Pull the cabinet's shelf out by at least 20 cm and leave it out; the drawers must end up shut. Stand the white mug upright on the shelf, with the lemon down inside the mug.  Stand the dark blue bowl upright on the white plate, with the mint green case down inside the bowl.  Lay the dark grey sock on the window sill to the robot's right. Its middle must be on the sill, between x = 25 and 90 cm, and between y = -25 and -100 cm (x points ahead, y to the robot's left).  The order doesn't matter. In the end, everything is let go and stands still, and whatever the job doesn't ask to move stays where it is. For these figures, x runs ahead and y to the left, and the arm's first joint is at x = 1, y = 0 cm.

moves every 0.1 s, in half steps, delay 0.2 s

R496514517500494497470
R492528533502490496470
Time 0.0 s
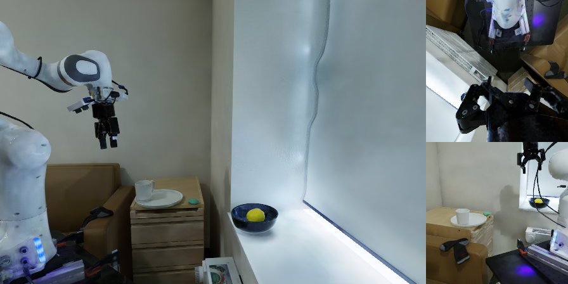C507 R403535471510599489429515569088e330458378

R485554566502480493473
R478574591502472490483
R469600617502466487492
R463618635502462487500
R461634642502458487500
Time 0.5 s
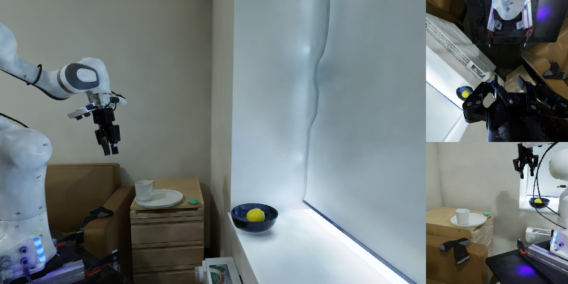C507 R401541480517598493423518561058e333455381

R461642645501458486500
R464648645501456486500
R462650646500456487500
R465652646501458489500
R466652654501458492500
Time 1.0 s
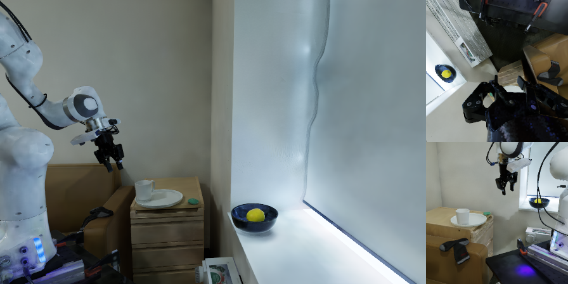C507 R395563504530595503412526539058e345444403

R464646650502460496500
R469618630504470502500e683536678
R467624639507470502500e690568677
R467634648509466498500
R466646654506464492500
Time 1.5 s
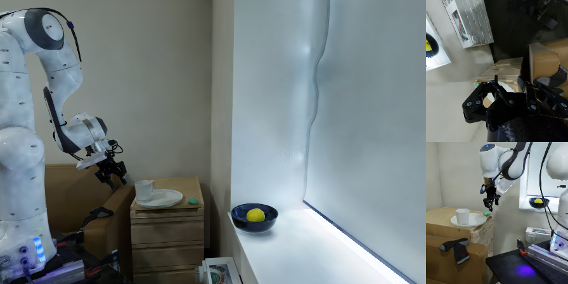C507 R390586523538592512408537514058e365443437

R470644645503468492500
R470638634503470492500
R479612611503476492500
R486588588503482492500
R495554562503490495500
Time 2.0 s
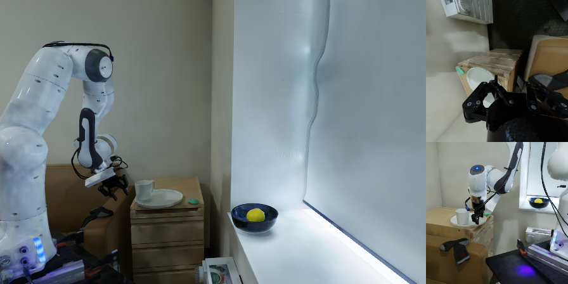C507 R384607545538589524409541494058e388458462

R501528541505496496500
R505510527
R509500519
R507498515
R506498513
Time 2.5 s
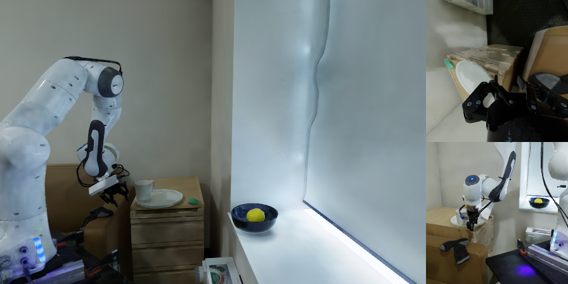C507 R382616552538589527410542489058e392468472

R505500512
R502500506
R501502504
hold
hold
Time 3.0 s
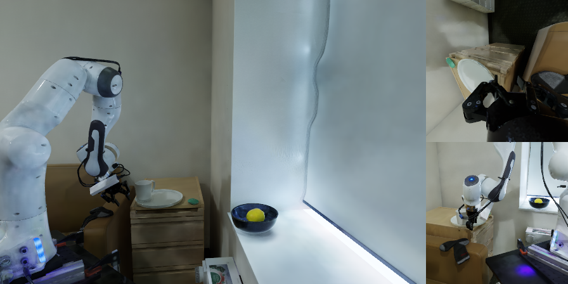C507 R383616554539587528411543490058e391469472

hold
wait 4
R510516505501498502500
R518534511503496500500
R528558518506496500500
R532576522508496503500
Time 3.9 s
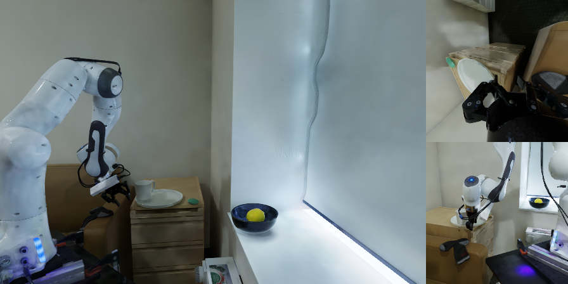C507 R384617555540587529411544490058e392470473

R529580525504498505500
R524578527502498506500
R518568530501500507500
R513560531
R505540524
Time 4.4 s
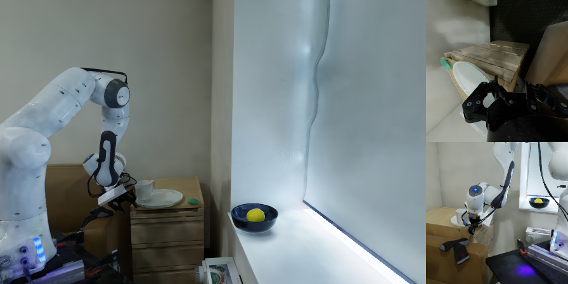C507 R391628557540586532412545489058e396478478

R499524517
R494510511
R492500507
R491496505500498503460
R493496504500498503460
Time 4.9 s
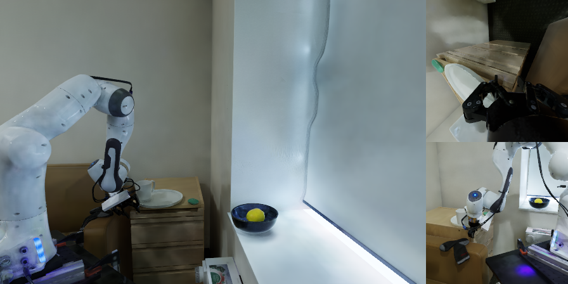C507 R393635560540586532411545490058e399485481

R494496502500498503460
R498496501501498502460
R501496502500498500460
R501496502500498500460
R501496502500500500460
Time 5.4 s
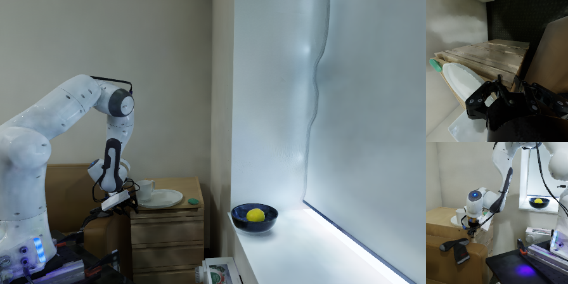C507 R392635560538586533411544490043e399485481

hold
hold
hold
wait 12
R503498479498500501490
R506498458495502504490
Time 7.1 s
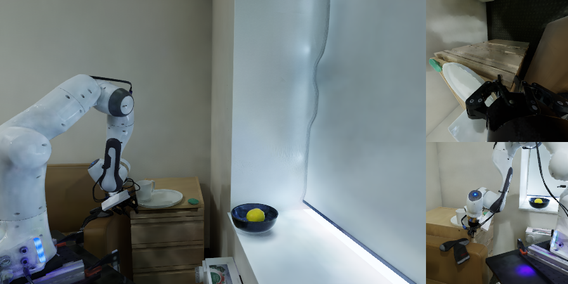C507 R392635560538587533410543489043e399485481

R510496423491502508490
R515498389488504510490
R519500357484506512461
R525504336481508511465
R527506326479510513467
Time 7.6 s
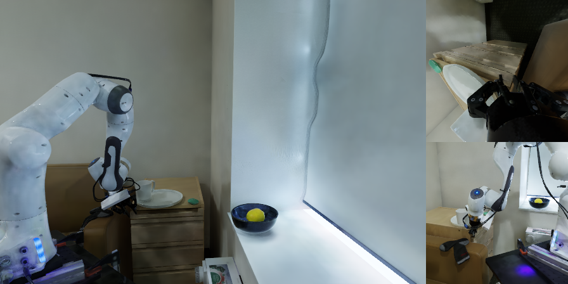C507 R391633557535588532409540488034e399482479

R527506323479510513468
R526506325479510513468
R525506327479510513490
R525506327479510513490
R524504329479508513490
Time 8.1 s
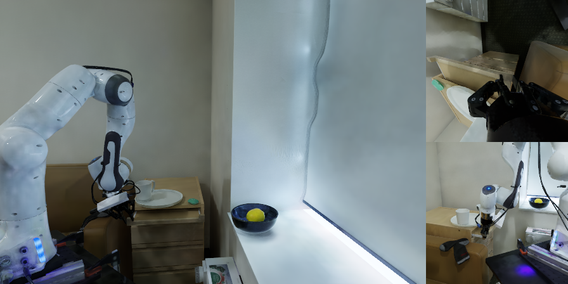C507 R394633536529593523406533487032e402475472

R524504332479508513490
R524504332479508513490
R521504350484506512490
R520504367485506510490
R514504400490504506490
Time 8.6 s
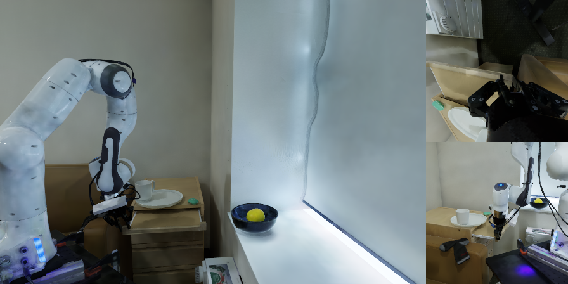C507 R396633514523597513404524488032e404470465

R512506429493502504490
R509506450
R509506461
R507506462
R507506462
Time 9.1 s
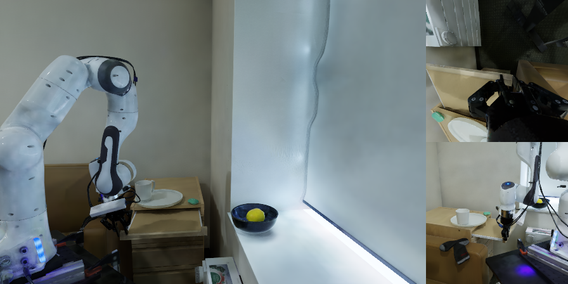C507 R397633504520598509403521488031e405468461

R507506465496502501526
R508506472497502500526
R506506482497502500526
R498504491498500501518
R487502503500498500509
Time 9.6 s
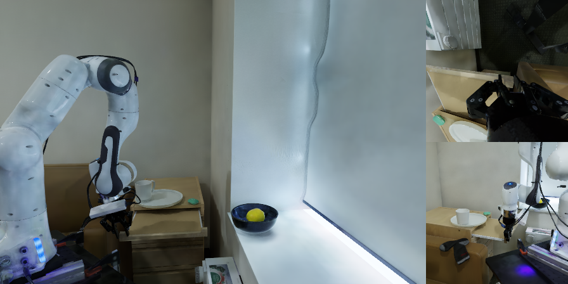C507 R399633500520598507403521489043e406467459

R482500510
R484500512
R488500510
R494502508
R497502505
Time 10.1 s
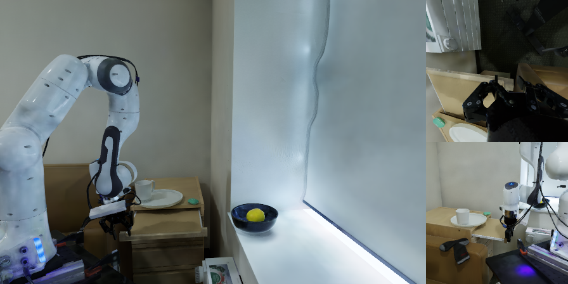C507 R399633498519598507403520489057e407467458

R498502504
hold
hold
hold
hold
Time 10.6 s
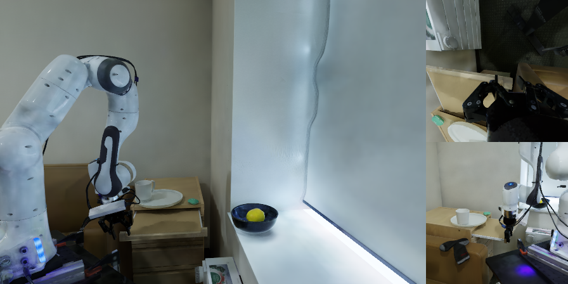C507 R398633499520598507403521488057e407467459

hold
R497482500
R492460499500500503500
R484422500498502504500
R479384503
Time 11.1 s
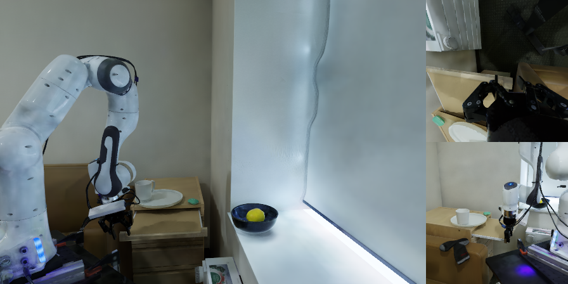C507 R398633499520598507403521489057e406466458

R478350532498498504500
R481328561500498503500
R485326592500496503483e355394409
R486328615500496503483e366414418
R487348641498496504486e400444449
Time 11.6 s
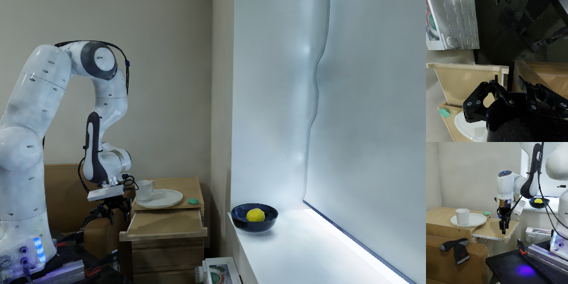C507 R394617506515599504402516492056e395456453

R490364659495496504500e438470477
R491388679495496507500
R493414691497496508500
R496448691495498510500
R495476690493500514500
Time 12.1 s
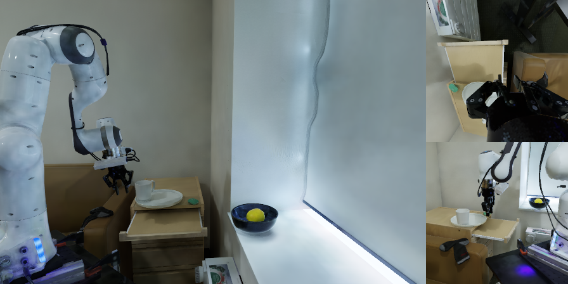C507 R390592532515599504401515493040e381448447

R492494692493500517500
R491502695493502517500
R494504680493502517500
R499506664493502514500
R506508632494500511500
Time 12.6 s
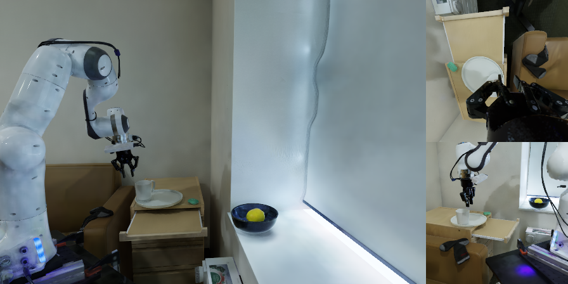C507 R387583565511599503401511493040e388457460

R509506606495498510500
R515506569497498505500
R517506541
R520504523
R519500513
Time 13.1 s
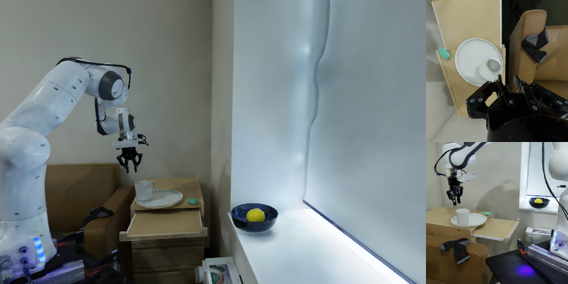C507 R384584584507600501400507495040e391470474

R519498510
R521498509
R517500507
R510502505
R503502503
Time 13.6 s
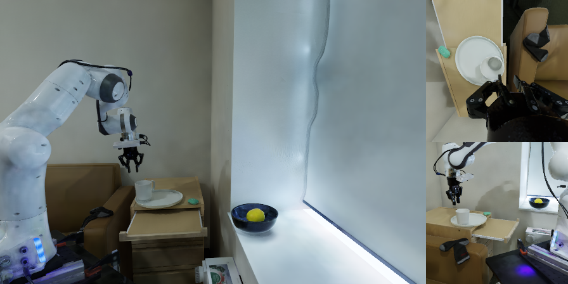C507 R386584586507600500400507494040e391472475

hold
hold
hold
hold
hold
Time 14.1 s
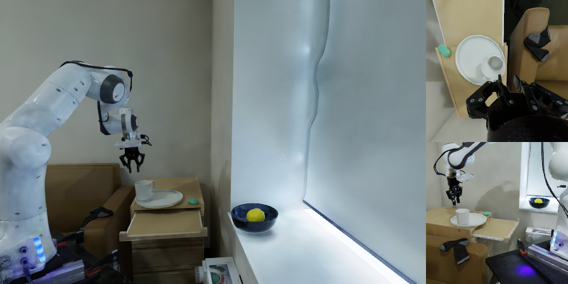C507 R387584587506600500400506493040e392473476

hold
R503518495
R503536492
R504562489
R502584487
R502592490
R503592495
R503578500
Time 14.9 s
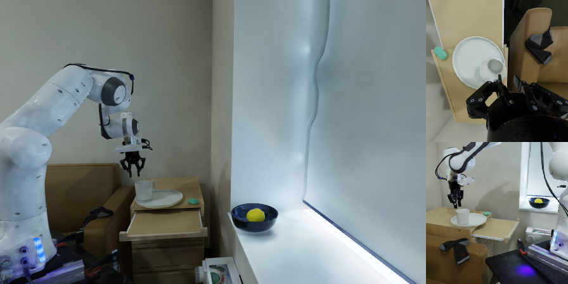C507 R388591585505600498400505494040e392475477

R503566503
R500540506506502498500
R499520508506502498500
R501506510506502498500
R502500511507502496500
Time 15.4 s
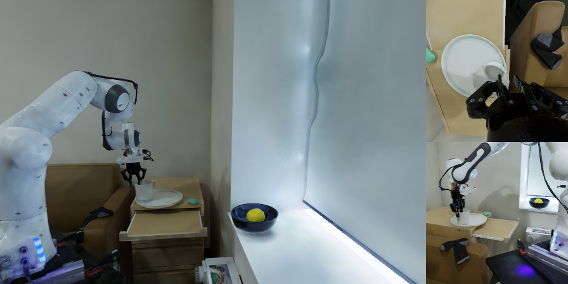C507 R388605583504600497400504493040e394481481

R501500510507502496460
R501500510505502496460
R500502506503502497463
R497502503503502497473
R498502501502500499482
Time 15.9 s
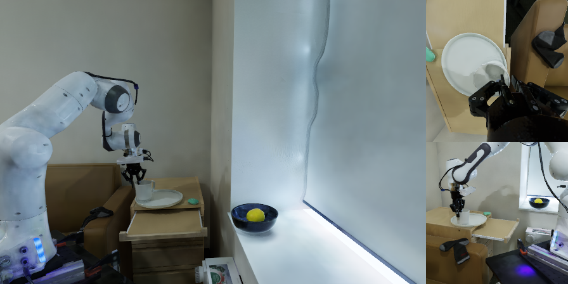C507 R388605584505600499400505493023e394481481

R499502498500500500491
R499502496500500500495
R499502496500500500495
R499502496500500500495
R499502496
R499502496
R499502496
R499502496
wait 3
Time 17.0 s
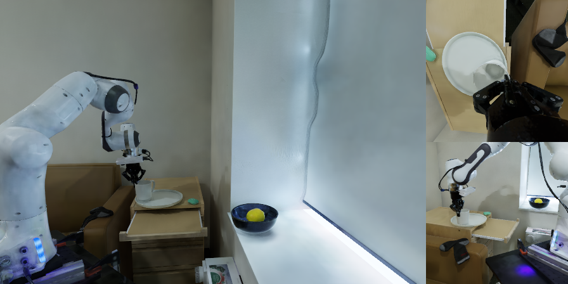C507 R388605585506600500400506494006e394481481

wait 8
R500480497498504501495
R500460497498506501495
R513436481498512501495
R525410465498518501495
R553410433500522500495
R575416406500524497495
R594432376500528497495
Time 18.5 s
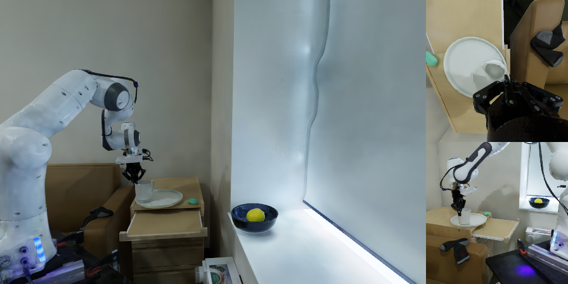C507 R390602582505600499400505499006e395478478

R604446360503530497495
R604454354503530497495
R604456354503530497495
R590462372503526497495
R579466392503522495495
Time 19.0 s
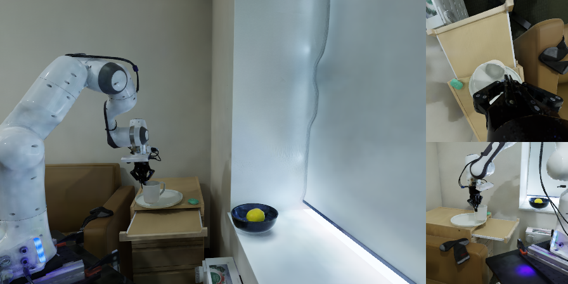C507 R408598559504600497401504517006e399466464

R560486422503512495495e478460456
R545504445503506495495
R527526474
R519542494505498496495
R515552514505496496495
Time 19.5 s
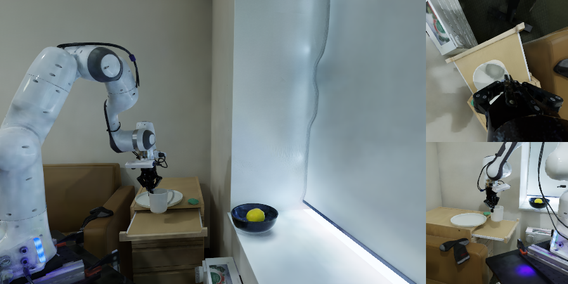C507 R421602538503600496405504529006e400460455

R512558526505496496495
R510548533503496495495
R514536538503498495495
R518522542503498495495
R522512544505498493495
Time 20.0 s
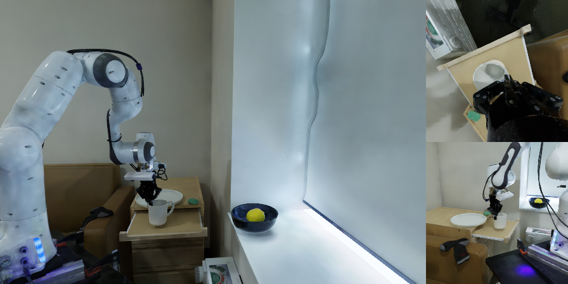C507 R420614533502600496404503529006e403464458

R525506542503498492495
R523506539503498495495
R520506535
R520504535
R520504535502498496525
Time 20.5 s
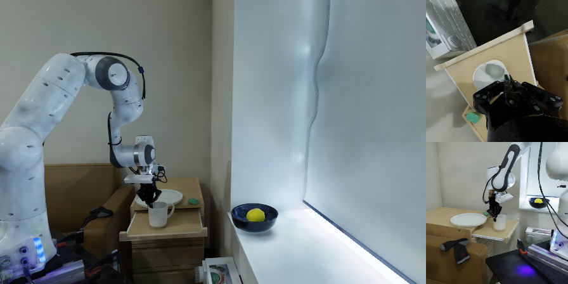C507 R420616534504600496404504529006e404466460

R520504535502498496525
R517504532502498496524
R512500524503498497515
R506494513502500499506
R504490505
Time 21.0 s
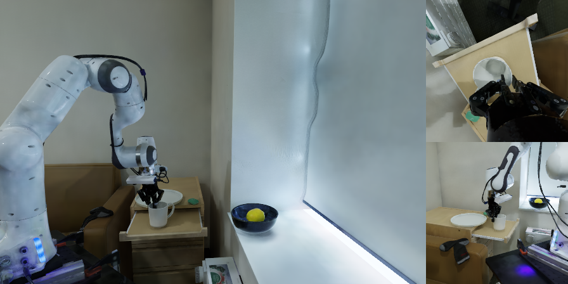C507 R422618537504600497404505528029e405468461

R502490499
R499490496
R496492493
R496492493
R496492493
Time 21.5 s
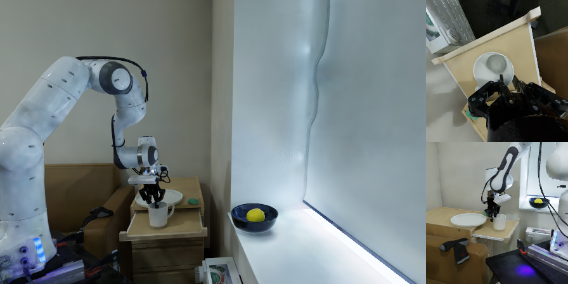C507 R423618539505600498404505528032e405469462

R496492493
R496494493
R493494492
R495496494
R495498497
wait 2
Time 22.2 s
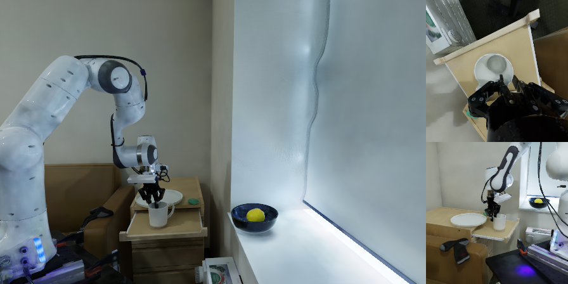C507 R423617539505600498404506528032e404468462

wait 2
R498480501500504500500
R498460501500508500500
R503422495500514500500
R511392485501518502500
R549392447501524502500
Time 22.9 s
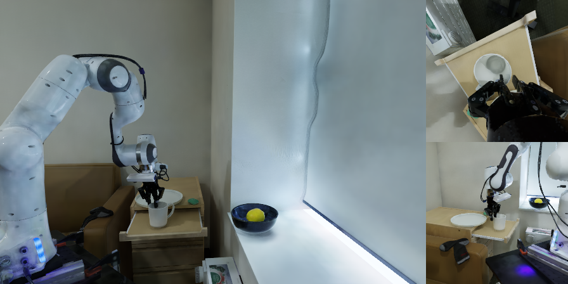C507 R422614539505600497405505530032e403466460

R583404410502526499500
R614434378502528499540
R628458363501530502540
R629472362503530503540
R630476366504528502540
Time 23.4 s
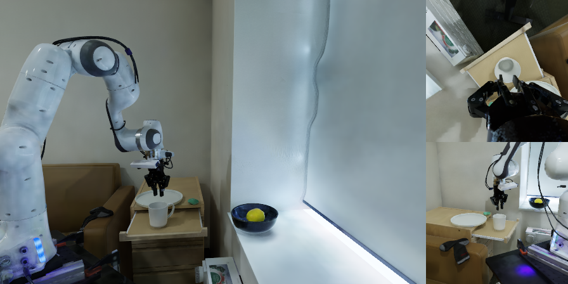C507 R434598529504600497412505548039e399456449

R631476371504528502536
R632476375506528500528
R636476382504528499519
R642476386503528500510
R651476396503528500500
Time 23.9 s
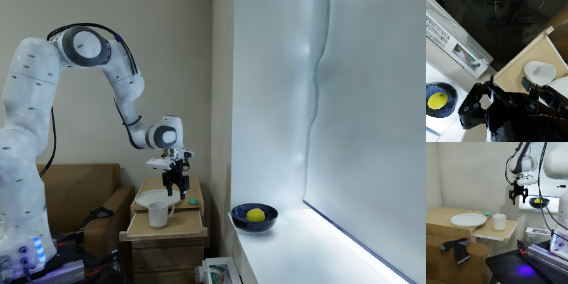C507 R459593503502600497425503566082e400452437

R660474407504530502500
R673478425504530502500
R683484440503530503500e578552499
R694494470504528505500e600574512
R705502495504528505500
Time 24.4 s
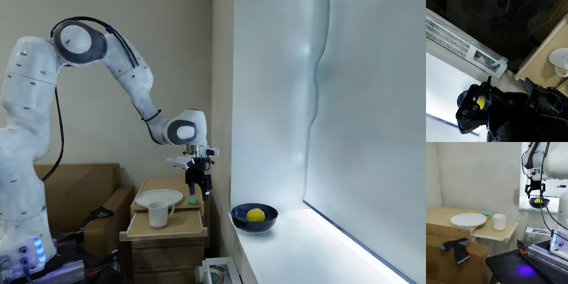C507 R485586482502600498441503581089e404453431

R706510528504528505500
R706516549503528503500
R690520558503528503500
R673524557501526502500
R644526545500520500500
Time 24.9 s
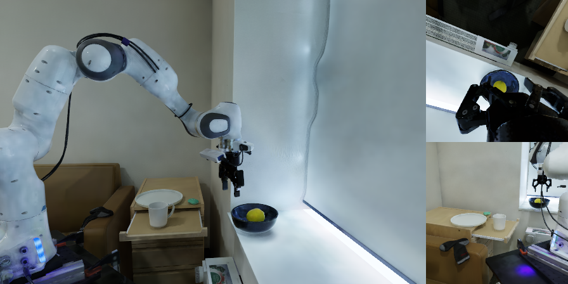C507 R516581480500600500458500591089e418465432

R619524534498516501500
R586524520497510500500
R561522513499506498500
R543522507
R531518502
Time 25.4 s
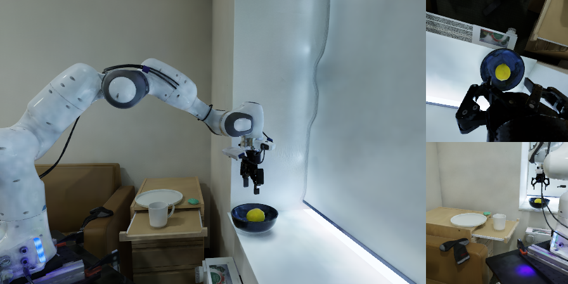C507 R535582487498600501468498595089e430482438

R526516499
R523516499
R521514500
R518508500
R513500500
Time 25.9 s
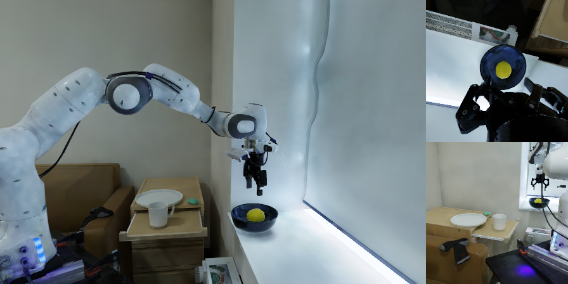C507 R537584487498600501469499595089e432486439

R507494499
R502492499
R499494498
R496498498
R496500498
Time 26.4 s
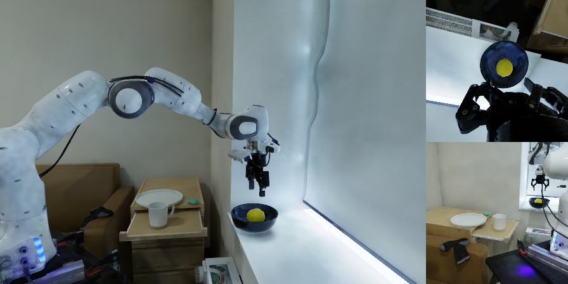C507 R540584487499600500469499595089e433489440

R496500498
R496500498
R496500498
R496500498
R496500498
R496500498
R496500498
R496520498500504500500
R496540498500508500500
R497568500500514500500
R503590503502516499500
R508598506500514497500
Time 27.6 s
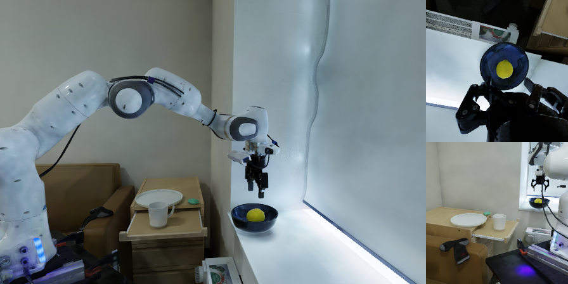C507 R538587487498600500471500596089e433489440

R511598506502508496500
R513584509500504494500
R515572508500502494500
R517544507
R519524507500502494500
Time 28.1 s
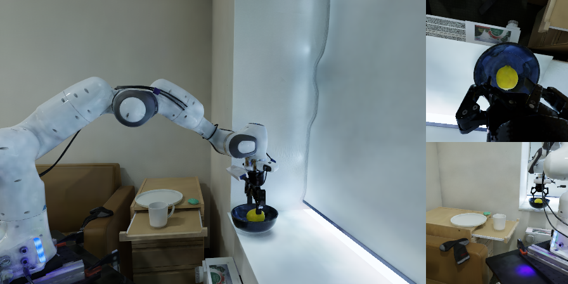C507 R537603487497600500476499597089e435495441

R521508509500502494500
R521502509500502494500
R521502509500502494460
R519504507500502494460
R517506507500502494460
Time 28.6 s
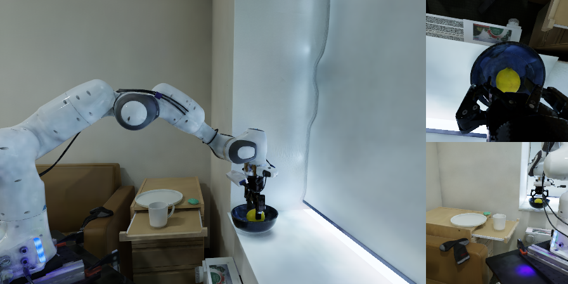C507 R537606487497600500477499597087e436497441

R514506504500500497460
R508506501500500497460
R504508499499500498460
R502508499500500500460
R502506499500500500460
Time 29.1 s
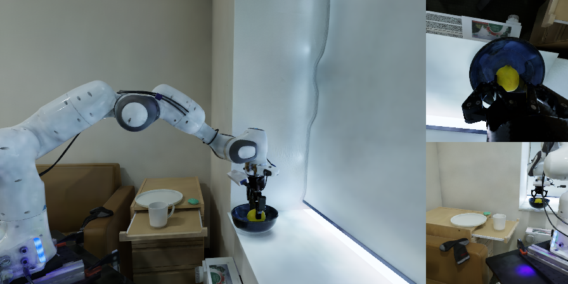C507 R539606488499600501477499597060e436498442

R502506499
R502506499
R500504497
R499504498
R499504498
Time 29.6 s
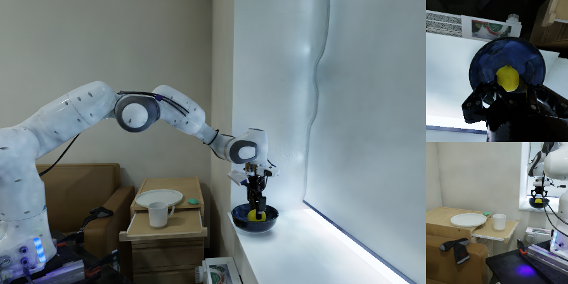C507 R539606488499600501477499597060e436499442

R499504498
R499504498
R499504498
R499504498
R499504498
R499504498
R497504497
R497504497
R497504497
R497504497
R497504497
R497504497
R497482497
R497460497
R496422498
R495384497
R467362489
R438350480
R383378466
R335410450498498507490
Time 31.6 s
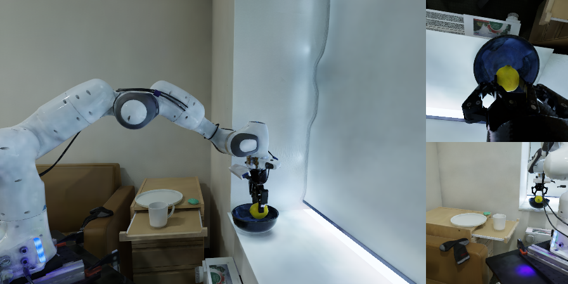C507 R542597488501600501478499597060e434494441

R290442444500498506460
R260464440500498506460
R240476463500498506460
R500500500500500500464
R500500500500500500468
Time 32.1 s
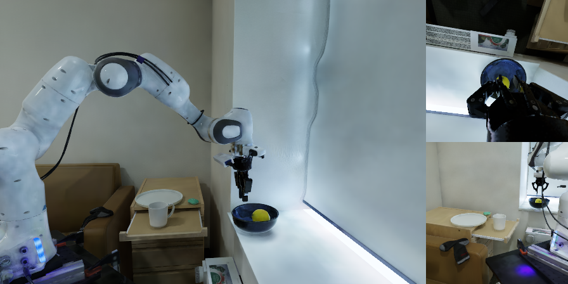C507 R523587484501600500476500597035e424473437

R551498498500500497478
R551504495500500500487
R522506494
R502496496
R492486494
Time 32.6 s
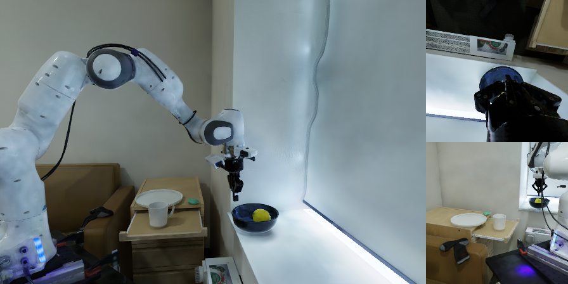C507 R519588484503600501477500597000e421469436

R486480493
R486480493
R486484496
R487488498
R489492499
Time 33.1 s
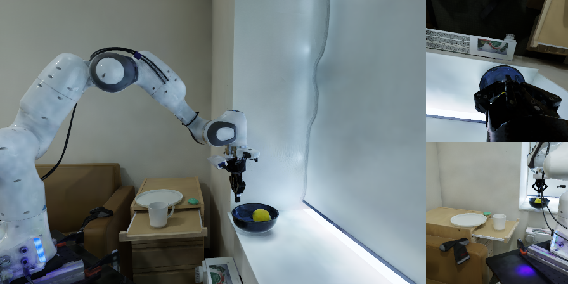C507 R520588484501600500476500597000e422470437

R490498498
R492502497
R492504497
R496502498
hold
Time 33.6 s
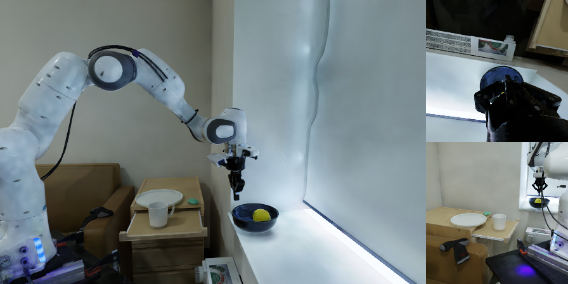C507 R519587483500600500476500597000e422469436

hold
hold
hold
R504502502
hold
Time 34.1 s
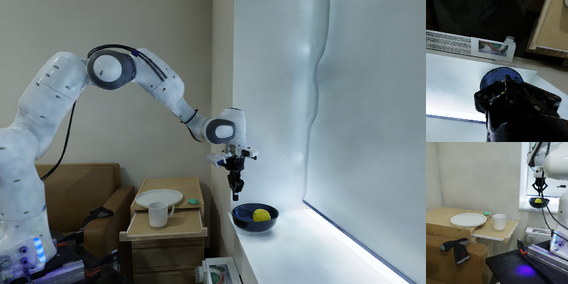C507 R518587483500600500476500597000e421469436

hold
hold
hold
R521500503500496500540
R541498507502492499540
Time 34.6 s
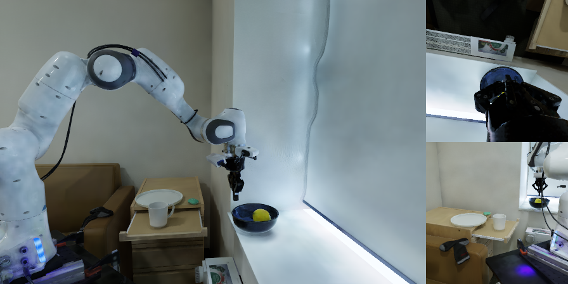C507 R519587483501600500475500597000e421469436

R578496514502484499540
R612496522502478499540
R630502525500474500540
R638506529500472503540
R623512526500476503540
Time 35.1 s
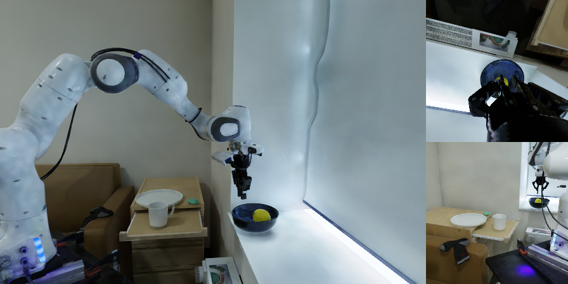C507 R527584484503600501468500595034e424473436

R606516525500480503540
R574518518498488501533
R549516513498492501524
R529512512498496501515
R516508510497498503506
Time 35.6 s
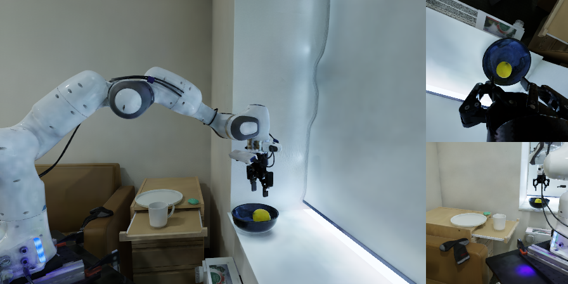C507 R543584487502600502456499590078e433489439

R511504509
R509504508
R511502509
R514496507
R514490504
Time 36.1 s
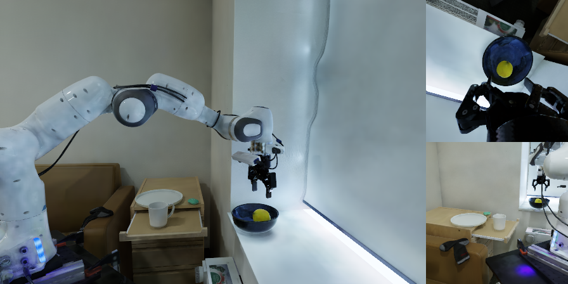C507 R544586487500600501456499590088e435494440

R511486501
R506488498
R502492499
hold
R496502498
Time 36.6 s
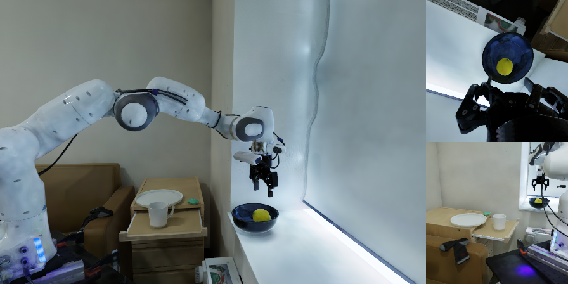C507 R546585488501600501455499589088e436497441

R496502498
R496502498
R496502498
R496502498
R497502497
R497502497
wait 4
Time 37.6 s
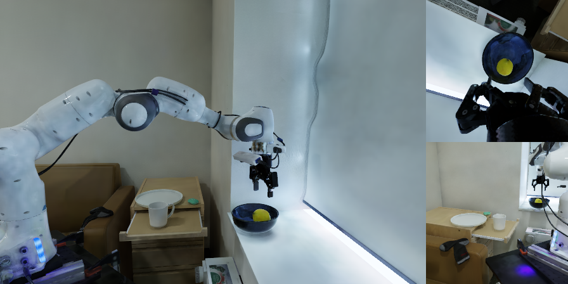C507 R546586488501600501455500589088e436497441

hold
R497516500500496497500
R494536500500494497500
R490562498500490497500
R489580496500486497500
R495586497500488497500
R500588497502492499500
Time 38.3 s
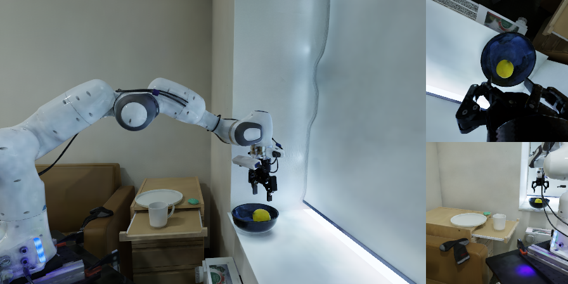C507 R545591488502600501453500588088e436497441

R507578499
R511570501
R514546504
R517526504
R518510506
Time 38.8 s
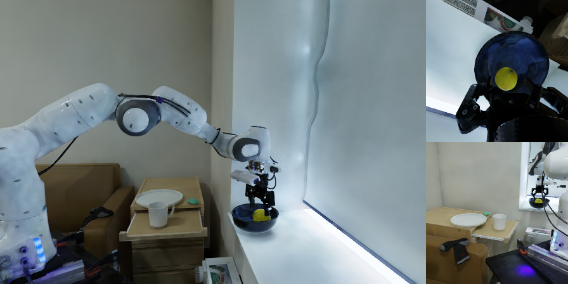C507 R543605487501600500450500587088e437501441

R520502504
R517502504502498496460
R511506504503500497460
R505508503502500499460
R501506504503500500460
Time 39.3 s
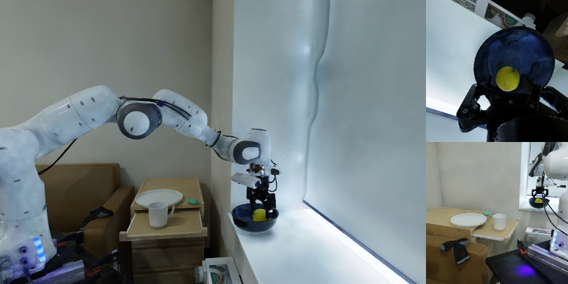C507 R544606487502600500449501586081e438503441

R500502503501500502460
R500502500501500502460
R498502501501500502460
R497502500501500502460
R497502500500500500460
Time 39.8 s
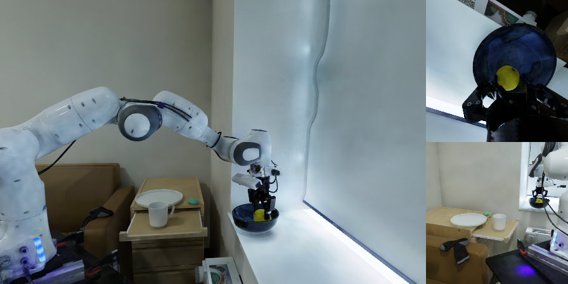C507 R545607488503600501449501586059e438504441

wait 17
R497480500
R497458500500504503490
R496422498
R496388498500506503490
R476364494500508503490
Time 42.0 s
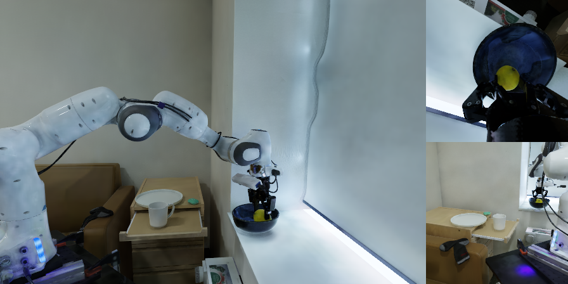C507 R545607488503600501449501586059e438503441

R458352488498510504490
R412376478500510506490
R376404467499510508490
R335436455501510507490
R308456446501512507490
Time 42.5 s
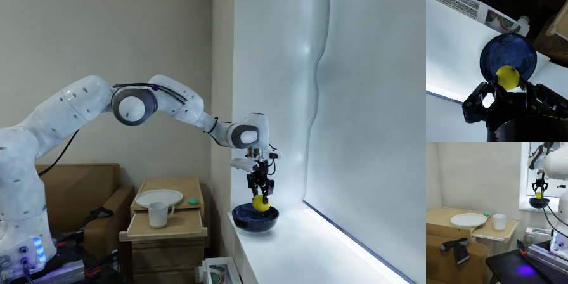C507 R542590488504600500452502588059e433491439

R288468456502514506490
R273474466500514506490
R274476495501514504490
R283474518501514502490
R300472544501516502490
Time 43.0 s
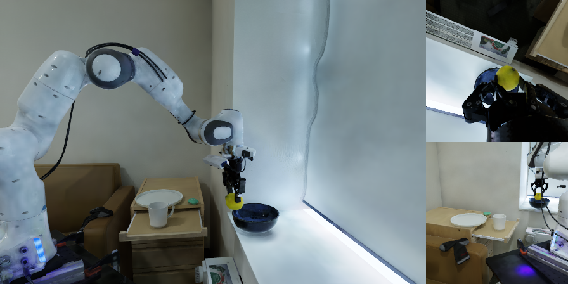C507 R513588484501600500457500590059e419467435

R314474563500516500490
R332476581500516500490
R346478594502516499490
R358482604502516499490
R367484609502516499490
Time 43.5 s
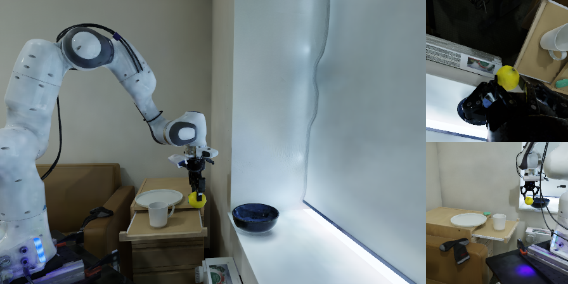C507 R477589496499600499463500593059e403454436

R374486611502516499490
R381486610502514499490
R398486599500514497490
R414486587499512498490
R440486568499510498490
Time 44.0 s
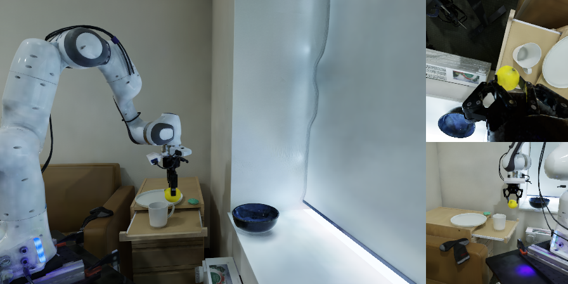C507 R449591517498600500469499595059e396452442

R462488554499508498490
R486488533499506498490
R506488522499506498490e492502512
R515486514
R519486513
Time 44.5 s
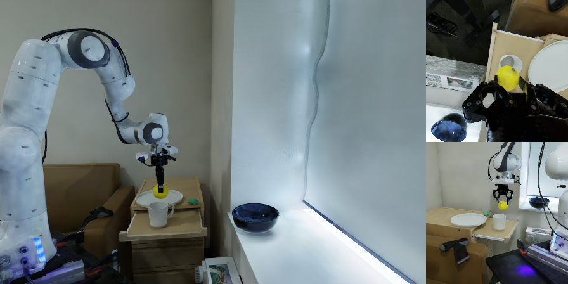C507 R435591527498600500472499596059e393452446

R517484514
R517484517
R515484514
R508488509
R501494502
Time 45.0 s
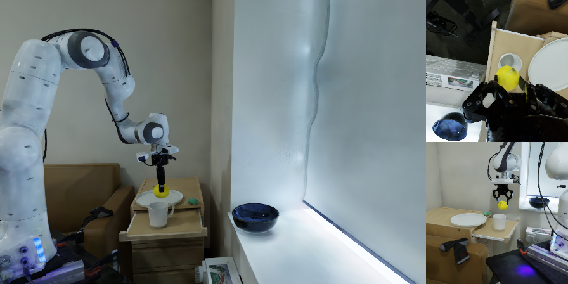C507 R437591528499600500474500596059e392452447

R499500498
R497502497
hold
hold
hold
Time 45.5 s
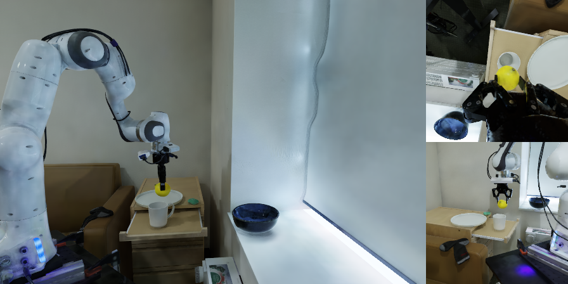C507 R437589529499600500475500597059e392452448

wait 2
R485514505
R471528509
R461552513
R455570515
R469580511
R483582504
R496572501
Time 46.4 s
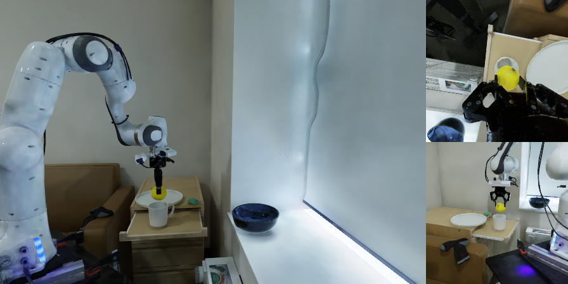C507 R432596531497600499474500597059e394454451

R503560500
R505550503505500496490
R505544506505500496490
R505528509503500495490
R504516507503500495490
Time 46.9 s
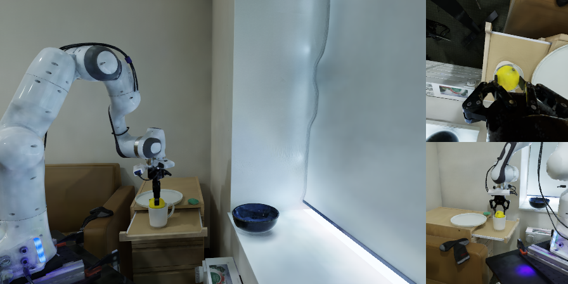C507 R430608530496600498475501597059e398460456

R502506509
R502502509
R502502506503500495514
R502502506503500495513
R501502504503500497513
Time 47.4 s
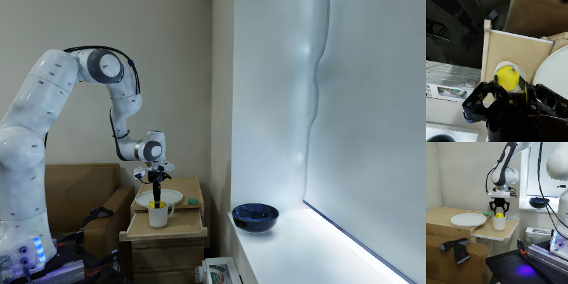C507 R430611530497600499475501597059e399461458

R498502501502500499506
R497502497
R497504497
R499502496
R499502496
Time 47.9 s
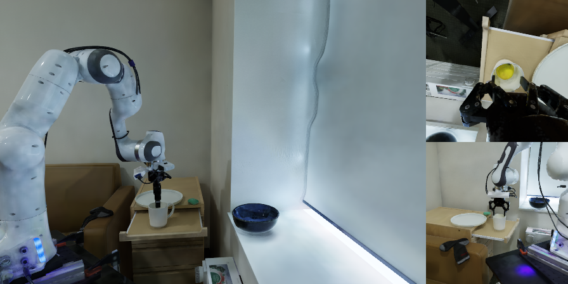C507 R431611532499600500475500597071e399462458

R499500496
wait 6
R500476500
R500454500503500500500
R520426483
R538402464505500503500
R576408429504498505500
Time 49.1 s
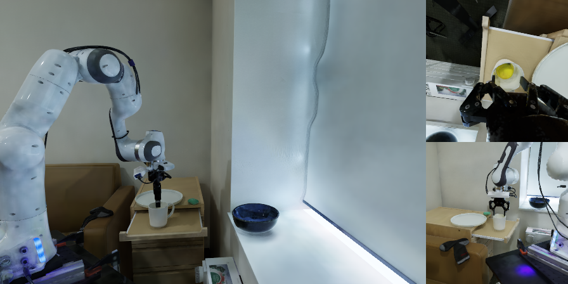C507 R431610532499600501475499597070e399461457

R608424402505498506500
R626444383505496506474
R631460379507496508474
R630468385507496508477
R627468393507496508487
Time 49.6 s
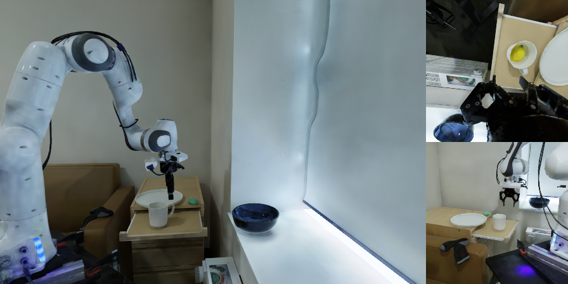C507 R451596518500600505476495597063e399454445

R630468403508496509500
R637466411509496508500
R645468417509494508500
R652474419511494509500
R657482425511494509500
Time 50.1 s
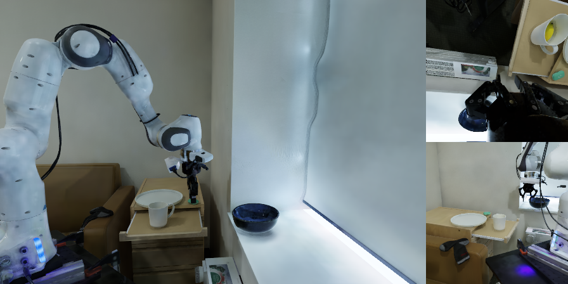C507 R478591495499600509477491597045e404454435

R664490430513496509500
R671494434513496509500
R675498439513496509500e599588483
R679498444513494509500e603602488
R681500449515494508500
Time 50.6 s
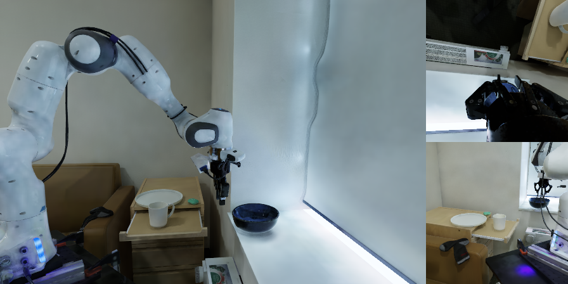C507 R506586475498599513477487596045e414460428

R667502461515494508500
R654504467514494507500
R623506481514496507500
R600504490512496505500
R565504505510496505500
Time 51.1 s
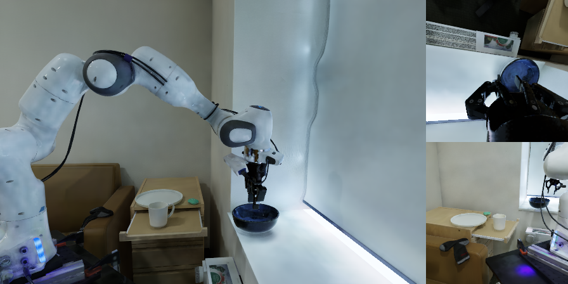C507 R534584462496599517477483596045e428475424

R541502514508494503500
R523500520508494503500
R513498521507494502500
R507496520505494503500
R504496520505494503500
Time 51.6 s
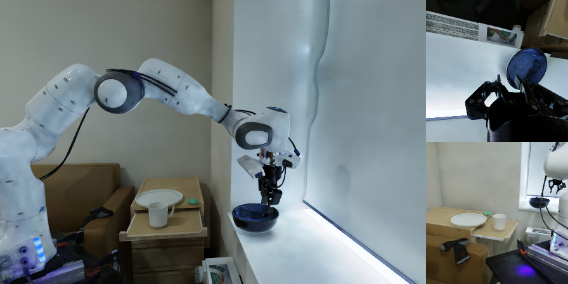C507 R544585459495598519477481595045e434485424

R506496519505496503500
R508498512
R507500505
R504500499
hold
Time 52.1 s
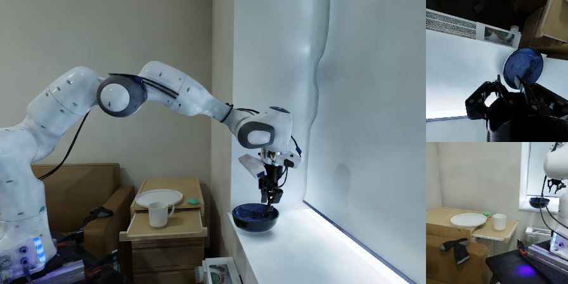C507 R544585462493598521475478594045e435487424

hold
R497498497
R497498497
R497498497
R497498497
R497498497
R497498497
R497498497
R496516501
R495536507
R495562512
R494586518
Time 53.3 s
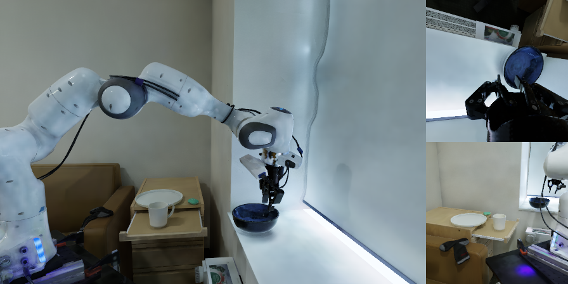C507 R545585462493597521475478594045e436489424

R500594521
R501594523
R503580521
R506568519
R509542513499500493500
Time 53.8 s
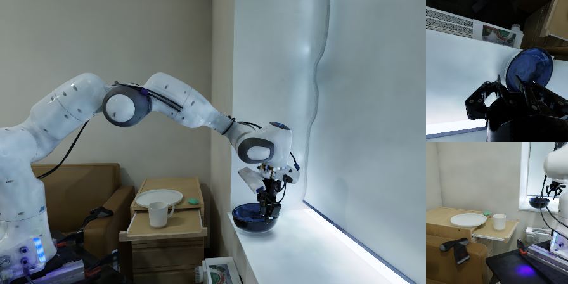C507 R543599464491597522476477594045e438493425

R511524509499500493500
R511510506498500494500
R508504503
R508504503499500496460
R507504502499500496460
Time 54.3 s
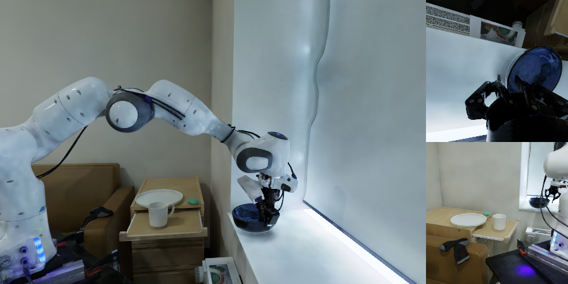C507 R543605465491597522476477594045e439497426

R506506500497500497460
R502506499499500498468
R499506498499500498477
R499504498500500500486
R497502500500500500493
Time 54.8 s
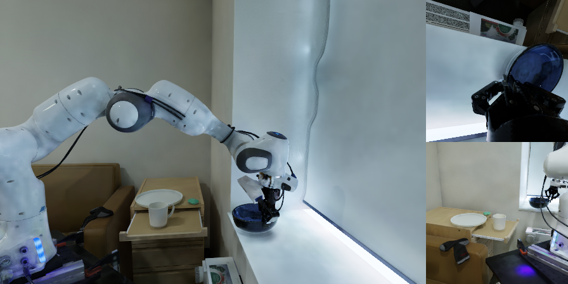C507 R544605466494597521475478594011e439497427

R496500501498500501493
R496500501498500501493
R496500501
R496500501
R496500501
R496502501
R496502501
R497502500
R497502500
R497502500
R497502500
R497502500
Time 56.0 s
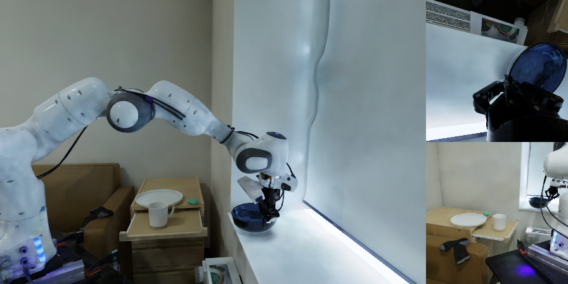C507 R544605466494598521475479594007e439497427

hold
hold
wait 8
R498478501
R498458501503502500494
R500420500502504499494
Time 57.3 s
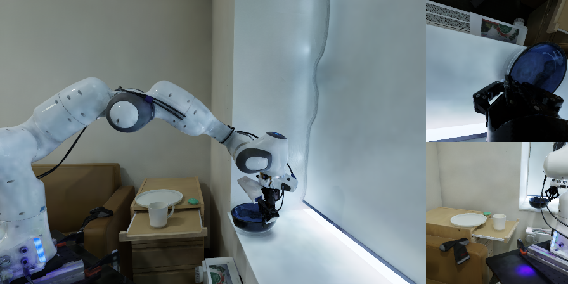C507 R544606466493598520475479595007e439497427

R503382500502506499494
R502348499502508496494
R496326498503508495494
R458344491503510495494
R420370484503510495494
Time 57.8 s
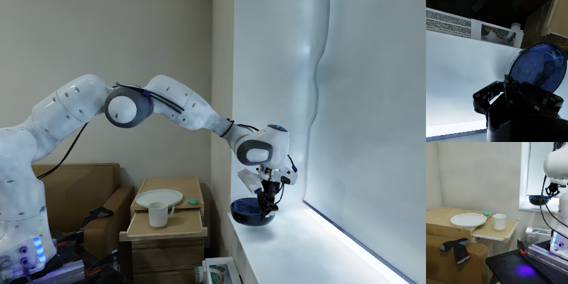C507 R543597466491598520477479595007e437492427

R370412475505510496494
R335442468506512495493
R309458462506514495494
R293464457505514493494
R286464460505514490494
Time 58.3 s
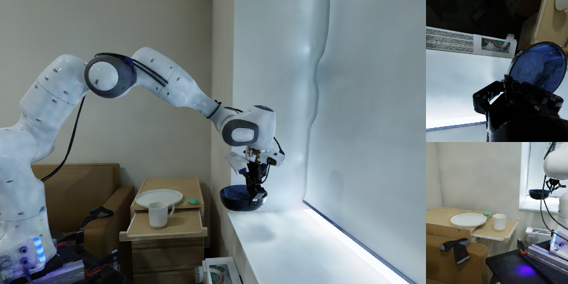C507 R528584463491598519481479596007e426473424

R286462466504514489494
R291462490504514489493
R296462512502512487494
R314464547504512486493
R330466573503514485494
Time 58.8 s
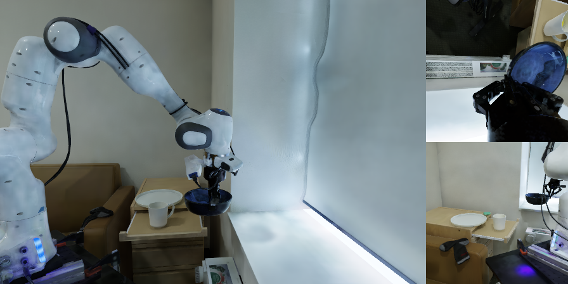C507 R491586460490597521488478597007e405453423

R352468598500516484494
R371470617500516484494
R393472633501518486494
R409474642503518485494
R427476651504518486494
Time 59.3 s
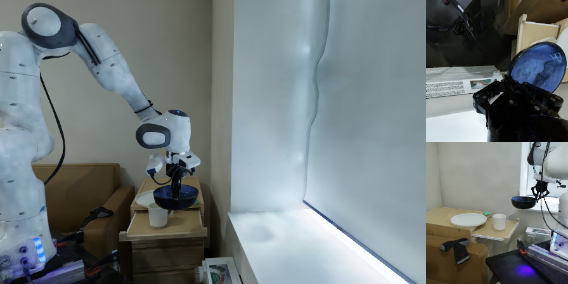C507 R458586478491597520492479597007e387444427

R439478659504518486494
R450480665505518488494
R458486671505518488494
R464490685508518491494
R467492695509516492494
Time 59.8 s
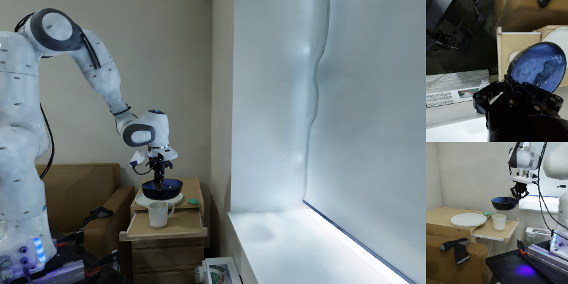C507 R439586506495598518498481598007e382444434

R467492700510516494494
R470492703512516495494
R476494690512516495494
R481496677510514496494e520548591
R489500652507512496494e514546583
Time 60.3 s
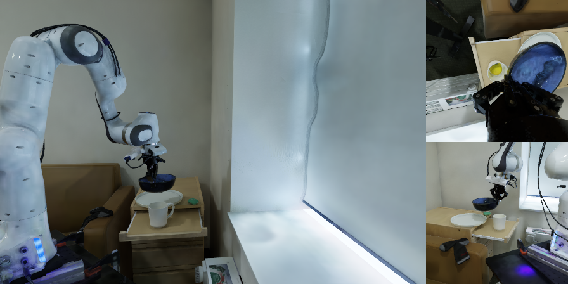C507 R425588537498598518503482598007e389450445

R494502634507510496494
R500510619507506496494
R503520608509506495494
R512538587509504495494
R516552571509504495494
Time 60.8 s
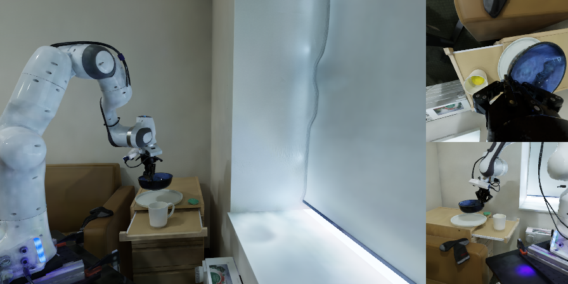C507 R417593559499598519507482598007e393458459

R520558557509504495494
R523560548512504495494
R525542544512504495494
R525524542513504494494
R525508542513504494494
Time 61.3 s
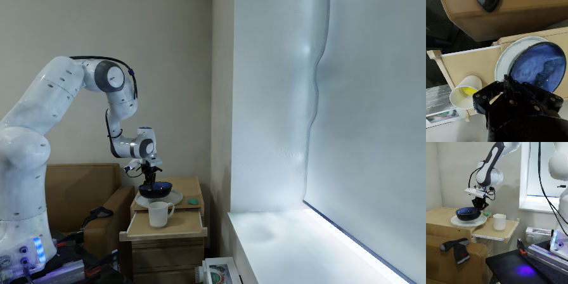C507 R415608564498599516508484598007e396468468

R521504537510504494493
R519502531509504495494
R518502530509504495494
R518502527510502496494
R518502527510502496494
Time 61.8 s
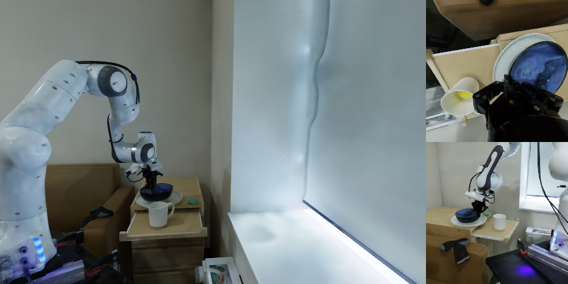C507 R416612566500598518508482598007e397471471

R517502525509502498525
R517502525509502498525
R514502522507502496523
R510498515504502499514
R504492507502502499505
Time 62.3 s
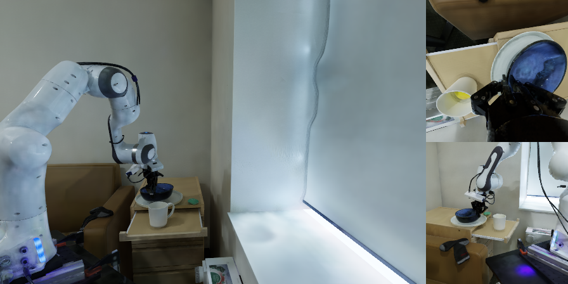C507 R418613567500598521509479598021e397472472

R500488503
R499488498
R499490496
R499490496
R499490496
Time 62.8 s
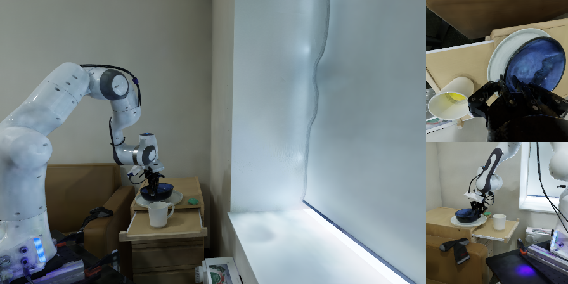C507 R419613569501597522509478597031e397474473

R499490496
R498492494
R498496491
R498498491
R498500491
R498500494
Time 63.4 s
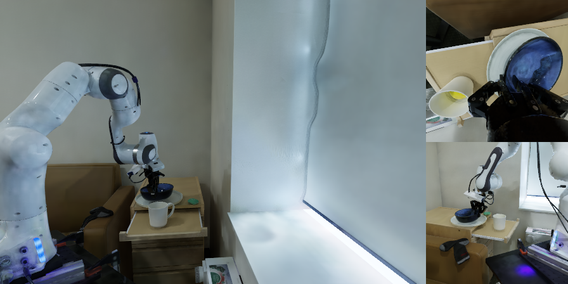C507 R419612570501597522509478597031e397473473

R499502496
R499502496
R499504496
R500504497
R499502498
hold
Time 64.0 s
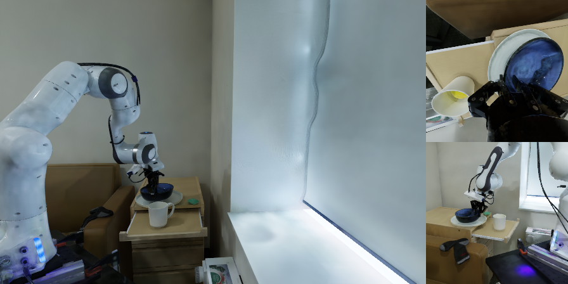C507 R419612569501598522509478597031e397472473

hold
R500482497498506501500
R501464492497512503500
R511434488494522502500
R521408485493530504500
R564418498488540505500
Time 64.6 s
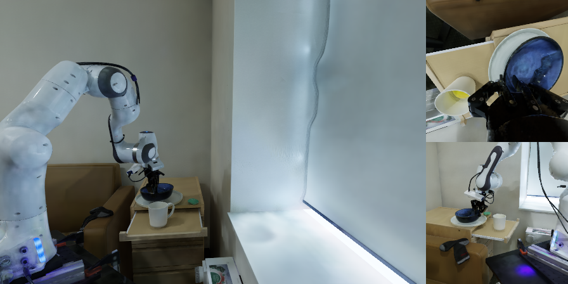C507 R419610568501598521513479597031e396471472

R605438512487546506500
R644472529485552507540
R667502546485554507540
R670526559487554509537
R669544568488554510528
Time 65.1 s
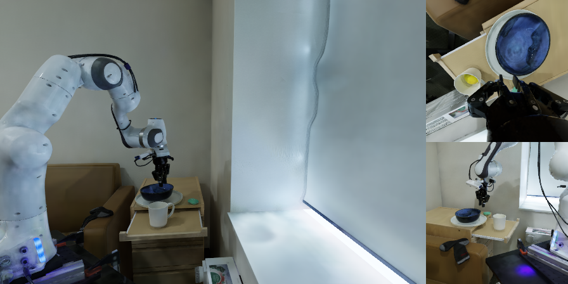C507 R434596567504599512539487591038e395467468

R651552568489548509519
R637552567491544508511
R609548559492534507500
R588540553495526507500
R559534541498516504500
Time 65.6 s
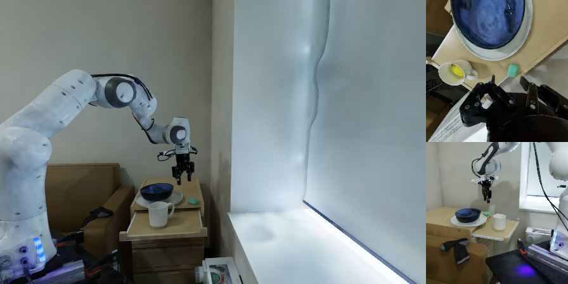C507 R461597572502600502566497575071e403483476

R539526533501510502500
R525522523501506502500
R517518517
R515516514
R513516512
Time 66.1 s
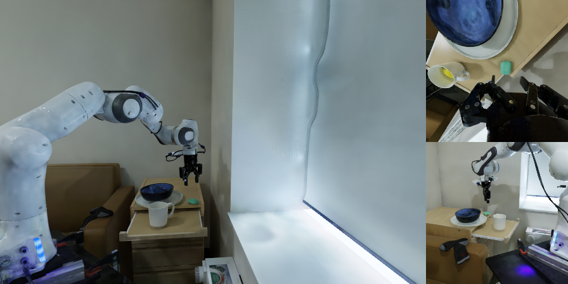C507 R468600576501600500572500569071e406495481

R513514512
R512508511
R509500508
R507494505
R503492500
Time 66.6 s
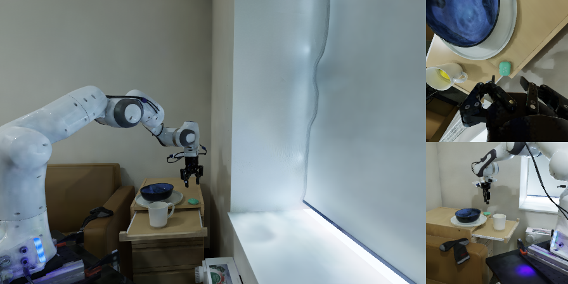C507 R469603578500600500573500569071e407499482

R500492497
R497496497
R495498497
R495498497
R495498497
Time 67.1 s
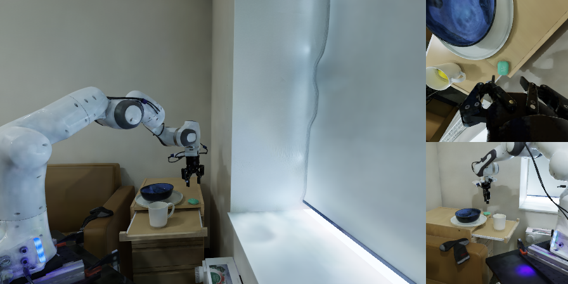C507 R470602578500600500573500568071e408501482

R495498497
R495498497
R496498495
R498498494
R498498494
R499498496
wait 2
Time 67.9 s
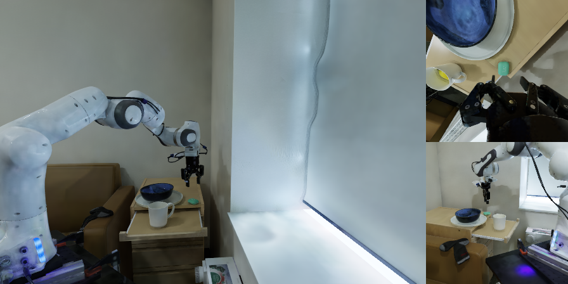C507 R470602578500600500573500568071e408500482

hold
hold
hold
hold
hold
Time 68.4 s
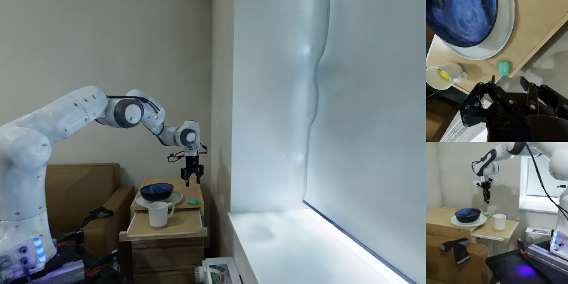C507 R470602578500600500573500568071e407500482

R501522502502496499500
R500544500502494499500
R500574500502492499500
R501598502502490499500
R505608506502492499500
R508608509503494497500
R512594514
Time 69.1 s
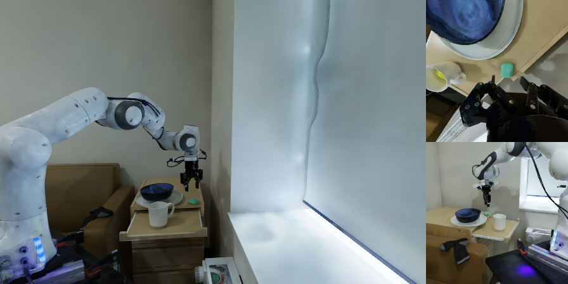C507 R468610576499600499570501571071e408502482

R516578518
R517552520
R520530520
R519516518
R519510518
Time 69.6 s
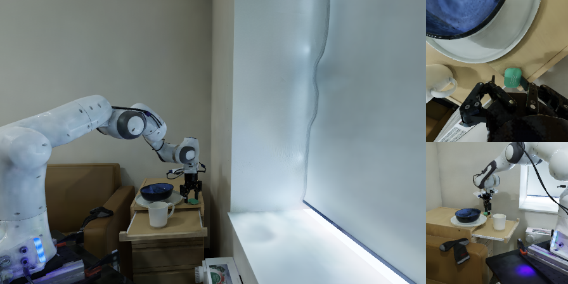C507 R467624575498600499569502572071e409510483

R516508518502500496460
R514510517502500496460
R513510512502500496460
R512506511500500497460
R508498509502500499460
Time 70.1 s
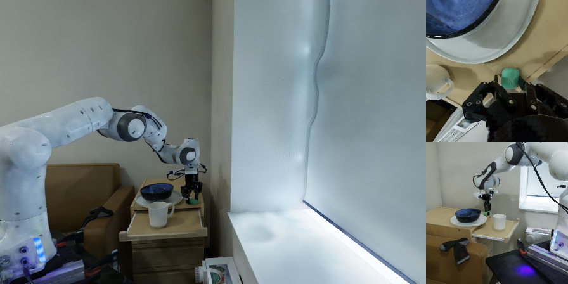C507 R468626576499600500569501573054e409512484

R505496506502500499460
R501496502500500500460
R499496498500500500460
R499496498
R497496497
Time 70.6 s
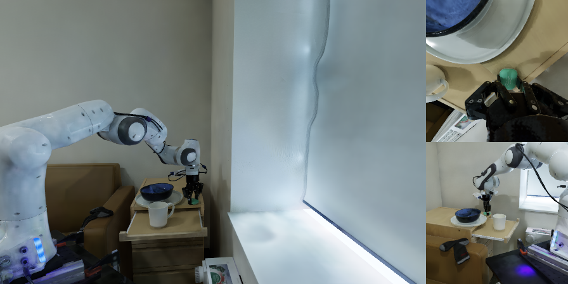C507 R470626578500600501569499573046e409515484

R497496497
R497496497
R497498497
R497498497
R497498497
R497498497
R497498497
R497498497
R499498496
R499498496
R497498497
R499498498
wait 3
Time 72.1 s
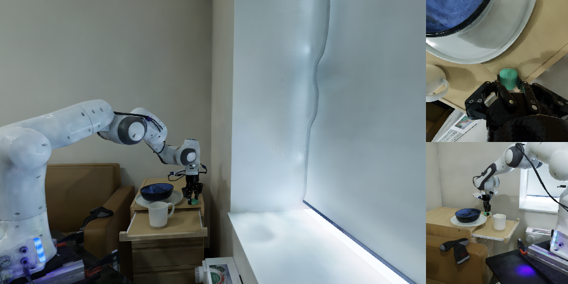C507 R469626577500600501569500573046e409515484

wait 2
R501478502500496500490
R501458502500492500490
R500418500500486500490
R497388497498478501490
R469360498497472503490
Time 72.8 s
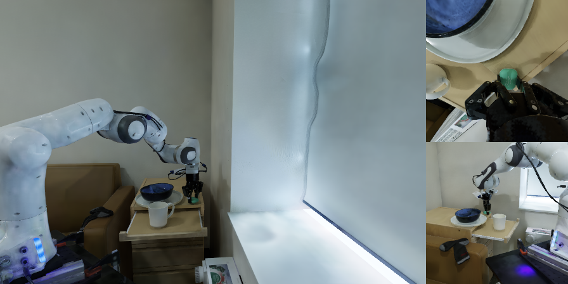C507 R470623578500600502568499574046e409512483

R441346499497466503490
R388382505497462503490
R346422509496460501490
R318466509493460501490
R310494513494460500490
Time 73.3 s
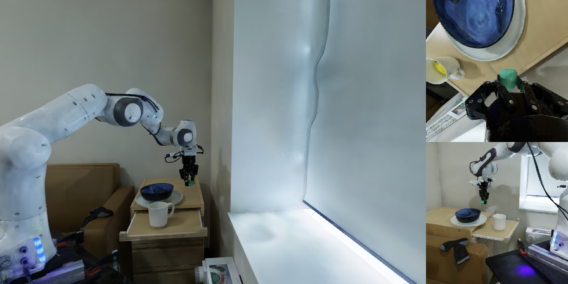C507 R462600582500600503554497584046e406496481

R329510513499464498490
R352514512500468497490
R387526507500478497490
R416534507500486497490
R450556503500494497490
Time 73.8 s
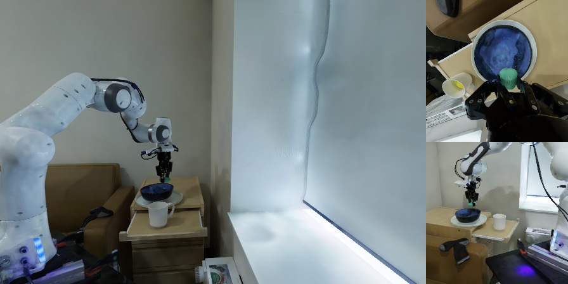C507 R427598587498600501534500594046e396484482

R473574505
R494586505
R506594510
R512584514
R516570515
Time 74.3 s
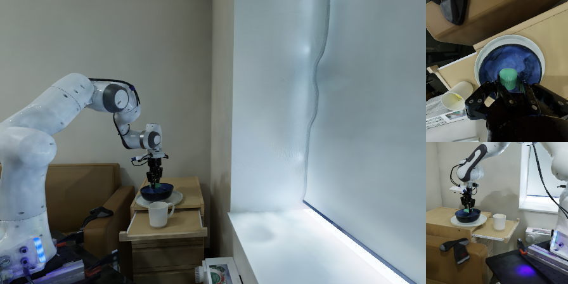C507 R416607586498600500529501596046e393485484

R517554520
R518544521
R518532524
R518524524
R518518524
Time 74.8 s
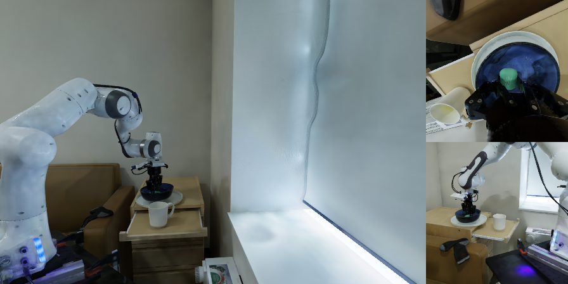C507 R415617585497600500529501596046e394490486

R518514524
R518514524502502496514
R515514521502502496513
R510510518502502499513e488516513
R506504513502502499506e488510510
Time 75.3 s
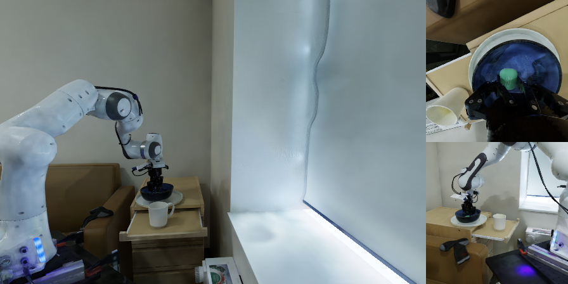C507 R417619586498600500529501596048e393492487

R501498507
R497496503
R497496497
R500498494
R500498494
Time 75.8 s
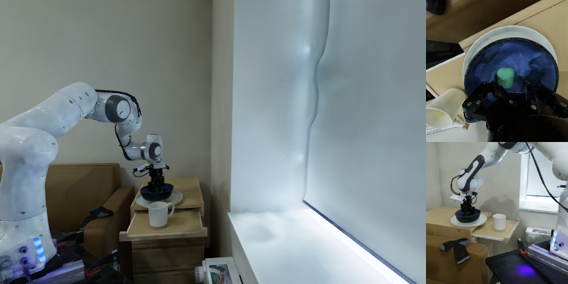C507 R418620588500600501530499595058e392494489

R499498496
R498498494
R499498496
R499498496
R499498496
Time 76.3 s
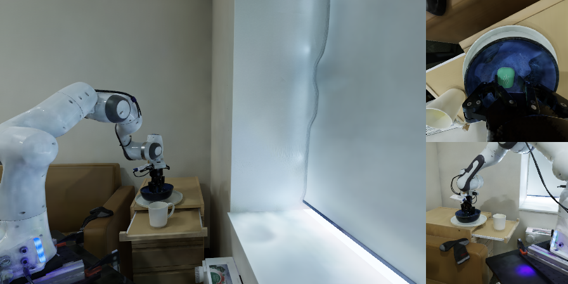C507 R418620588500600501530499595058e392494489

R499498496
R499498496
R499498496
R499498496
R499496496
R499496496
R500496497
hold
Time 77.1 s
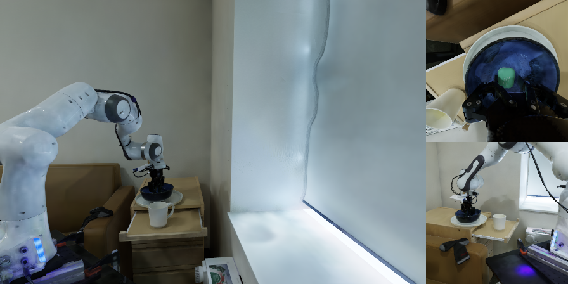C507 R418620588499600501530500595058e392494488

hold
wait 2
R498480501
R498460501
R494422500
R489392494
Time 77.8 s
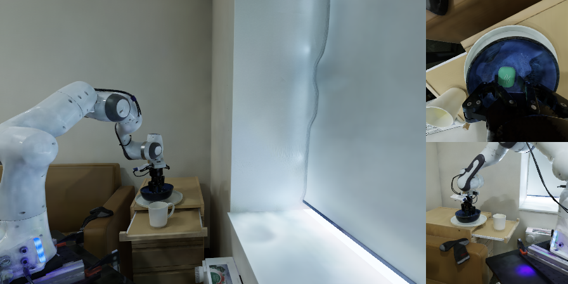C507 R418619588500600501530499595058e392492488

R447388466
R406396441
R365438414494500502531
R340474398494502500531
R331502393496502498528
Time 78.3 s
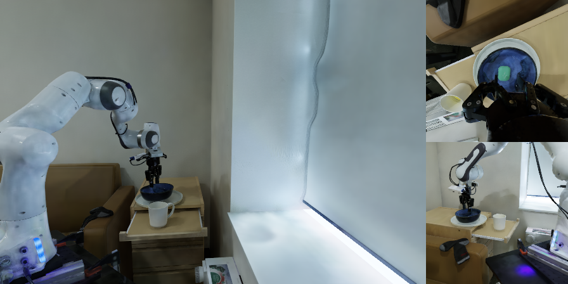C507 R412603587499600503529498596059e389481483

R331518390499504498519
R339524393500504497510
R349524398
R368520411
R385516425
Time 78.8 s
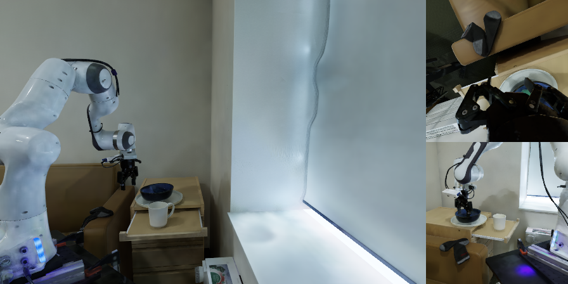C507 R381604569497600501529500596089e378467476

R413510445
R436506460
R465502480
R485498495
R497496505
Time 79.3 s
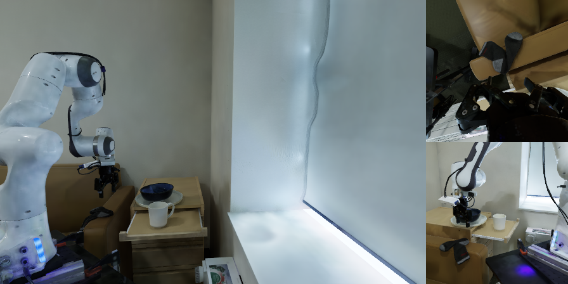C507 R361608556498600500529500596089e371462473

R501496510
R501496510
R499496508
R498498507
R498500507
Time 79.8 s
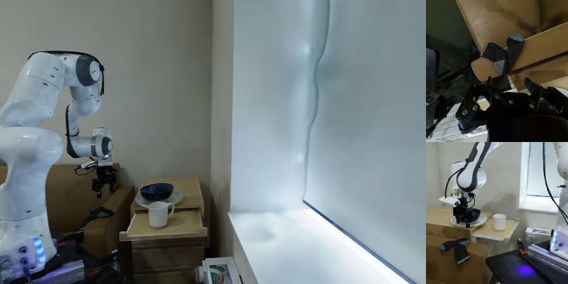C507 R360608555499600501530500595089e370461472

R497500505
R500500506
R501500504
R503502503
hold
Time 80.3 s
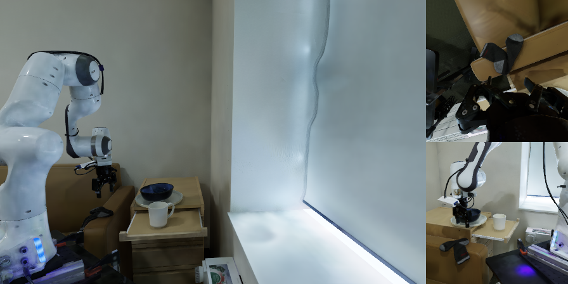C507 R360608556499600501530499595089e370461472

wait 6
R499524498
R497542497497498500500
R496570495
R495590497
R494598502
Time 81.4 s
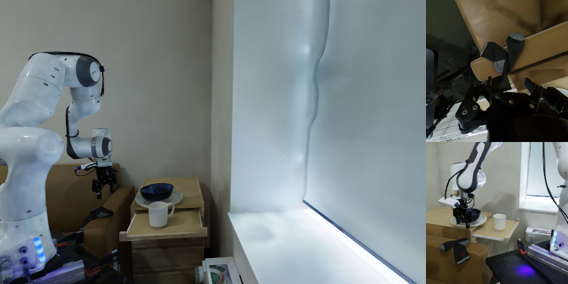C507 R360610555500600500529500596089e370463474

R494598505
R495584510
R496570511
R498544513
R498524513
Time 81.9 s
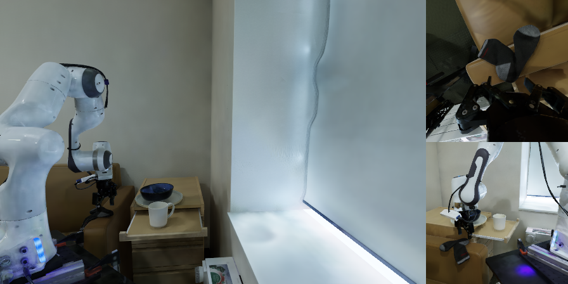C507 R360626553500600499529501596089e370472482

R496508511
R496500511
R497496508504500502460
R497498505503500500460
R498498504503500500460
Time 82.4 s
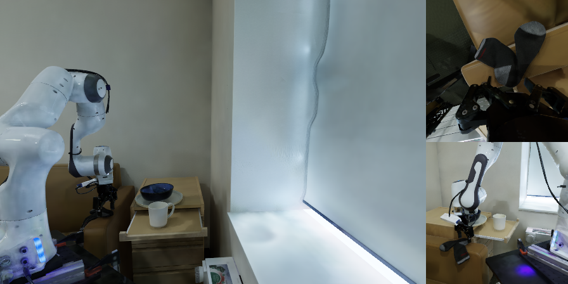C507 R360631554500600499529501596087e369476485

R498500501501500502460
R499500498501500502460
R499500498500500500460
R500500497500500500460
R500500497500500500460
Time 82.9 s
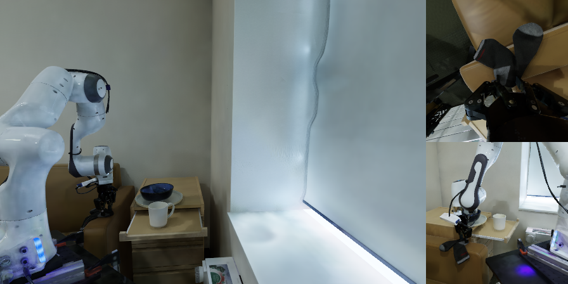C507 R359631555500600500529500596047e369476485

R500500497500500500460
R500500497500500500460
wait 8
R502478499500502500490
R500456500500506500490
R502414499500510500490
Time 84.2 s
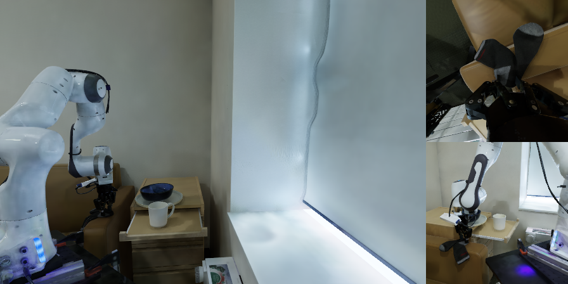C507 R359631555500600500529500596046e369475484

R499378496500512500490
R498344491497516500490
R495324485496518501490
R499314477496520501490
R504316470497520503490
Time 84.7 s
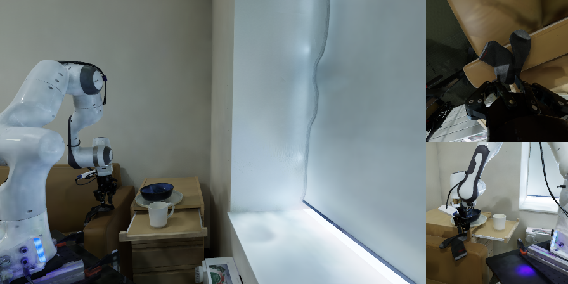C507 R360617557501600502534497594046e369467478

R520324459495520504490
R533332450495520504490
R560356435495520504490
R580376421497518503490
R608414402497516505490
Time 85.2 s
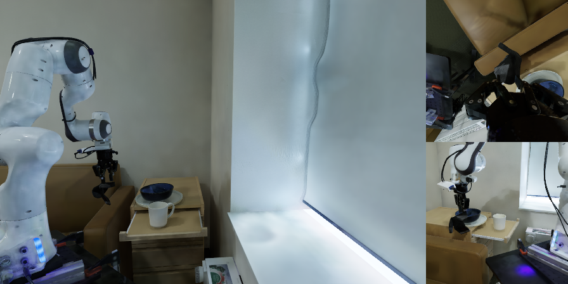C507 R364586556502600502546497589046e367452459

R629444389497516505490
R643470381497518505490
R648484380498518504490
R647488383500518506490
R644490389501518504490
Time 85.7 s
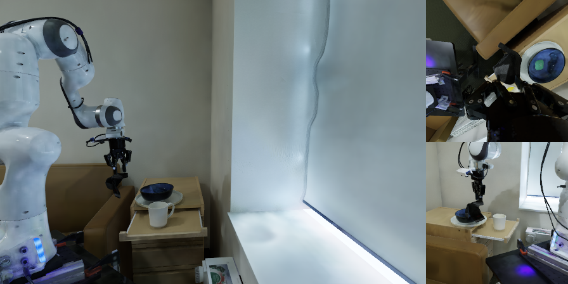C507 R388573540503600501558497581046e369444442

R644488394504518505490
R642488398504516505490
R645490401504516505490
R646490403504516505490
R649492406504516502490
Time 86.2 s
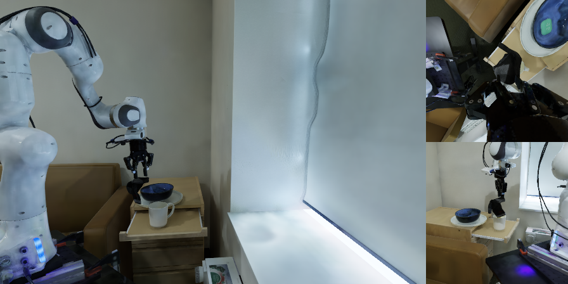C507 R419573519503600500569498572046e371442432

R651494409504516502490
R654494412504516502490
R659496418503516503490
R666502423503518503490
R671508429501518504490
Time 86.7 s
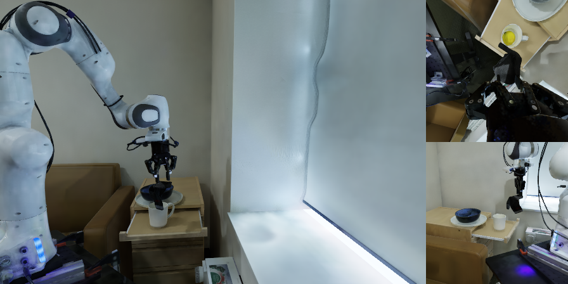C507 R448572499504600500578497562046e376442429

R674512432501518504490
R676516435501516504490
R679518438500516506490
R682520441500516506490
R684524447500516506490
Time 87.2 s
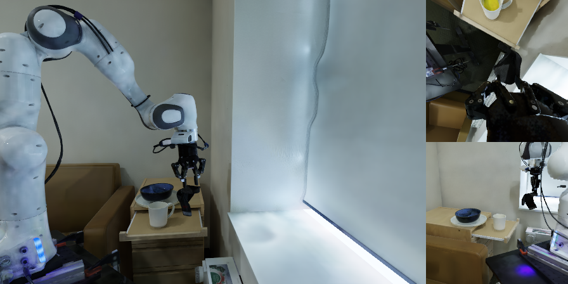C507 R479573482505600501587495550046e387446433

R688528454501516507490
R691534461501516507490
R695540466502516506490
R695548466502516506490
R691554461502516506490
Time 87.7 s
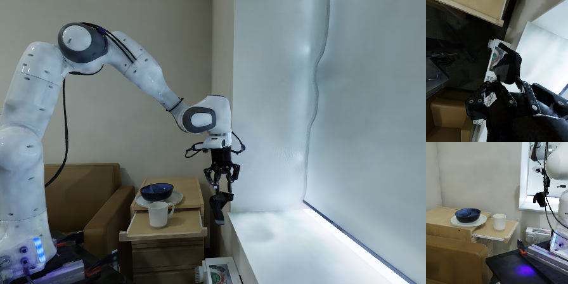C507 R511576468506600500593494537046e404456440

R671558456504512507490
R653560450505508506490
R622562442507502505490
R600562438507498505490
R575562430508496506490
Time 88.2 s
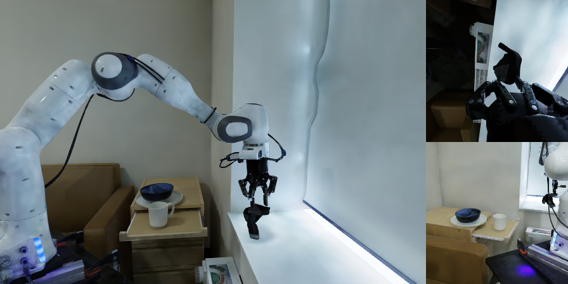C507 R540584454506600497597495525046e424475442

R558562426510494505490
R550562423510494505490
R544562420511494504490
R543562421511494504490
R541564419511494504490
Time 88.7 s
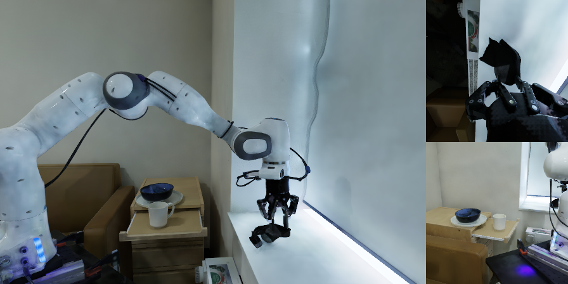C507 R551596436505600496597496524046e434490436

R543562421511494504490
R543564421510494502490
R537556436511494501490
R533550453511494501490
R525530483511494501490
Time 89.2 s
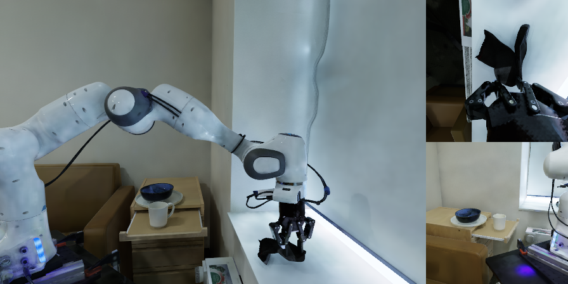C507 R556606416504600496597497524046e440501428

R521514506511494501490
R515502521511494501490
R511498525513494502490
R508498522513494502539
R506500519513496502539
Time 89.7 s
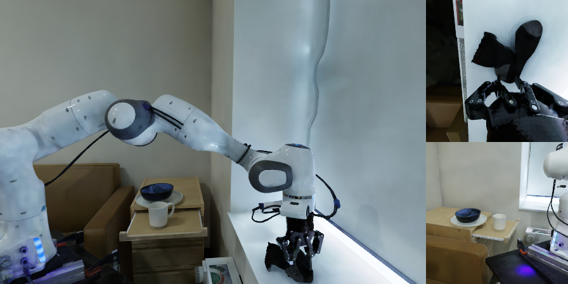C507 R559611410504600496597497525046e442508423

R509500513508496501539
R508498506506498500531
R507498505503498500522
R503498503502498499513
hold
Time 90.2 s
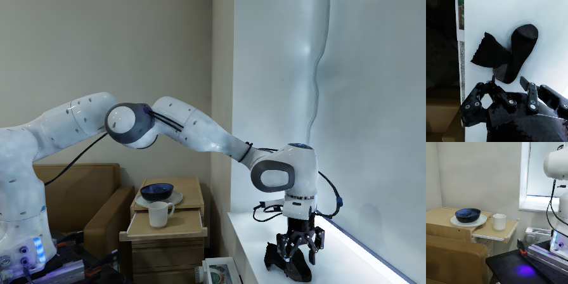C507 R559611412503600500596497526075e442510422

hold
hold
hold
hold
hold
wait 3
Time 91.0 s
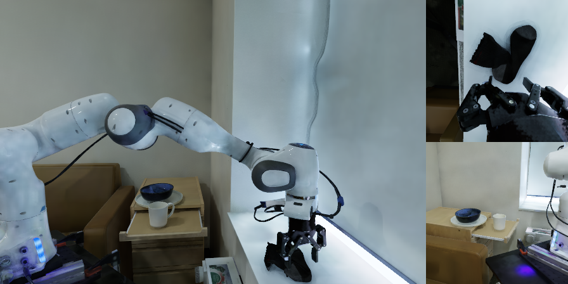C507 R560611412504600501596496527084e442511422

R496498501
R497496503
R497496503
R497494500
R499496498
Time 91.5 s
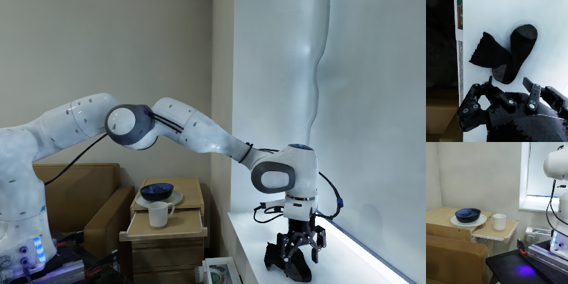C507 R560612412504600501596496527084e442511422

hold
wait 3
R499478498
R499456498
R493414498
R483380499
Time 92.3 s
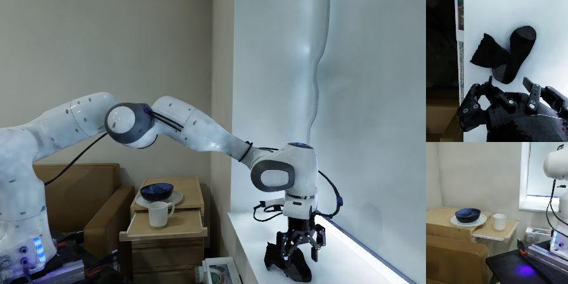C507 R560610413504600501596496527084e442509422

R462362499
R445358497497500505500
R438386498498500507500
R438414498498500507500
R451454495498500507500
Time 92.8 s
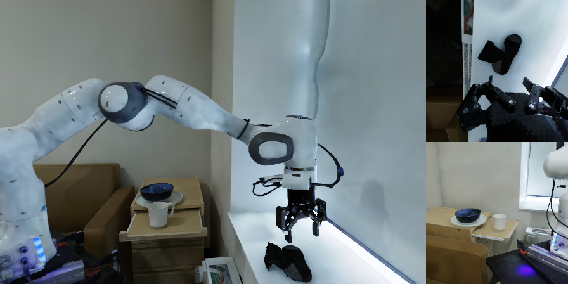C507 R559589413506600502596493526084e439496423

R464482492497500505500
R477498491495498504500
R487504491495498504500
R492502491494498502500
R498500491494500502500
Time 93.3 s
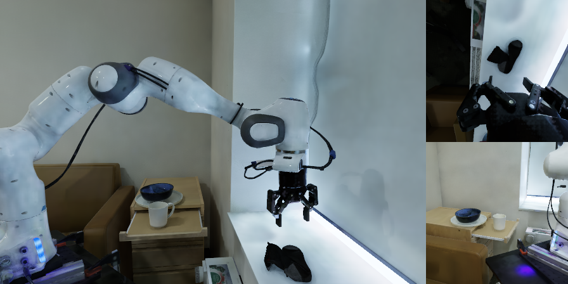C507 R553581414504600503596495526084e434484424

R499498493
R500498497
hold
hold
hold
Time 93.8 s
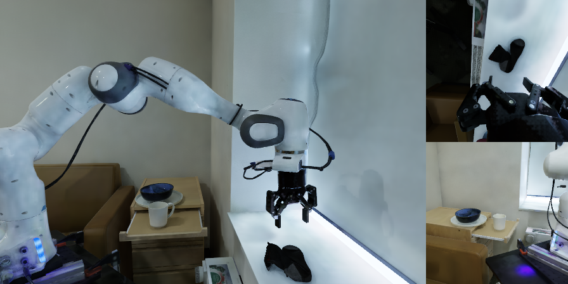C507 R552581413504600501596496527084e434484424

hold
hold
R503498500
R506498500
R506498500
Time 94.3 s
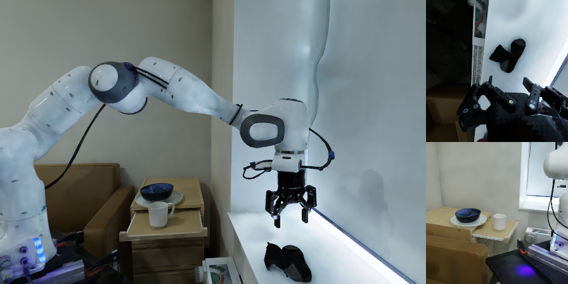C507 R552581412503600501596497526084e434484425

R504500499
R504502499
R502504499
R502504499
R502504499
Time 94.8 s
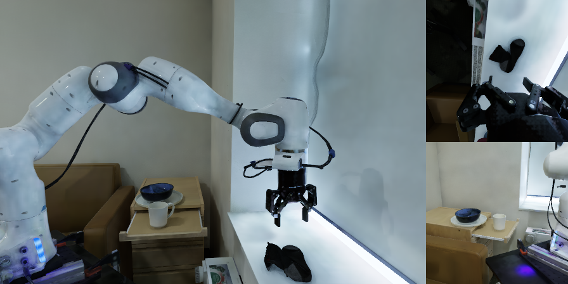C507 R552581413503600501596497526084e434484425

R502504499
R502504499
R502504499
hold
hold
R504500499
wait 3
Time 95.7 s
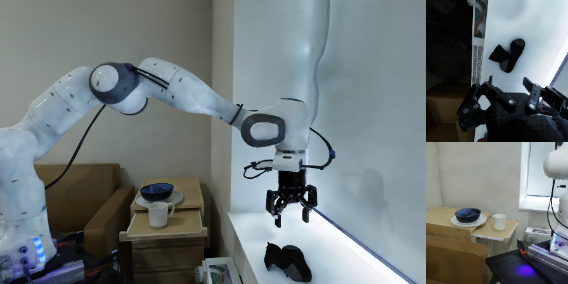C507 R552581413503600501596497526084e434485425

done
